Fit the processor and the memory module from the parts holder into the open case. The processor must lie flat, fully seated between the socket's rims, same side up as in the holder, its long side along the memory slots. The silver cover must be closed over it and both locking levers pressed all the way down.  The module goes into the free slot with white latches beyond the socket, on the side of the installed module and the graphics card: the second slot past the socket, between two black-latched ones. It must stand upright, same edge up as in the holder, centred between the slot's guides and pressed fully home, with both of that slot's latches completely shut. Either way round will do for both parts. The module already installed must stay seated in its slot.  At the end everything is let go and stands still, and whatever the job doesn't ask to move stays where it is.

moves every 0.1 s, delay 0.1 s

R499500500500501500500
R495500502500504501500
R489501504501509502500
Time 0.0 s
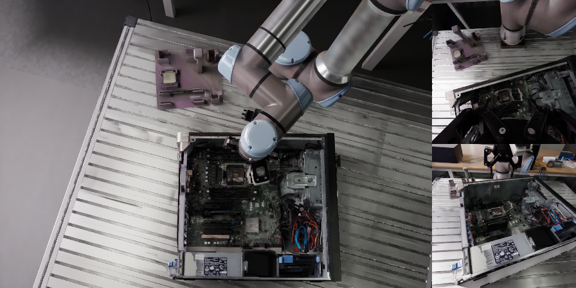C577 R523816325500600509597502475082

R482501507501515503500
R474501510501521504500
R467501513501528506500
R460502518502534507500
R454502522502539508500
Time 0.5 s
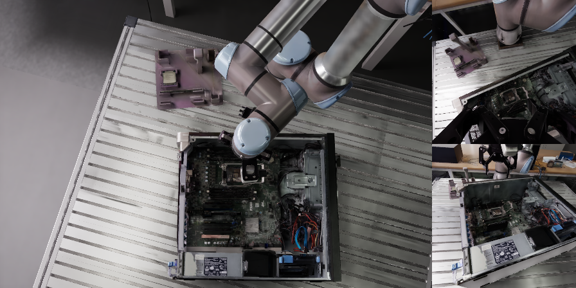C577 R517816327499599510591505459082

R449502527503544509500
R446502532503549510500
R443502537503553512500
R441502542503556513500
R440502547503559514500
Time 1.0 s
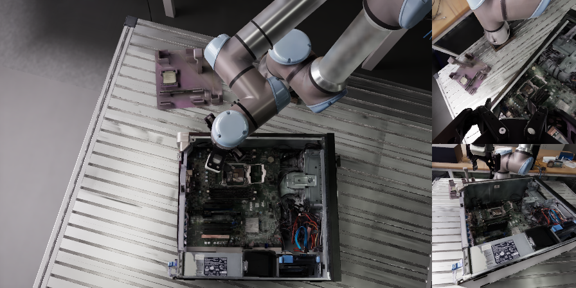C577 R502816335495599514562514423082

R441501552503561515500
R442501557503563515500
R444501561503564516500
R447500564503564517500
R451500567503564517500
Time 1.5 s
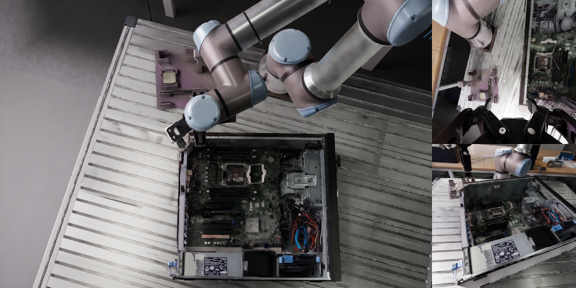C577 R486817348491597521508521403082

R455500569503563517500
R459499570504561517500
R464499569504559517500
R469499568504557517500
R473498566504554517500
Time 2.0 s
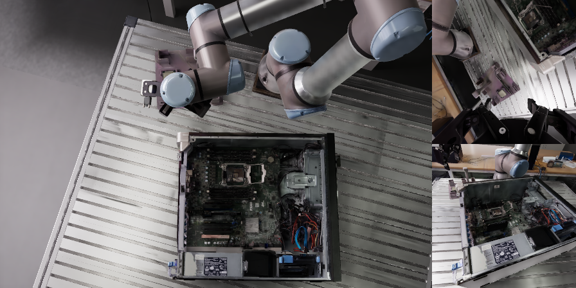C577 R471817368491595530443520420082

R477498563504550516500
R481498559504546515500
R485498553504541514500
R489499547504536512500
R492499540504530510500
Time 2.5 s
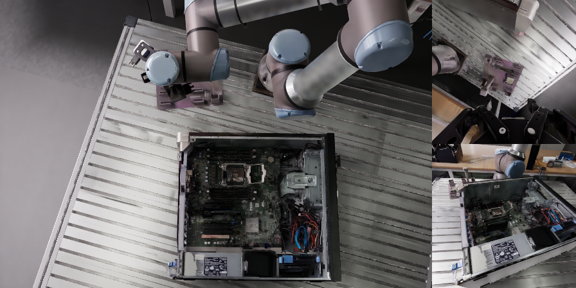C577 R463816388494592538407508465082

R494499532503524508500
R496499523502518506500
R497499515502511504500
R498500509501507503500
R499500505501503502500
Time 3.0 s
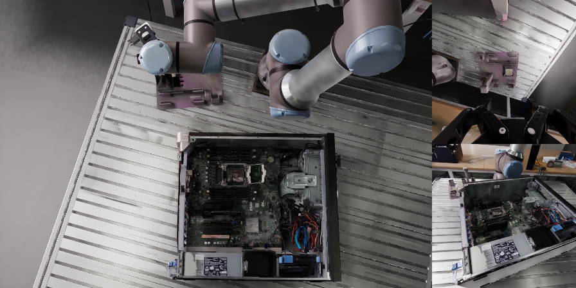C577 R461816396496591541401501487082

R499500503
hold
hold
hold
hold
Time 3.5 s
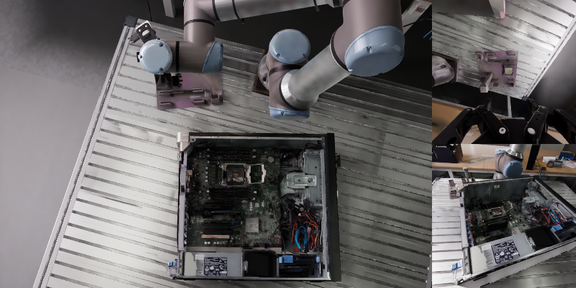C577 R461816397496591542401500490082

hold
R498505500
R494519501
R489539503
R486561505
R486580507
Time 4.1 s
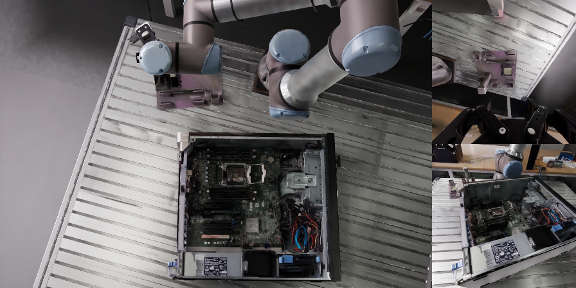C577 R460818398495590542401499490082

R490592508
R496596508
R503591508
R508579507
R509560505
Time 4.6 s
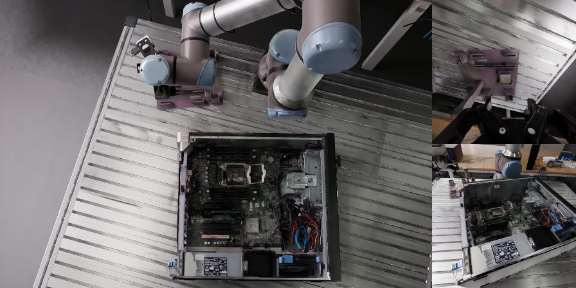C577 R456845400495590542401499490082

R508539503
R505523501
R503512500
R502507500
R501504500
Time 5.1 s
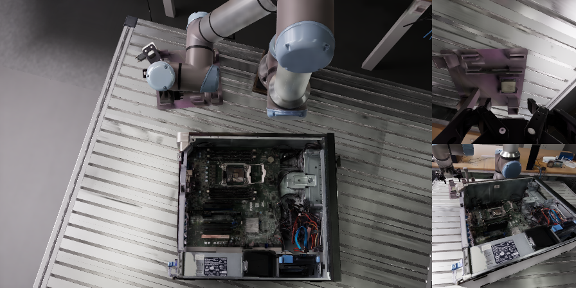C577 R458857401495590542401499490082

R501503500
R500502499
hold
hold
hold
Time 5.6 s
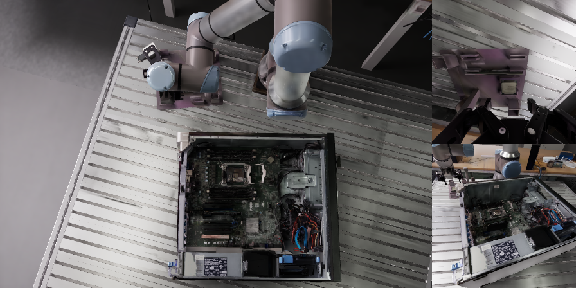C577 R458858401495591542401500490082

hold
hold
R499502500500500500472
R500505500500500500472
R500508500500500500472
R500509500
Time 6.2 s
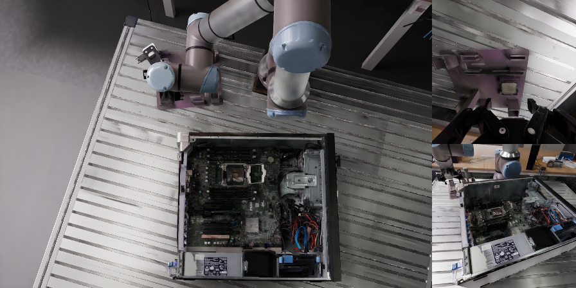C577 R458858401496591542401500490082

R500510500500500500485
R501510500
R501509500
R501509500
R501508500
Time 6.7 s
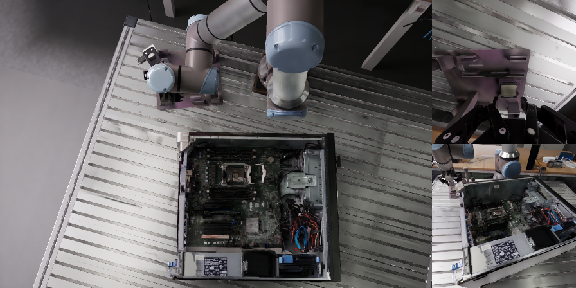C577 R458861401496591542401500490054

R500507500
R500505500
R501505501
R501505501
R501505501
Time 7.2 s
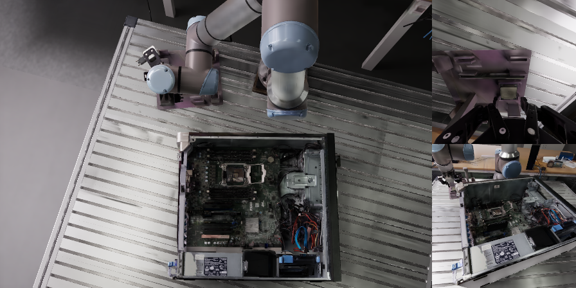C577 R458863401496591542401500490054

R501505501
R501505501
R501505500
R501505500
R501505500
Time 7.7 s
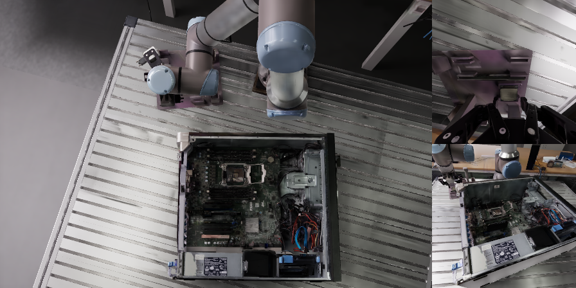C577 R458864401496591542401500490054

R501505500
R501505500
R501504501
R501504501
R501503501
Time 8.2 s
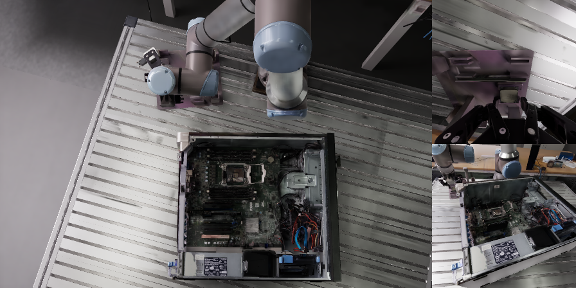C577 R458865401496591542401500490054

R501502501
hold
hold
hold
R501501500500500501460
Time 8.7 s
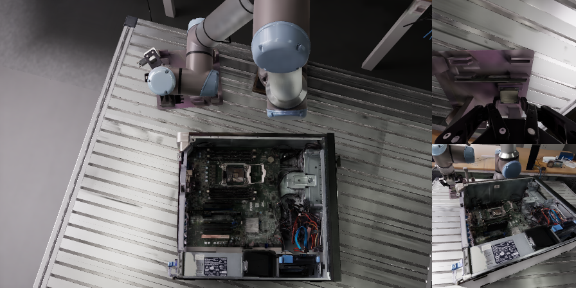C577 R458866401496591542401500490054

R500501500500500501460
R500500500500500500460
hold
R500500500500500500460
R500500500500500500460
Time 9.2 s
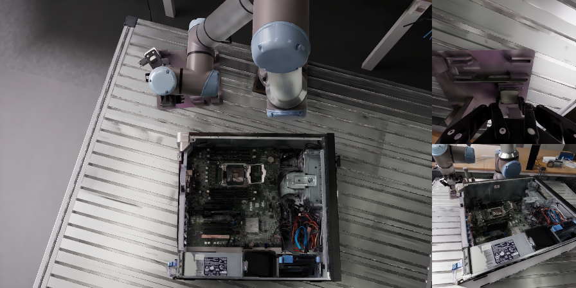C577 R458866401495591542401499490042

R500500500500500500460
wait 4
R500498500
R500496500
R500490500
R500484500
R499485500
R500489500
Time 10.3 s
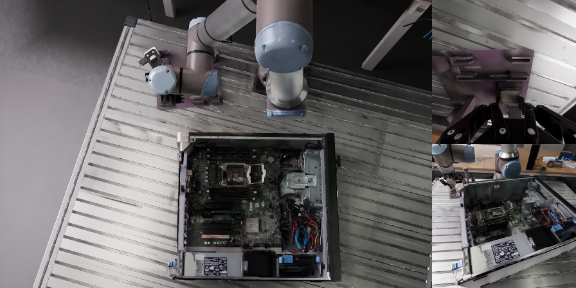C577 R458865401495591542401499490042

R500493500
R500496500
R500497500
R499498500
hold
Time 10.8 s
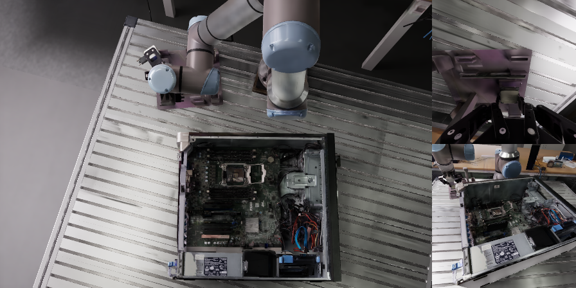C577 R458862401495591542401499490042

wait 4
R499498499
R497489498
R494475495
R492459492
R491442490
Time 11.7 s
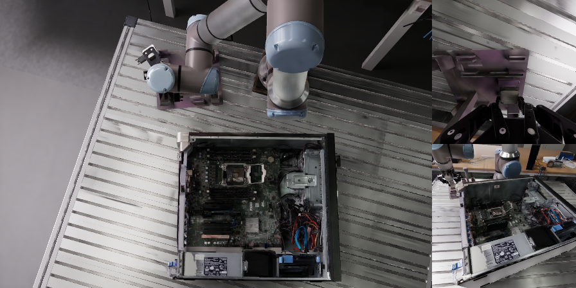C577 R457859401495591542401499490042

R494428488
R499416486
R505409486
R512408486
R517413487
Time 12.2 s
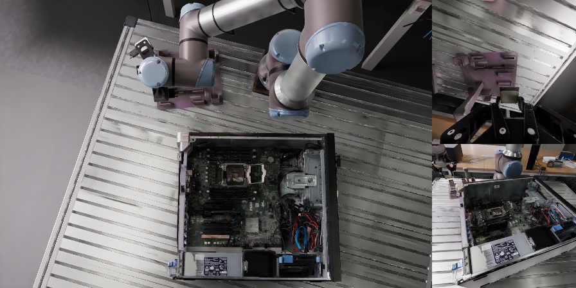C577 R456838397495591542401499490042

R519425489
R518443492
R513463495
R508478497
R504489498
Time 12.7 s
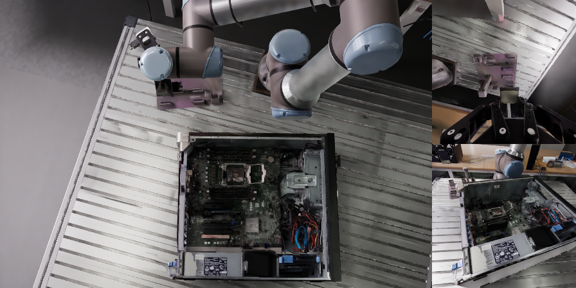C577 R461818394495591542401499490042

R502495499
R501497500
hold
R500499495500498500490
R500500482500492500490
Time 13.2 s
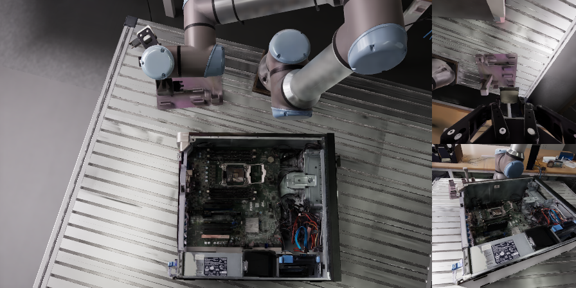C577 R461816394495591542401499490042

R501501461499482500490
R504502437499471499490
R509502413499460500490
R519503391499450500490
R532502375499442500490
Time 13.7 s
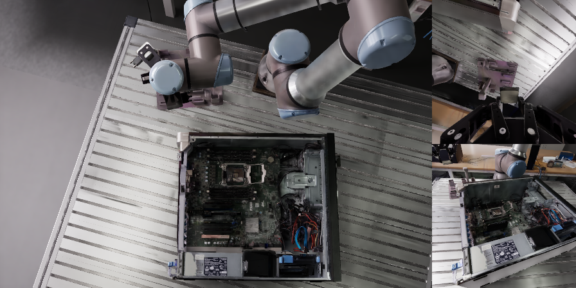C577 R463815380487591540405500469042

R530502400499454500490
R542502395499450500490
R555501393500447500490
R570501387500442500490
R560501411500454500490
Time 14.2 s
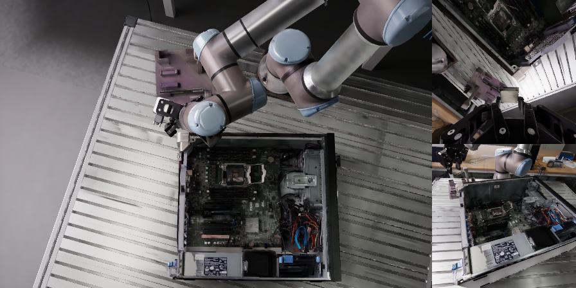C577 R474816348469591527435500424042

R569501414500453501490
R573501422500455501490
R576500428500456501490
R572500438500460501490
R558500454500469501490
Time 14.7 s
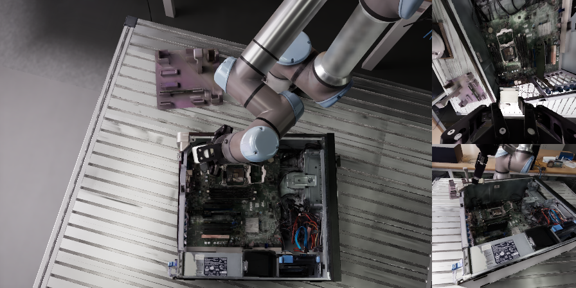C577 R496815322459591509479500402042

R540501470500479501490
R524501483500487501490
R513501491500493501490
R506501496500497500490
R502501498
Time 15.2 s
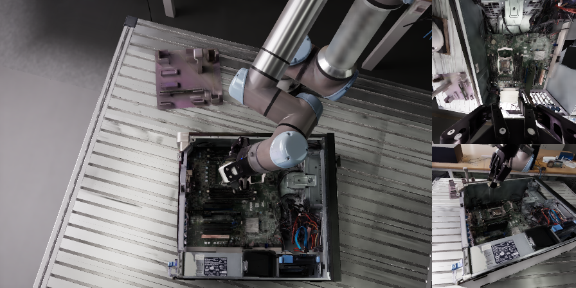C577 R508815314458591500501500400042

hold
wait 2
R500508499
R501527498
R503552499
R506574502
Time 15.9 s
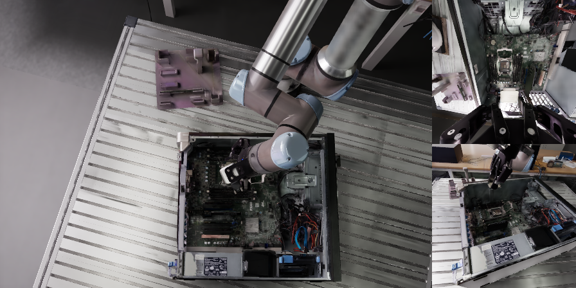C577 R508818313458591500502500400042

R510587507
R513587512
R513571514
R510549512
R506529508
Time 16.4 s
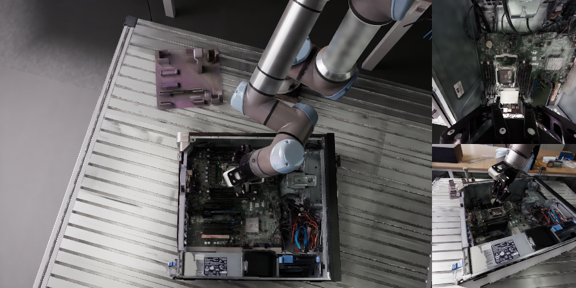C577 R511841315458591499502500400042

R503515505
R501507503
R501503502
hold
hold
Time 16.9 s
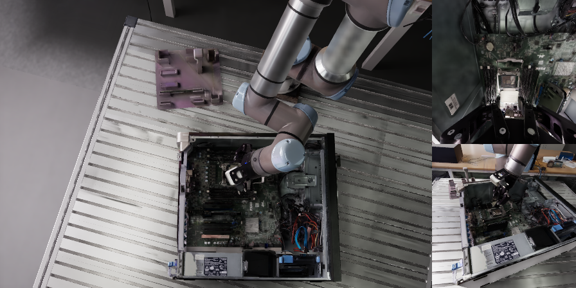C577 R512846316458591499502500400042

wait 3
R500504500
R499509500
R499513500
R499516500
R499513500
R499514500
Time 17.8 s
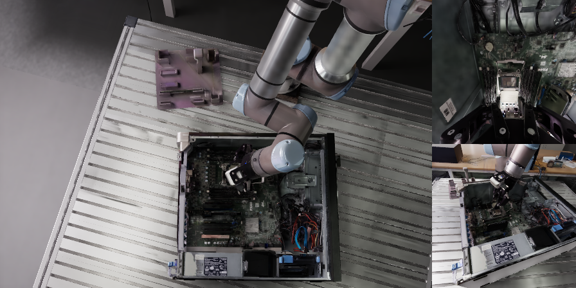C577 R512849316458591500501500400042

R500513500
R500512500
R500512500
R500512499
R500511499
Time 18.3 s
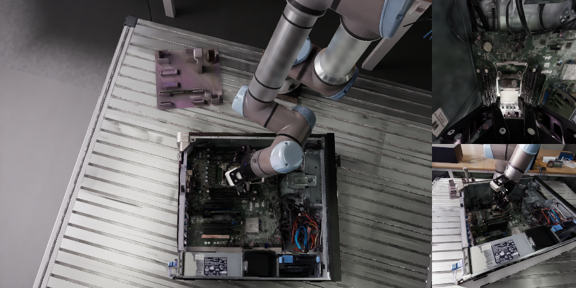C577 R512852316458591500501500400042

R499509499
R500508500
R500508500
R500507500
R500507500
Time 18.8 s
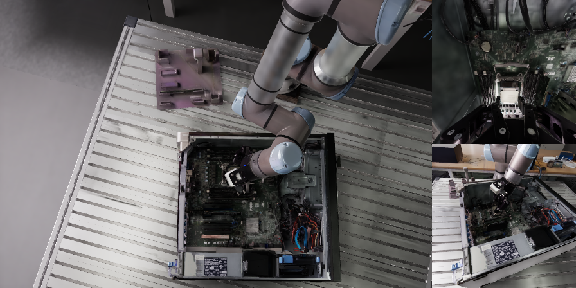C577 R512856316458591500501500400042

R500507500
R499506500
R499506500
R499505499
R499505499
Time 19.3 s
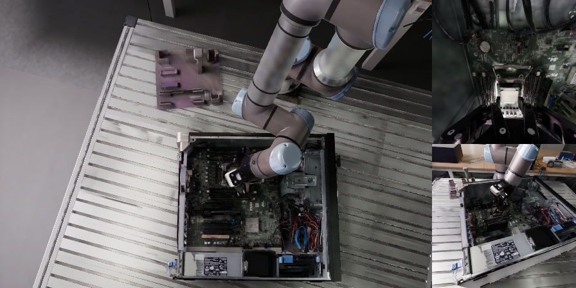C577 R512858316458591500501500400042

R500504499
R500504500
R500504500
R500504500
R500504500
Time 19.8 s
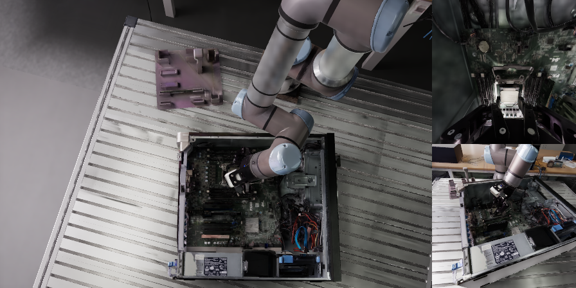C577 R512859316458591500501500400042

R500504500
R500504500
R500504500
R500504499
R500503499
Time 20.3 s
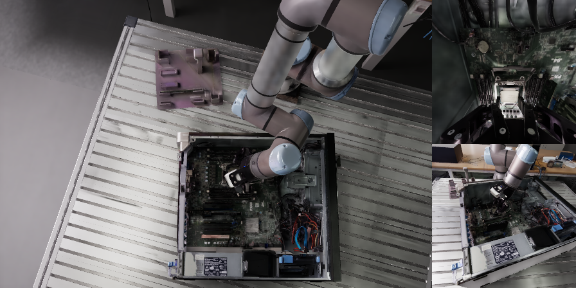C577 R512860316458591500501500400042

R500502499
hold
hold
R500500500497500501514
R500500500495500501500
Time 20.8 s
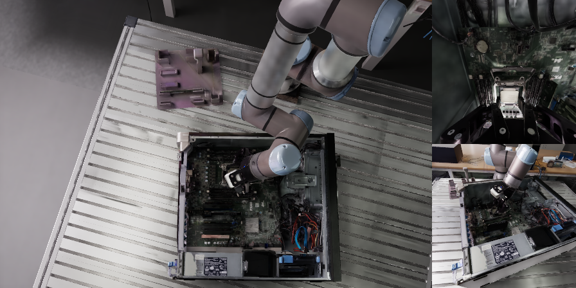C577 R512860316457591500501500400042

R500499500492500501500
R500498501491500500500
R500498501492500500500
R499496498492499500491
R499496498494500500491
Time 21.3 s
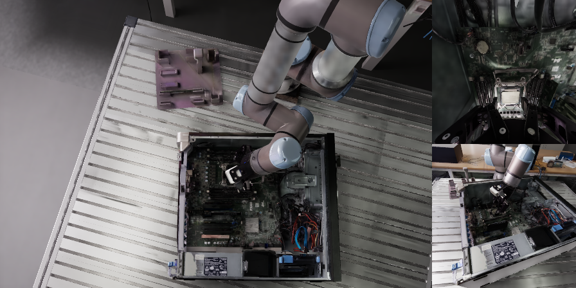C577 R512861317457590494501494400056

R499497499496500500491
R499494499
R499490500
R499485500501500500500
R500481501503500500500
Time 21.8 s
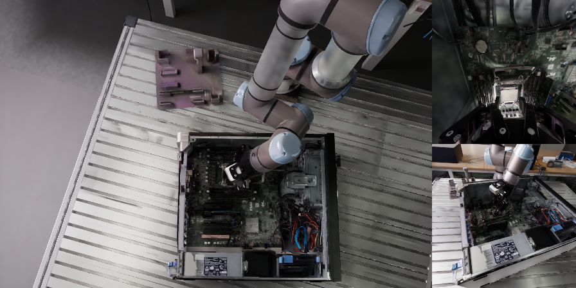C577 R512859316457590490501489401046

R500478500504500500500
R500482500504500500500
R502481500505500500500
R504481500506500500500
R506479501507500500500
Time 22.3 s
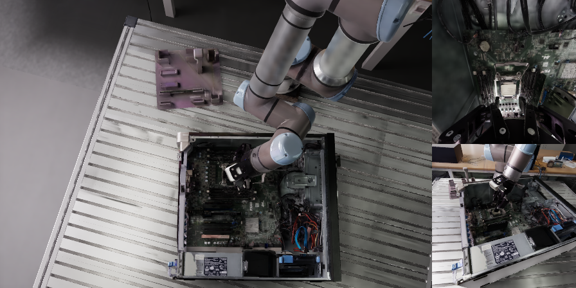C577 R512854316457590492501492400046

R507477501507500500500
R506480501506500500500
R505485501505500500500
R503490500503500500500
R502494500
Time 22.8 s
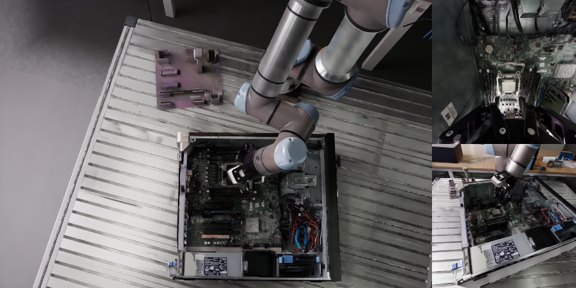C577 R514848317457590498501499400046

R501497500
hold
hold
hold
hold
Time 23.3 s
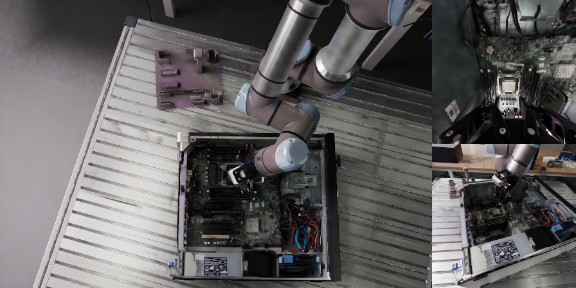C577 R514847317457590499501500400046

hold
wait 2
R506501499500499497500
R521504497500499490500
R543505495499499481500
R565504495499499471500
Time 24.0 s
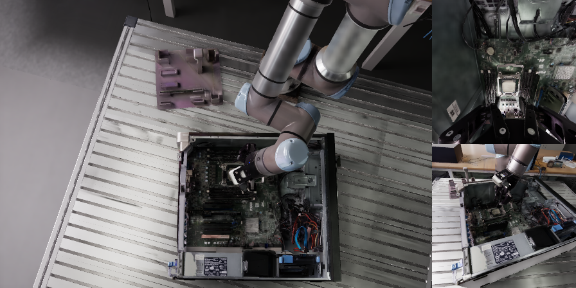C577 R516847316460591499502500400046

R581500496499500465500
R586495498499501464500
R574492500500501470500
R552493501500501479500
R532495501500501487500
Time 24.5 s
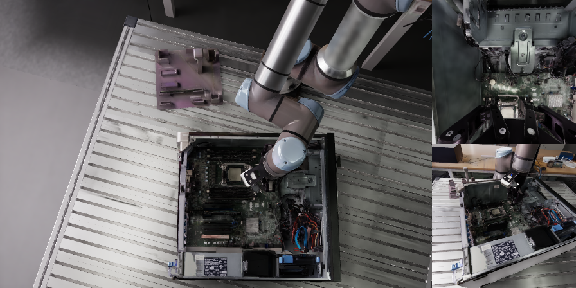C577 R535848316488599499502500400046

R517497501500501493500
R508498500500501496500
R504499500
hold
hold
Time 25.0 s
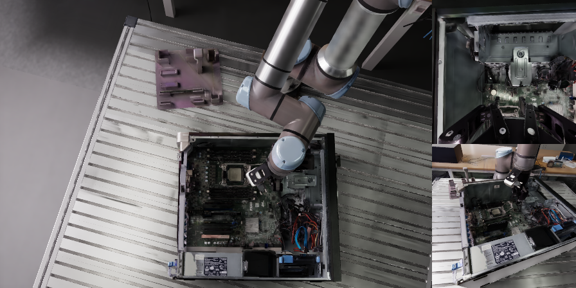C577 R543846316499600500501500400046

R501504500500500500460
R501508500500500501460
R501512500500499501460
R502516500
R500518500500499501465
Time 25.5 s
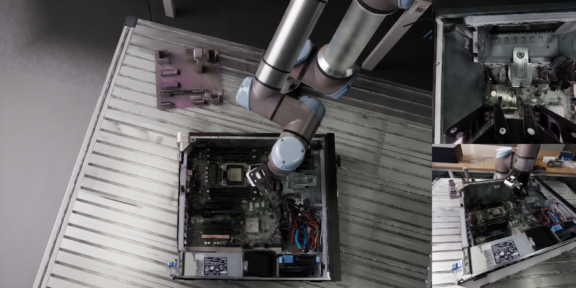C577 R544848316500600500501500400028

R499519500500500500479
R495516500500500500492
R491513500500500500493
R489505500
R487498500
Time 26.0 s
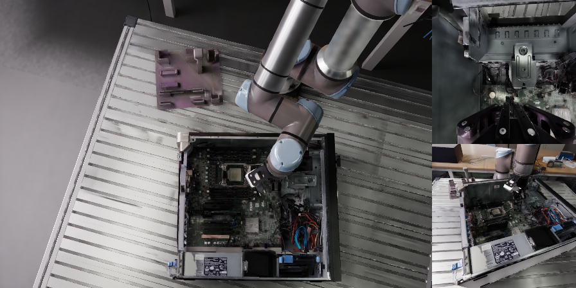C577 R543852316500600500501500400000

R485492500
R484488500
R483486500
R482487501
R481488501
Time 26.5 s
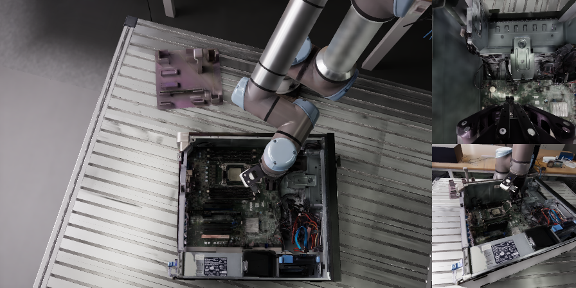C577 R539850316500600500501500400000

R480489501
R484492501
R484493500
R484495500
R486496500
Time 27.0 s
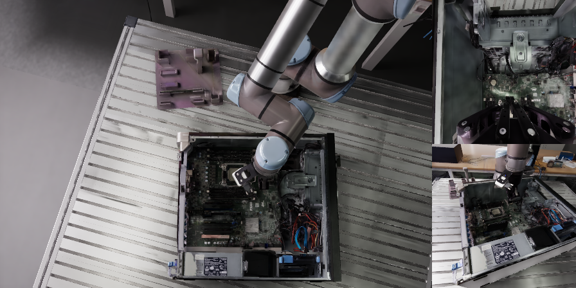C577 R534847316500600500501500400000

R486497500
R486498501
R486498501
R489499501
R489500501
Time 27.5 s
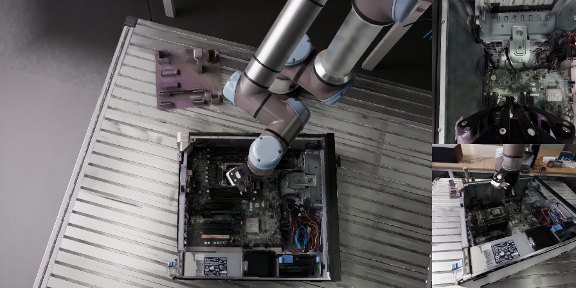C577 R530846316500600500501500400000

R490501500
R490501500
R490502500
R491501500
R491501500
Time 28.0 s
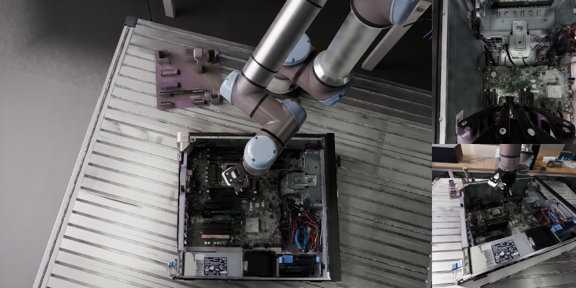C577 R527846316500600500501500400000

R492501500
R492501500
R493501500
R493501500
R494501499
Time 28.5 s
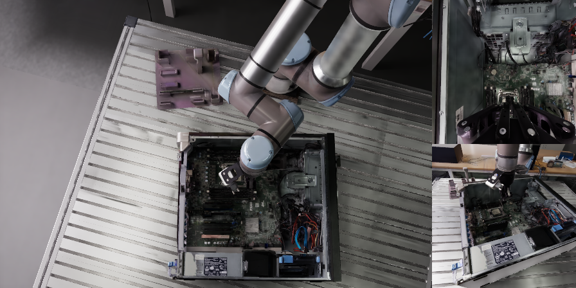C577 R525846316500600500501500400000

R494501499
R494501499
R494501499
R494501499
R494501499
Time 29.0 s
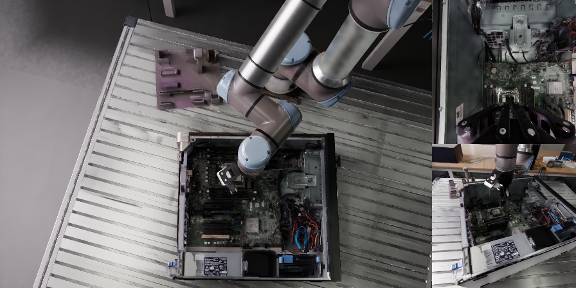C577 R524846316500600500501500400000

R494501499
R494501499
R494501499
R495501499
R496501499
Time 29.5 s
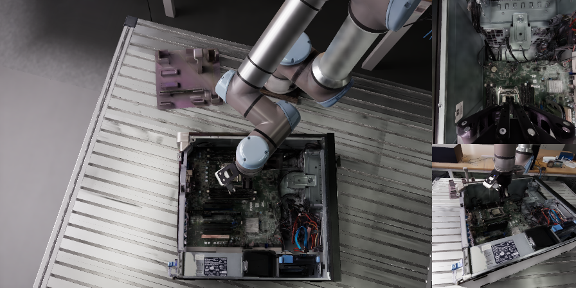C577 R523846316500600500501500400000

R496500499
R497500499
R498500499
hold
hold
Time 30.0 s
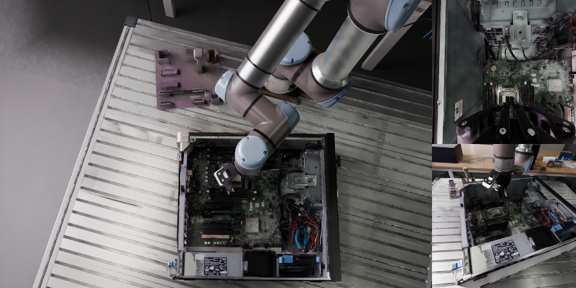C577 R522846316500600500501500400000

hold
R484500501505500500500
R450500504516501500500
R417500508527500500500
R409501511530500499500
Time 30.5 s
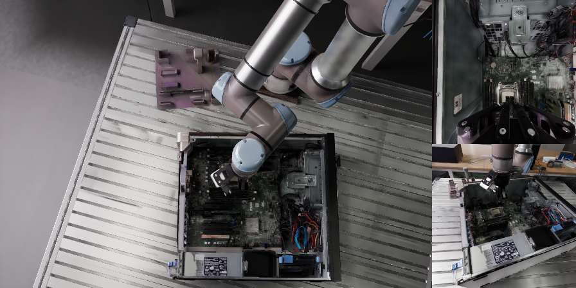C577 R517846316499600504501504400000

R427501510524500499500
R452501508516500499500
R474501506509500499500
R488501504505500499500
R495500503
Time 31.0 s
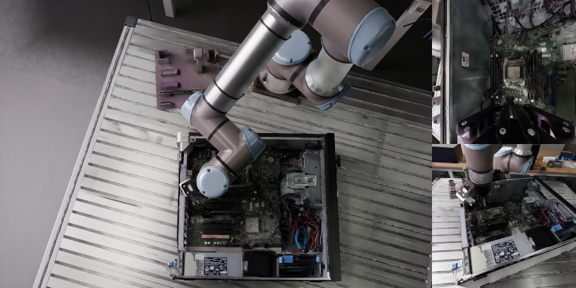C577 R497846317498597526501526403000

R499500502
hold
hold
hold
hold
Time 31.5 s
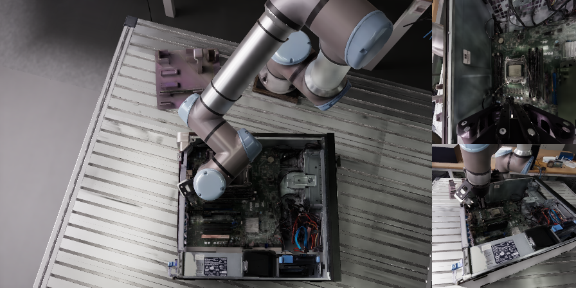C577 R496847318499596528501528404000

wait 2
R500501506502500500500
R500501512504500500500
R500501512505500500500
R500501517506500500500
R500502519508500500500
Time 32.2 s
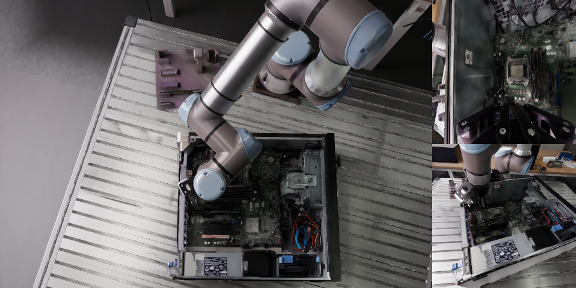C577 R496847320499595530501530405000

R500502517506500500500
R503501516505500500500
R506501516503500500500
R511500512
R515498508
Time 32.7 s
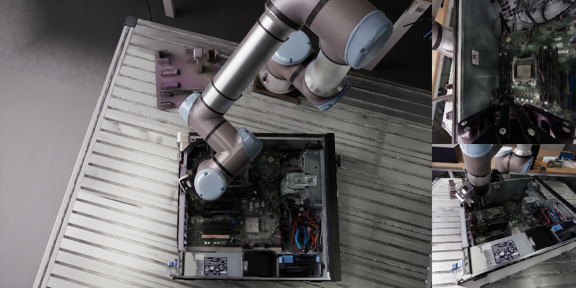C577 R497847324499594535501535406000

R519498505
R522498502
R524499501
R524501500
R524503500
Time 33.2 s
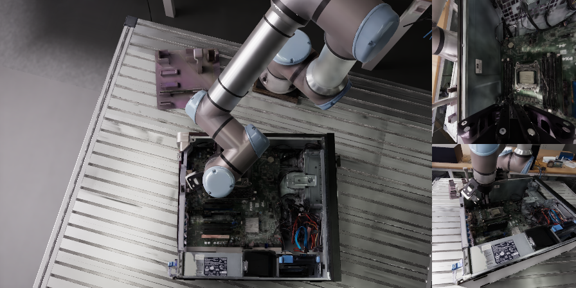C577 R501847326499593536501536407000

R524505500
R523508500
R522510500
R520512500
R517513499
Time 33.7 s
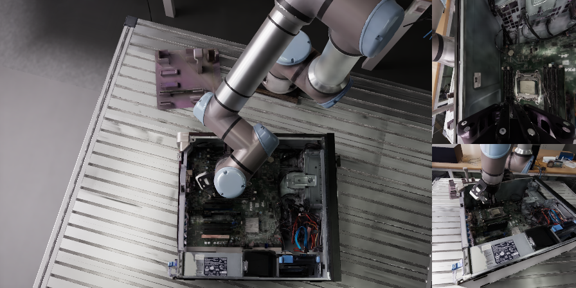C577 R509848326499593536501536407000

R515514499
R513514499
R509508496498500500500
R505501493496500500500
R502495491494500500500
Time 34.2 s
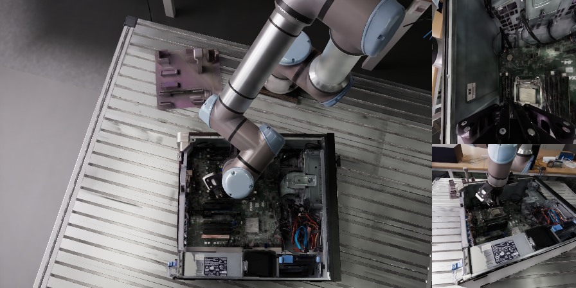C577 R514852326499593536501536407000

R499490489493500500500
R499489487490500501500
R499491486489500501500
R500493485488500501500
R500495488490500501500
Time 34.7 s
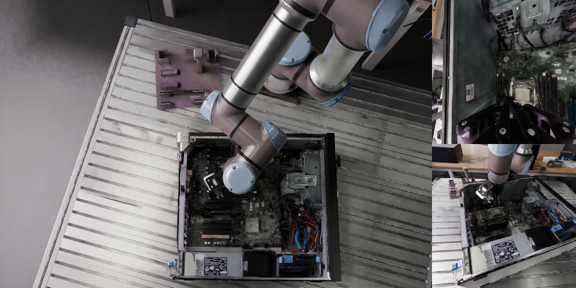C577 R514849323499596528501528404000

R500496489490500501500
R500497489491500500500
R500497490491499500500
R500497490491499500500
R500497490492499501500
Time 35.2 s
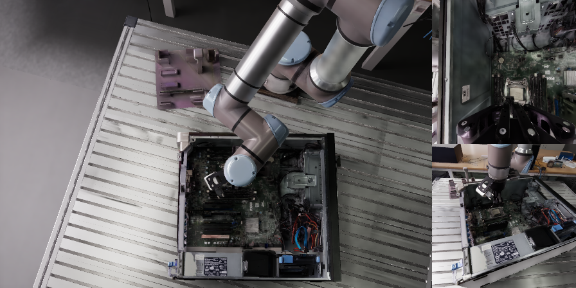C577 R515848320499598519501519402000

R500499491493500501540
R500501493494500501540
R500502494495500501540
R500503495495500500540
R500503495496500500540
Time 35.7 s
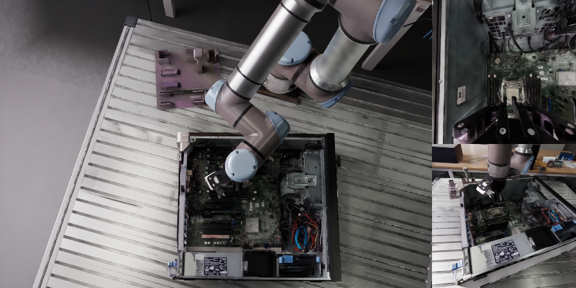C577 R515848318499599512501512401018

R500503495496500500540
R500502495497500501531
R500502496497500501530
R500502496497500501520
R500502497497500501507
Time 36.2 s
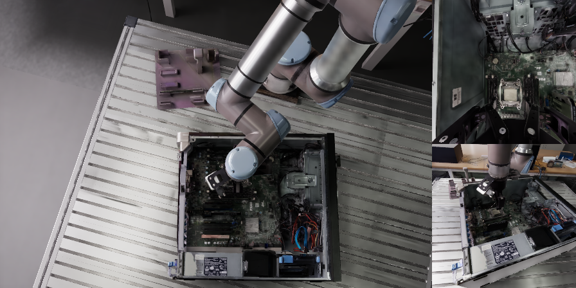C577 R516849317499600509501509400065

R499503498
R499502498
R499503499
R499503499498500500500
R499502499
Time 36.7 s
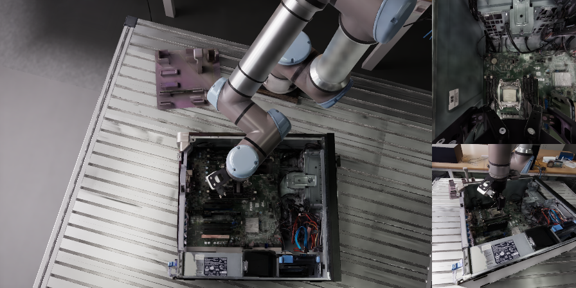C577 R516850316499600507501507400069

R499503499
R499503499
R498502499
R498502499
R499502500
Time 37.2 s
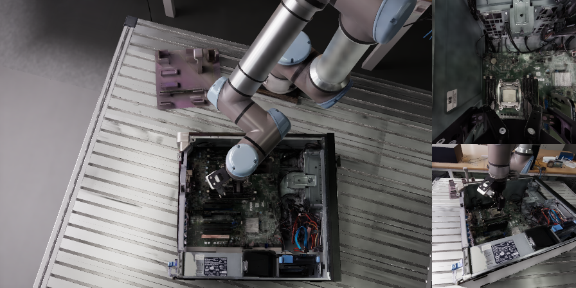C577 R516850316499600506501506400069

R499501500
hold
hold
hold
R499505499
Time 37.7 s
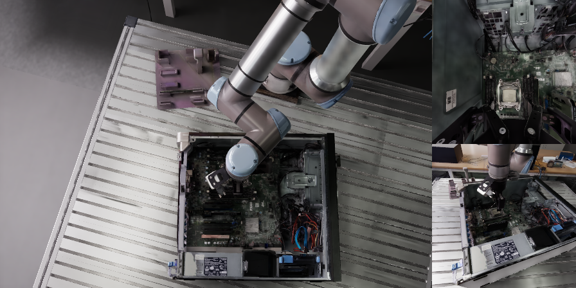C577 R516851316499600505501505400069

R499509500499500500500
R500511500
R500513500498500500500
R500513500
R500513500
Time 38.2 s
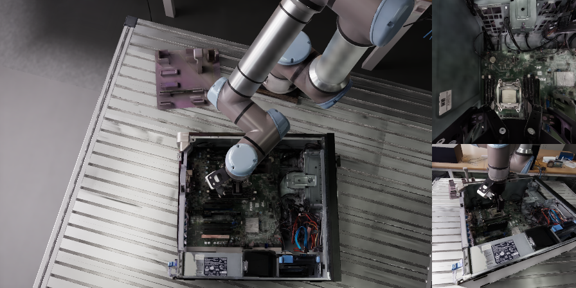C577 R515853316499600504501504400069

R500511500498500500500
R500510500
R501510501
R501509501
R501509501
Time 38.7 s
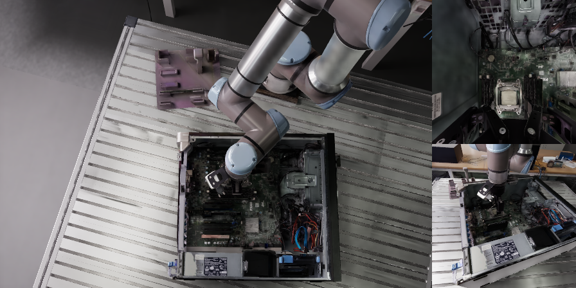C577 R515857316499600502501502400070

R501508501
R501508501499500500495
R501507500499500500495
R501507500499500500495
R501506500
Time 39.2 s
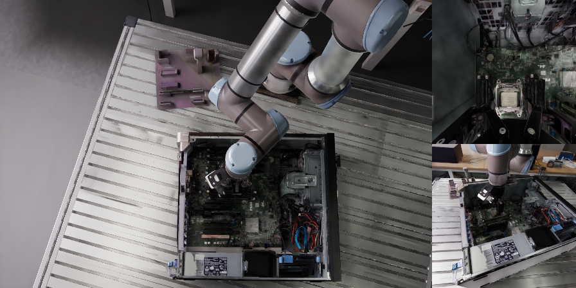C577 R515859316499600501501501400068

R501506500
R500505500
R500505500
R500504500499500500500
R500504500
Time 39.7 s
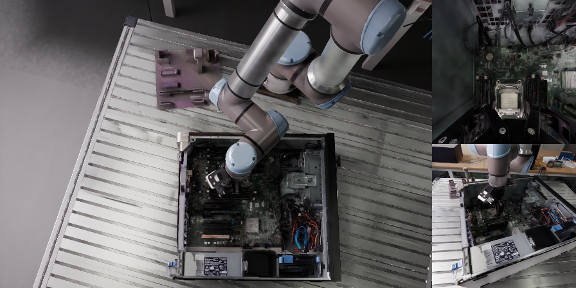C577 R515861316499600501501501400065

R500504500
R500504500
R500504500
R501503500
R501503500
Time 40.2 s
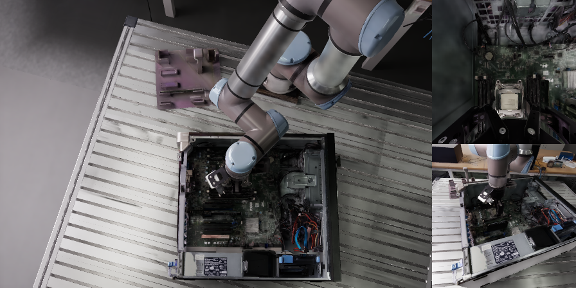C577 R515862316499600500501500400065

R501503500
R501503500
R500502500
hold
hold
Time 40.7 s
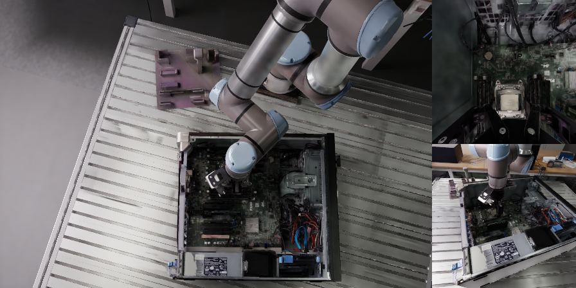C577 R515863316499600500501500400065

hold
R501497500
R501494500
R501488499
R501483498
R499480495500500499460
R498478493500500499460
R497478492500500499460
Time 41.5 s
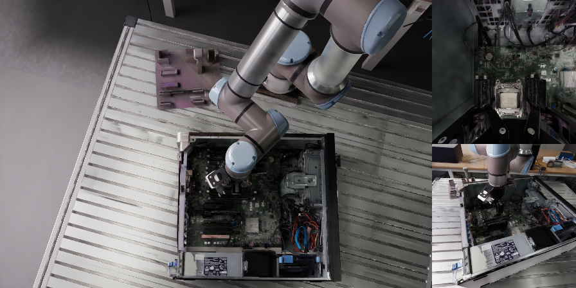C577 R515860316499600500501500400065

R497478491
R498483493500500500472
R499488495500500500486
R500493497
R500496499
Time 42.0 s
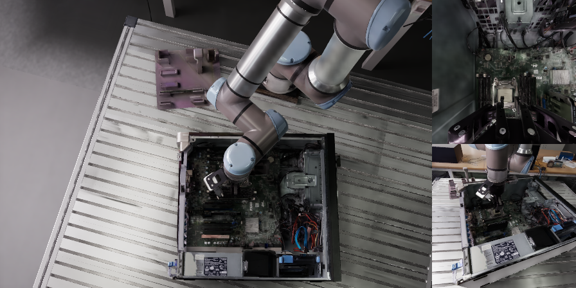C577 R514855313499600500501500400024

R500497499
R500498500
hold
hold
hold
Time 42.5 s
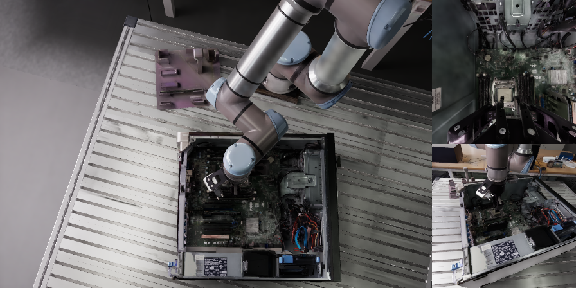C577 R514853313499600500501500400024

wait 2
R498496499
R492482495
R485462491
R478440488
R474419488
R474405491
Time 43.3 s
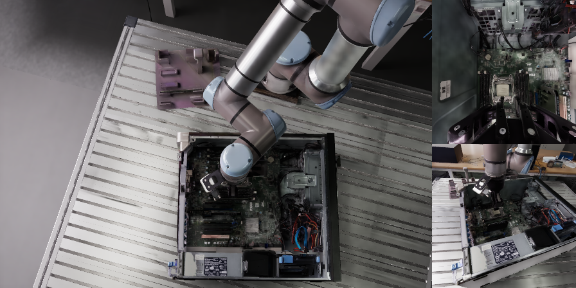C577 R511846311499600500501500400024

R478400496
R484406500
R490424503
R494448503
R497469502
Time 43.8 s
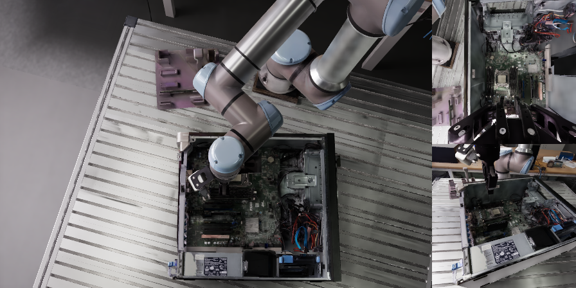C577 R505821309499600500501500400024

R498483501
R499492501
R499496501
hold
hold
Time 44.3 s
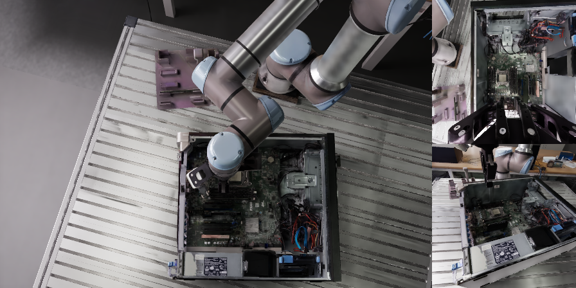C577 R505813310499600500501500400024

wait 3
R497501502
R489501511
R476501524500499500500
R463501540
R451502558500497500500
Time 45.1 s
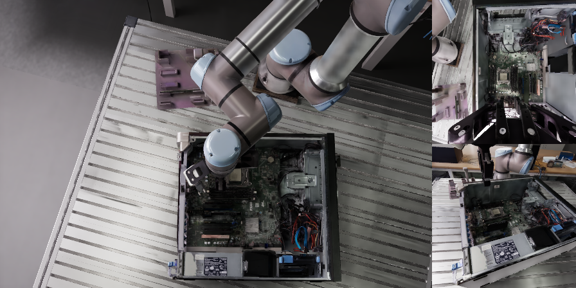C577 R502813312499600500501500400024

R444502575500497500500
R440503590500496500500
R442504602501496500500
R447505610501496499500
R456506614501496499500
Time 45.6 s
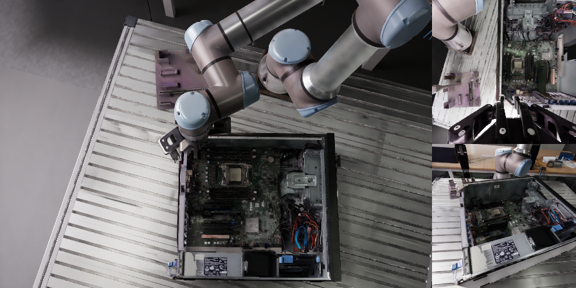C577 R484813334499600500504500400024

R466506614500496499500
R476507609500496499500
R485507600500496500500
R493507587500496500500
R498506571500497500500
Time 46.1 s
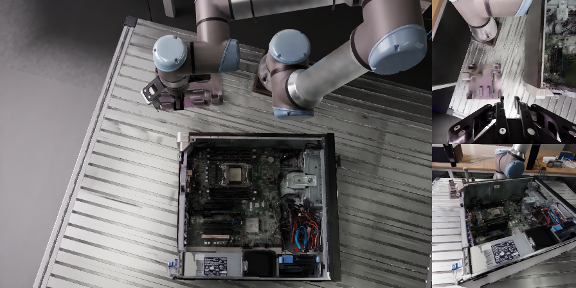C577 R472814367499600500509500400024

R501505552
R502504533
R502503519
R501503509
R501502504
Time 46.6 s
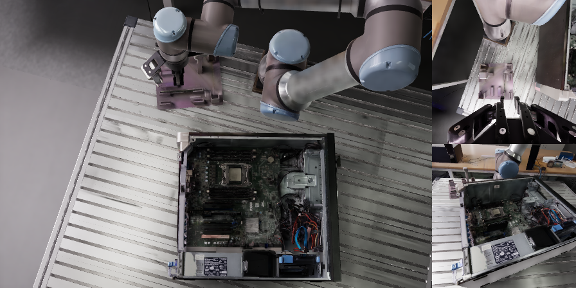C577 R471815382499600500511500401024

R501502501
hold
hold
hold
hold
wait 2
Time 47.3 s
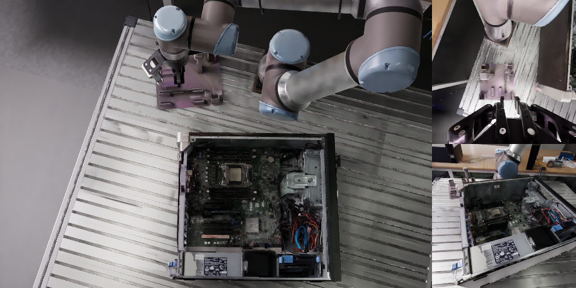C577 R472816383499600500511500401024

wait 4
R497504502
R493518503
R488538505
R484560507
R485579508
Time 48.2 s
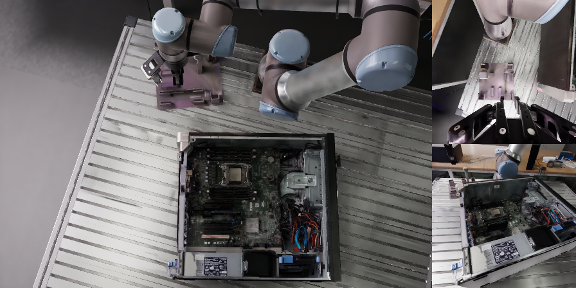C577 R470820383499600500511500401024

R489591508
R496595507
R503591505
R508579504
R509560502
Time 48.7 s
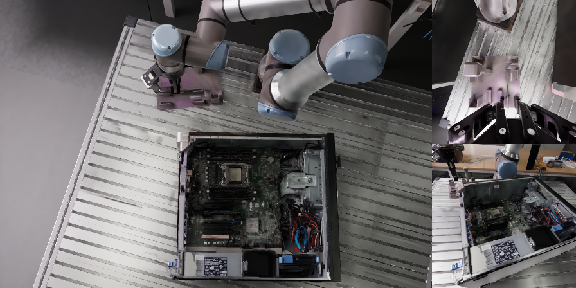C577 R467845385499600500511500401024

R508539501
R505522501
R503511501
R502505501
R501503500
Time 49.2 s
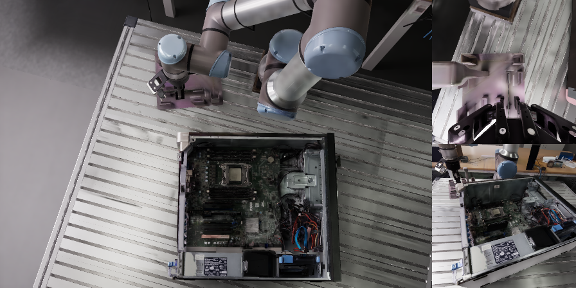C577 R469857385499600500511500401024

hold
hold
hold
hold
hold
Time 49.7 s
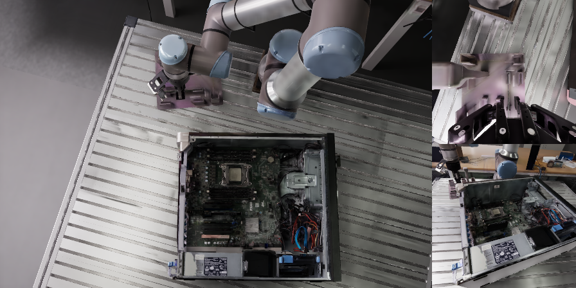C577 R469858385499600500511500401024

hold
R500502500
R500505500
R500507500
R500508500
R500508500
R500508500
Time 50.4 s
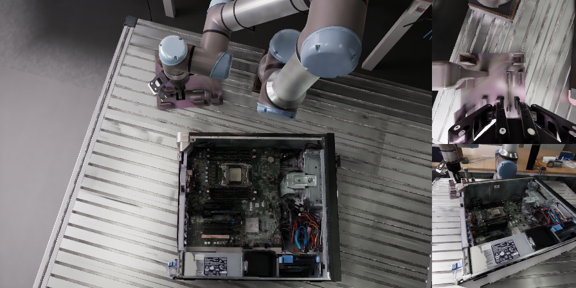C577 R469859385499600500511500401024

R500507500
R500507500
R500506500
R500505500
R500504500
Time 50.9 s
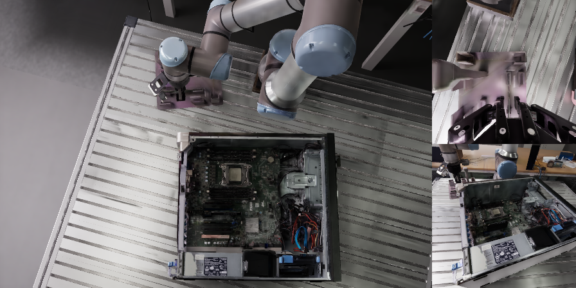C577 R469861385499600500511500401024

R500504500
R500504500
R500504500
R500504500
R500504500
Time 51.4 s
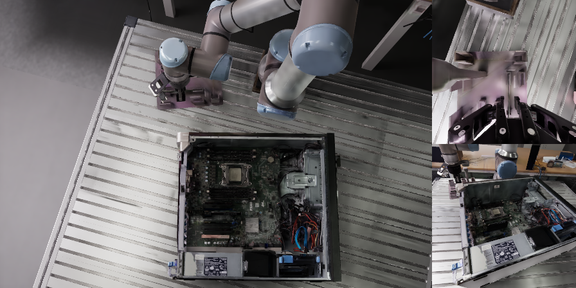C577 R469862385499600500511500401024

R500504500
R500504500
R500504500
R500504500
R500504500
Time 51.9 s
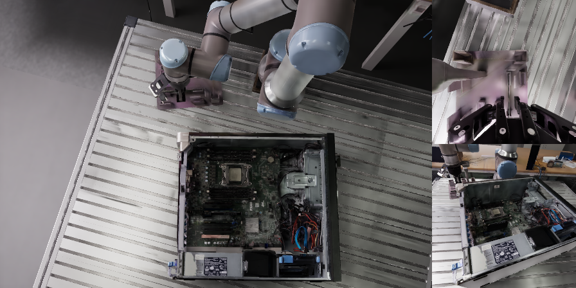C577 R469864385499600500511500401024

R500503500
hold
hold
hold
hold
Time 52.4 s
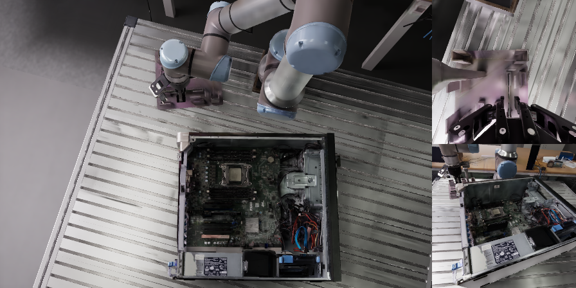C577 R469864385499600500511500401024

hold
R500500500500500500475
R500500500500500500475
R500500500500500500475
hold
R500500500500500500487
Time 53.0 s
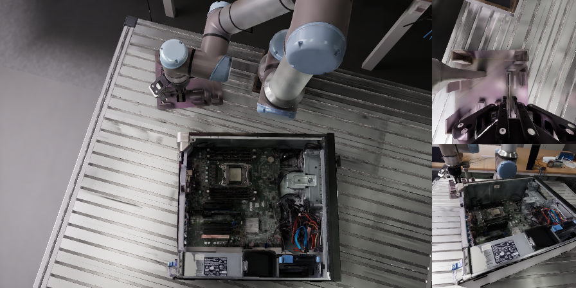C577 R469865385499600500511500401007

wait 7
R500496500
R500492500
R500486500
R501481500
R500477500
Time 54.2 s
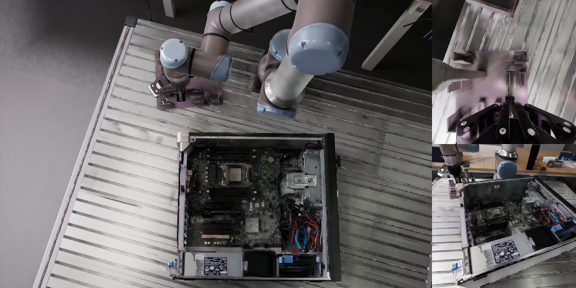C577 R469863385499600500511500401002

R500479500
R500485500
R500490500
R500494500
R500497500
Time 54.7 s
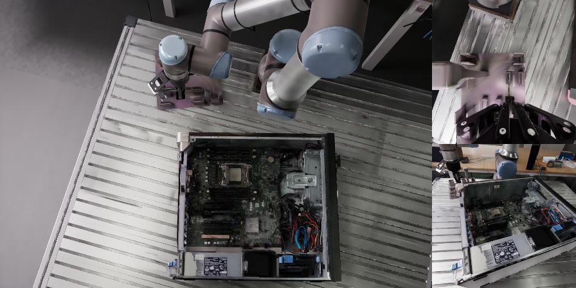C577 R469858385499600500511500401002

R500498500
hold
hold
hold
hold
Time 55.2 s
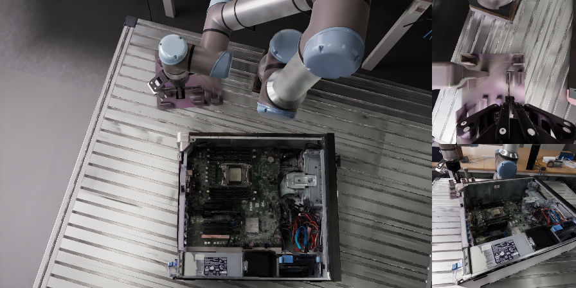C577 R469858385499600500511500401002

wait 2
R499496500
R495483499
R491464497
R488442494
R489421491
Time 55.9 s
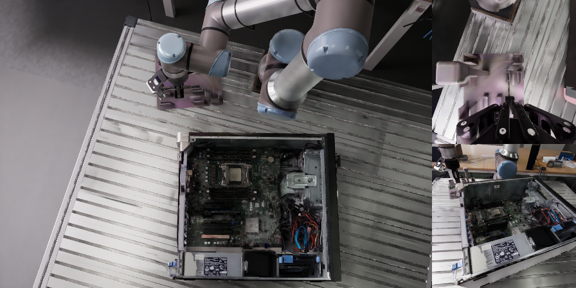C577 R469855385499600500511500401002

R495404488
R503394486
R512394485
R518404485
R519425488
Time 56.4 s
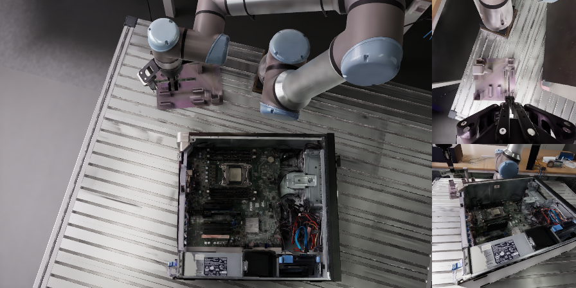C577 R467826382499600500511500401002

R515450492
R510470495
R505485497
R503493499
R501497499
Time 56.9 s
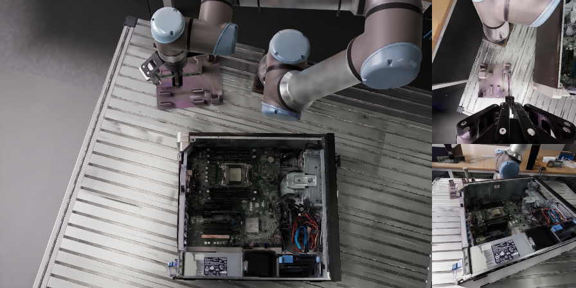C577 R471811379499600500511500401002

hold
hold
R500500497
R499500487500501500498
R500499471
R501499452500502500498
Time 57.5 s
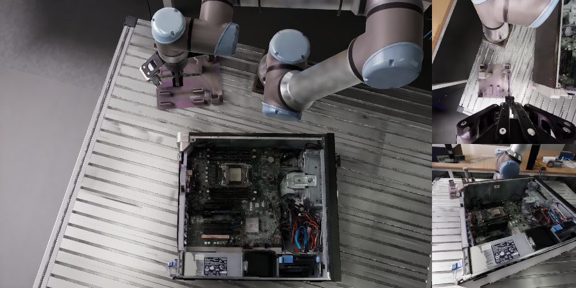C577 R471810378499600500511500401002

R504498433
R510498415500503500498
R518498399500504500498
R529498387500504501498
R541499380500504501498
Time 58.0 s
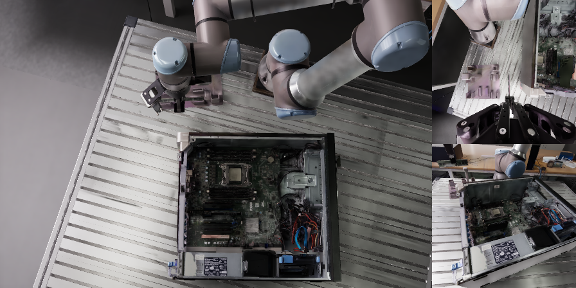C577 R474810358500600500508500400002

R536500406500503501498
R545501406500503501498
R554502408500503501498
R565503406500503500498
R572503409500503500498
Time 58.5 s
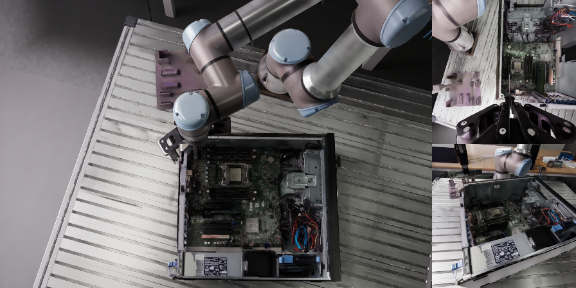C577 R486810330499600500505500400002

R572503419
R565503433499503500498
R551503451
R534502468
R520502481
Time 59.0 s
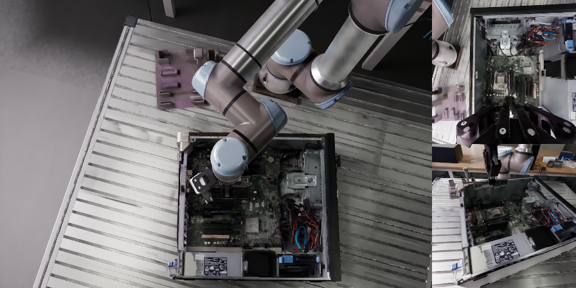C577 R509810306500600500502500400002

R510501490
R504501494
R501501497
R499501497
R499501498
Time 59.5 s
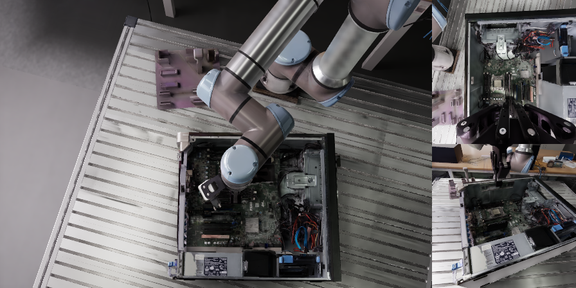C577 R513810303500600500501500400002

R499501499
hold
hold
hold
hold
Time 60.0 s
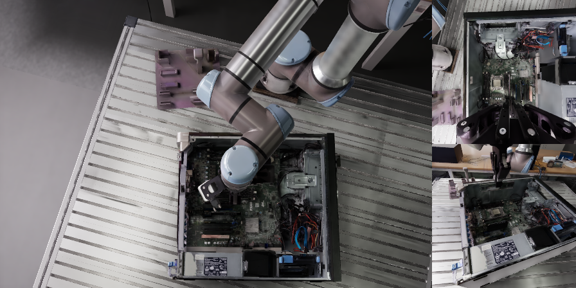C577 R512811302499600499501499400002

hold
R499509500
R496532497
R494562494
R495591495
R499609498
R503609504
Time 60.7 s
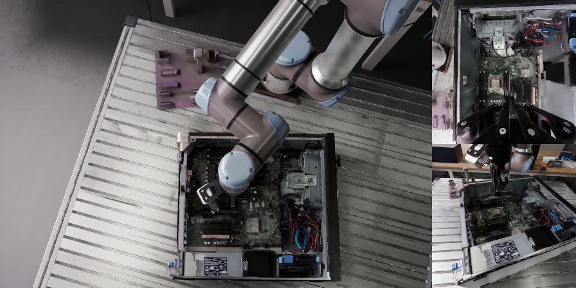C577 R511820301500600500501500400002

R506590507
R505562507
R504537505
R502519503
R501509501
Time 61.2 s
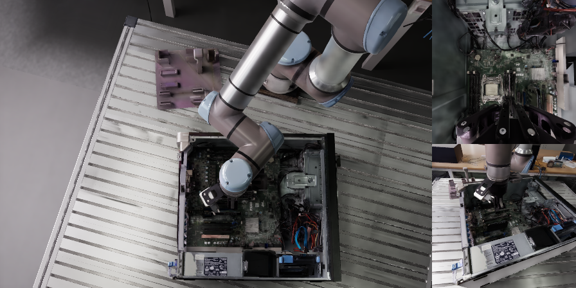C577 R512847302500600500501500400002

R500504500
hold
hold
hold
hold
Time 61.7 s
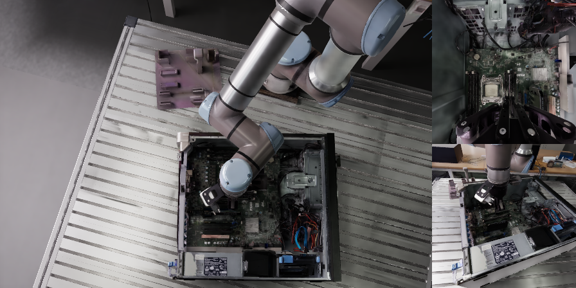C577 R512849302500600500501500400002

hold
R500502500
R501504500
R501506500
R501507500
R501508500
R501507500
R501507500
R501506500
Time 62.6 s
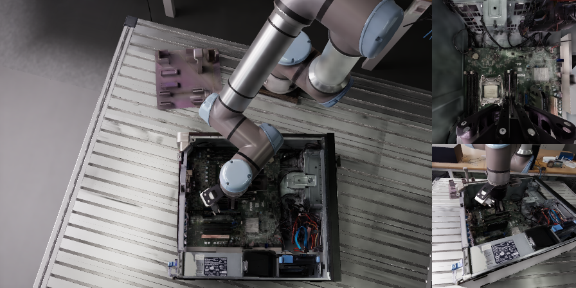C577 R512851302500600500501500400002

R500506500
R500505500
R500505500
R500505500
R501505500
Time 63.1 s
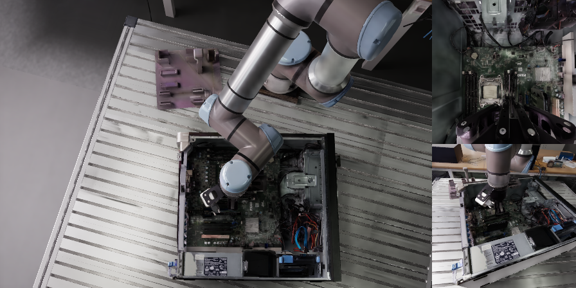C577 R512853302500600500501500400002

R501504500
R501504500
R501504500
R500504500
R500504500
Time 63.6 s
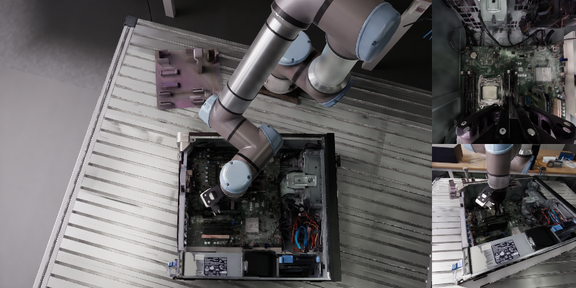C577 R512854302500600500501500400002

R500505500
R500504500
R500503501
hold
hold
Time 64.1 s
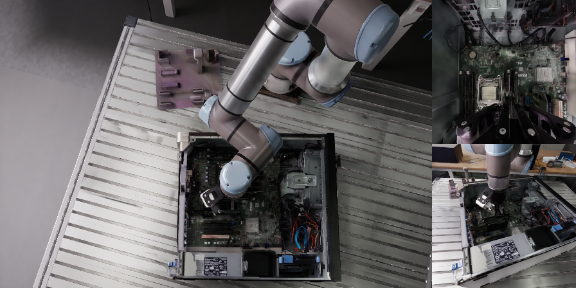C577 R512855302500600500501500400002

hold
R500501501
R500502500
R500502500
R500503500
R500503500
R500503500
R499503500
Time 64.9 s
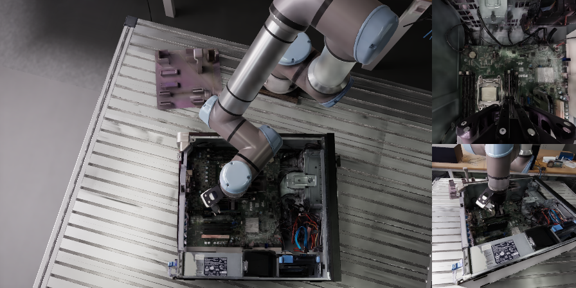C577 R513856302500600500501500400002

R499503500
R499503500
R499504500
R499504500
R499504500
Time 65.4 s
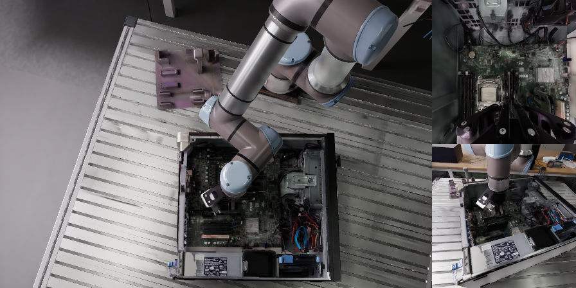C577 R513857302500600499501499400002

R499503500
R500502500
hold
hold
R500501500
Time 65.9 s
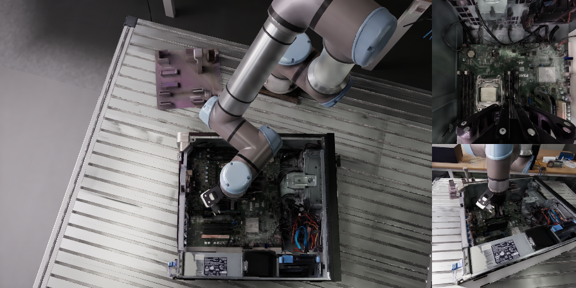C577 R512858302499600499501499400002

hold
hold
hold
hold
hold
R500502500
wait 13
R500502500
R500502500
R500501500
R500499501
R500499501501500500514
R500499501501500500506
R500499501501500500506
R500499501501500500506
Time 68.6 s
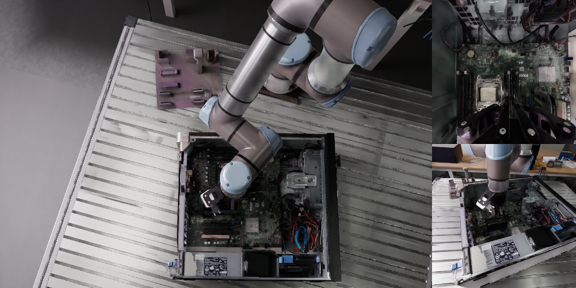C577 R512858302499600499501499400002

hold
hold
hold
hold
hold
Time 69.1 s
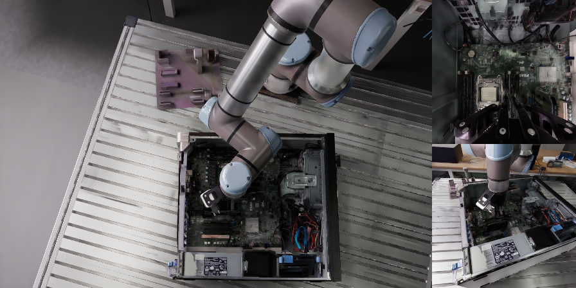C577 R512858302499600500501500400007

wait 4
R500497500
R500493500
R500487500
R500482500
R500483500
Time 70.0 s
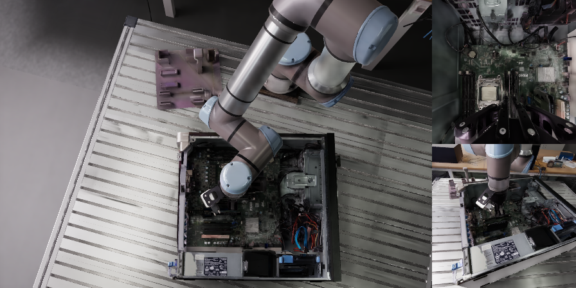C577 R512856302499600500501500400007

R500481500500500500522
R500480500500500500522
R500478500500500500522
R500477500500500500522
R500483500500500500510
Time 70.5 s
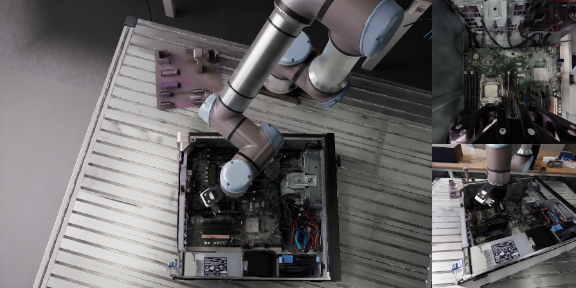C577 R512851302499600500501500400019

R500488500
R500493500
R500497500
hold
hold
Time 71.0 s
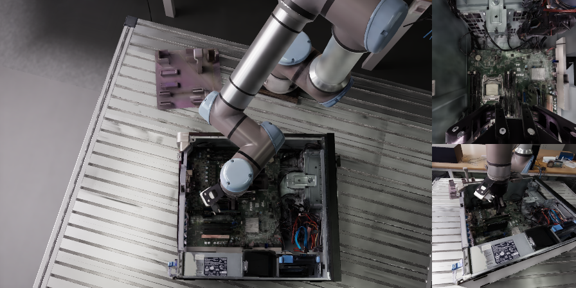C577 R512846302499600500501500400029

R494492499
R479470496
R460442495
R445416498
R441403502
R449412506
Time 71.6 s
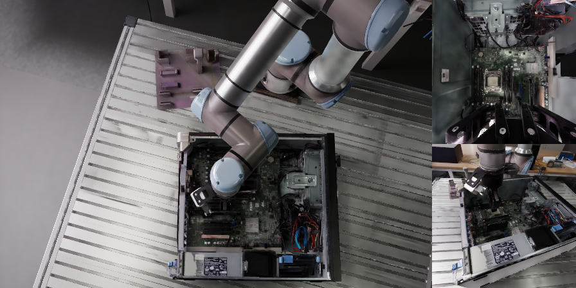C577 R505835301499600500501500400029

R465435506
R479459505
R489478504
R494490502
R497496501
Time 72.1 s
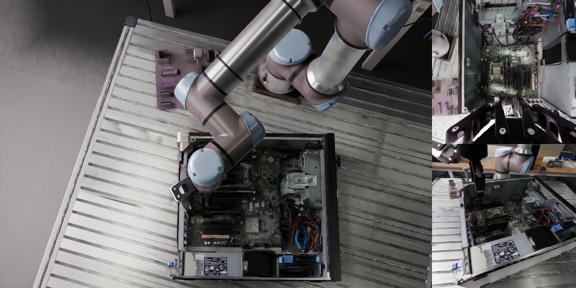C577 R494817302499600500501500400029

hold
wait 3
R501502500
hold
hold
hold
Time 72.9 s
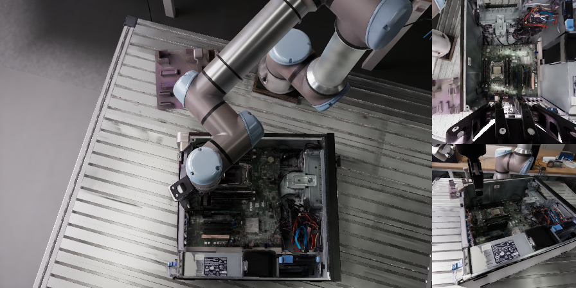C577 R494815302499600500501500400029

hold
hold
hold
hold
hold
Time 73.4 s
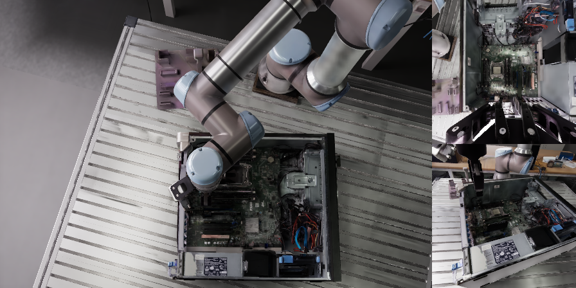C577 R494816302499600500501500400029

hold
hold
hold
hold
hold
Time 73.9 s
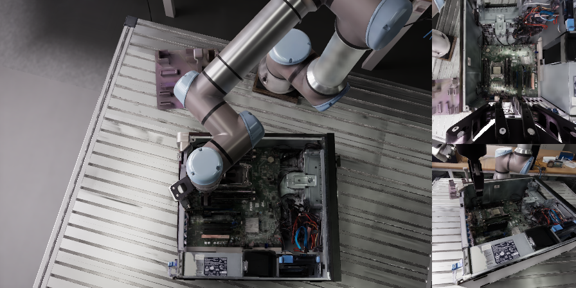C577 R494816302499600500501500400029

hold
hold
hold
hold
hold
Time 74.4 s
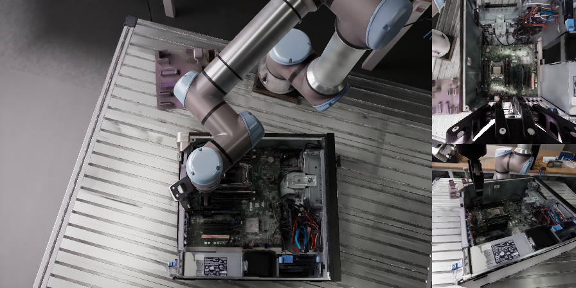C577 R494816302499600500501500400029

done
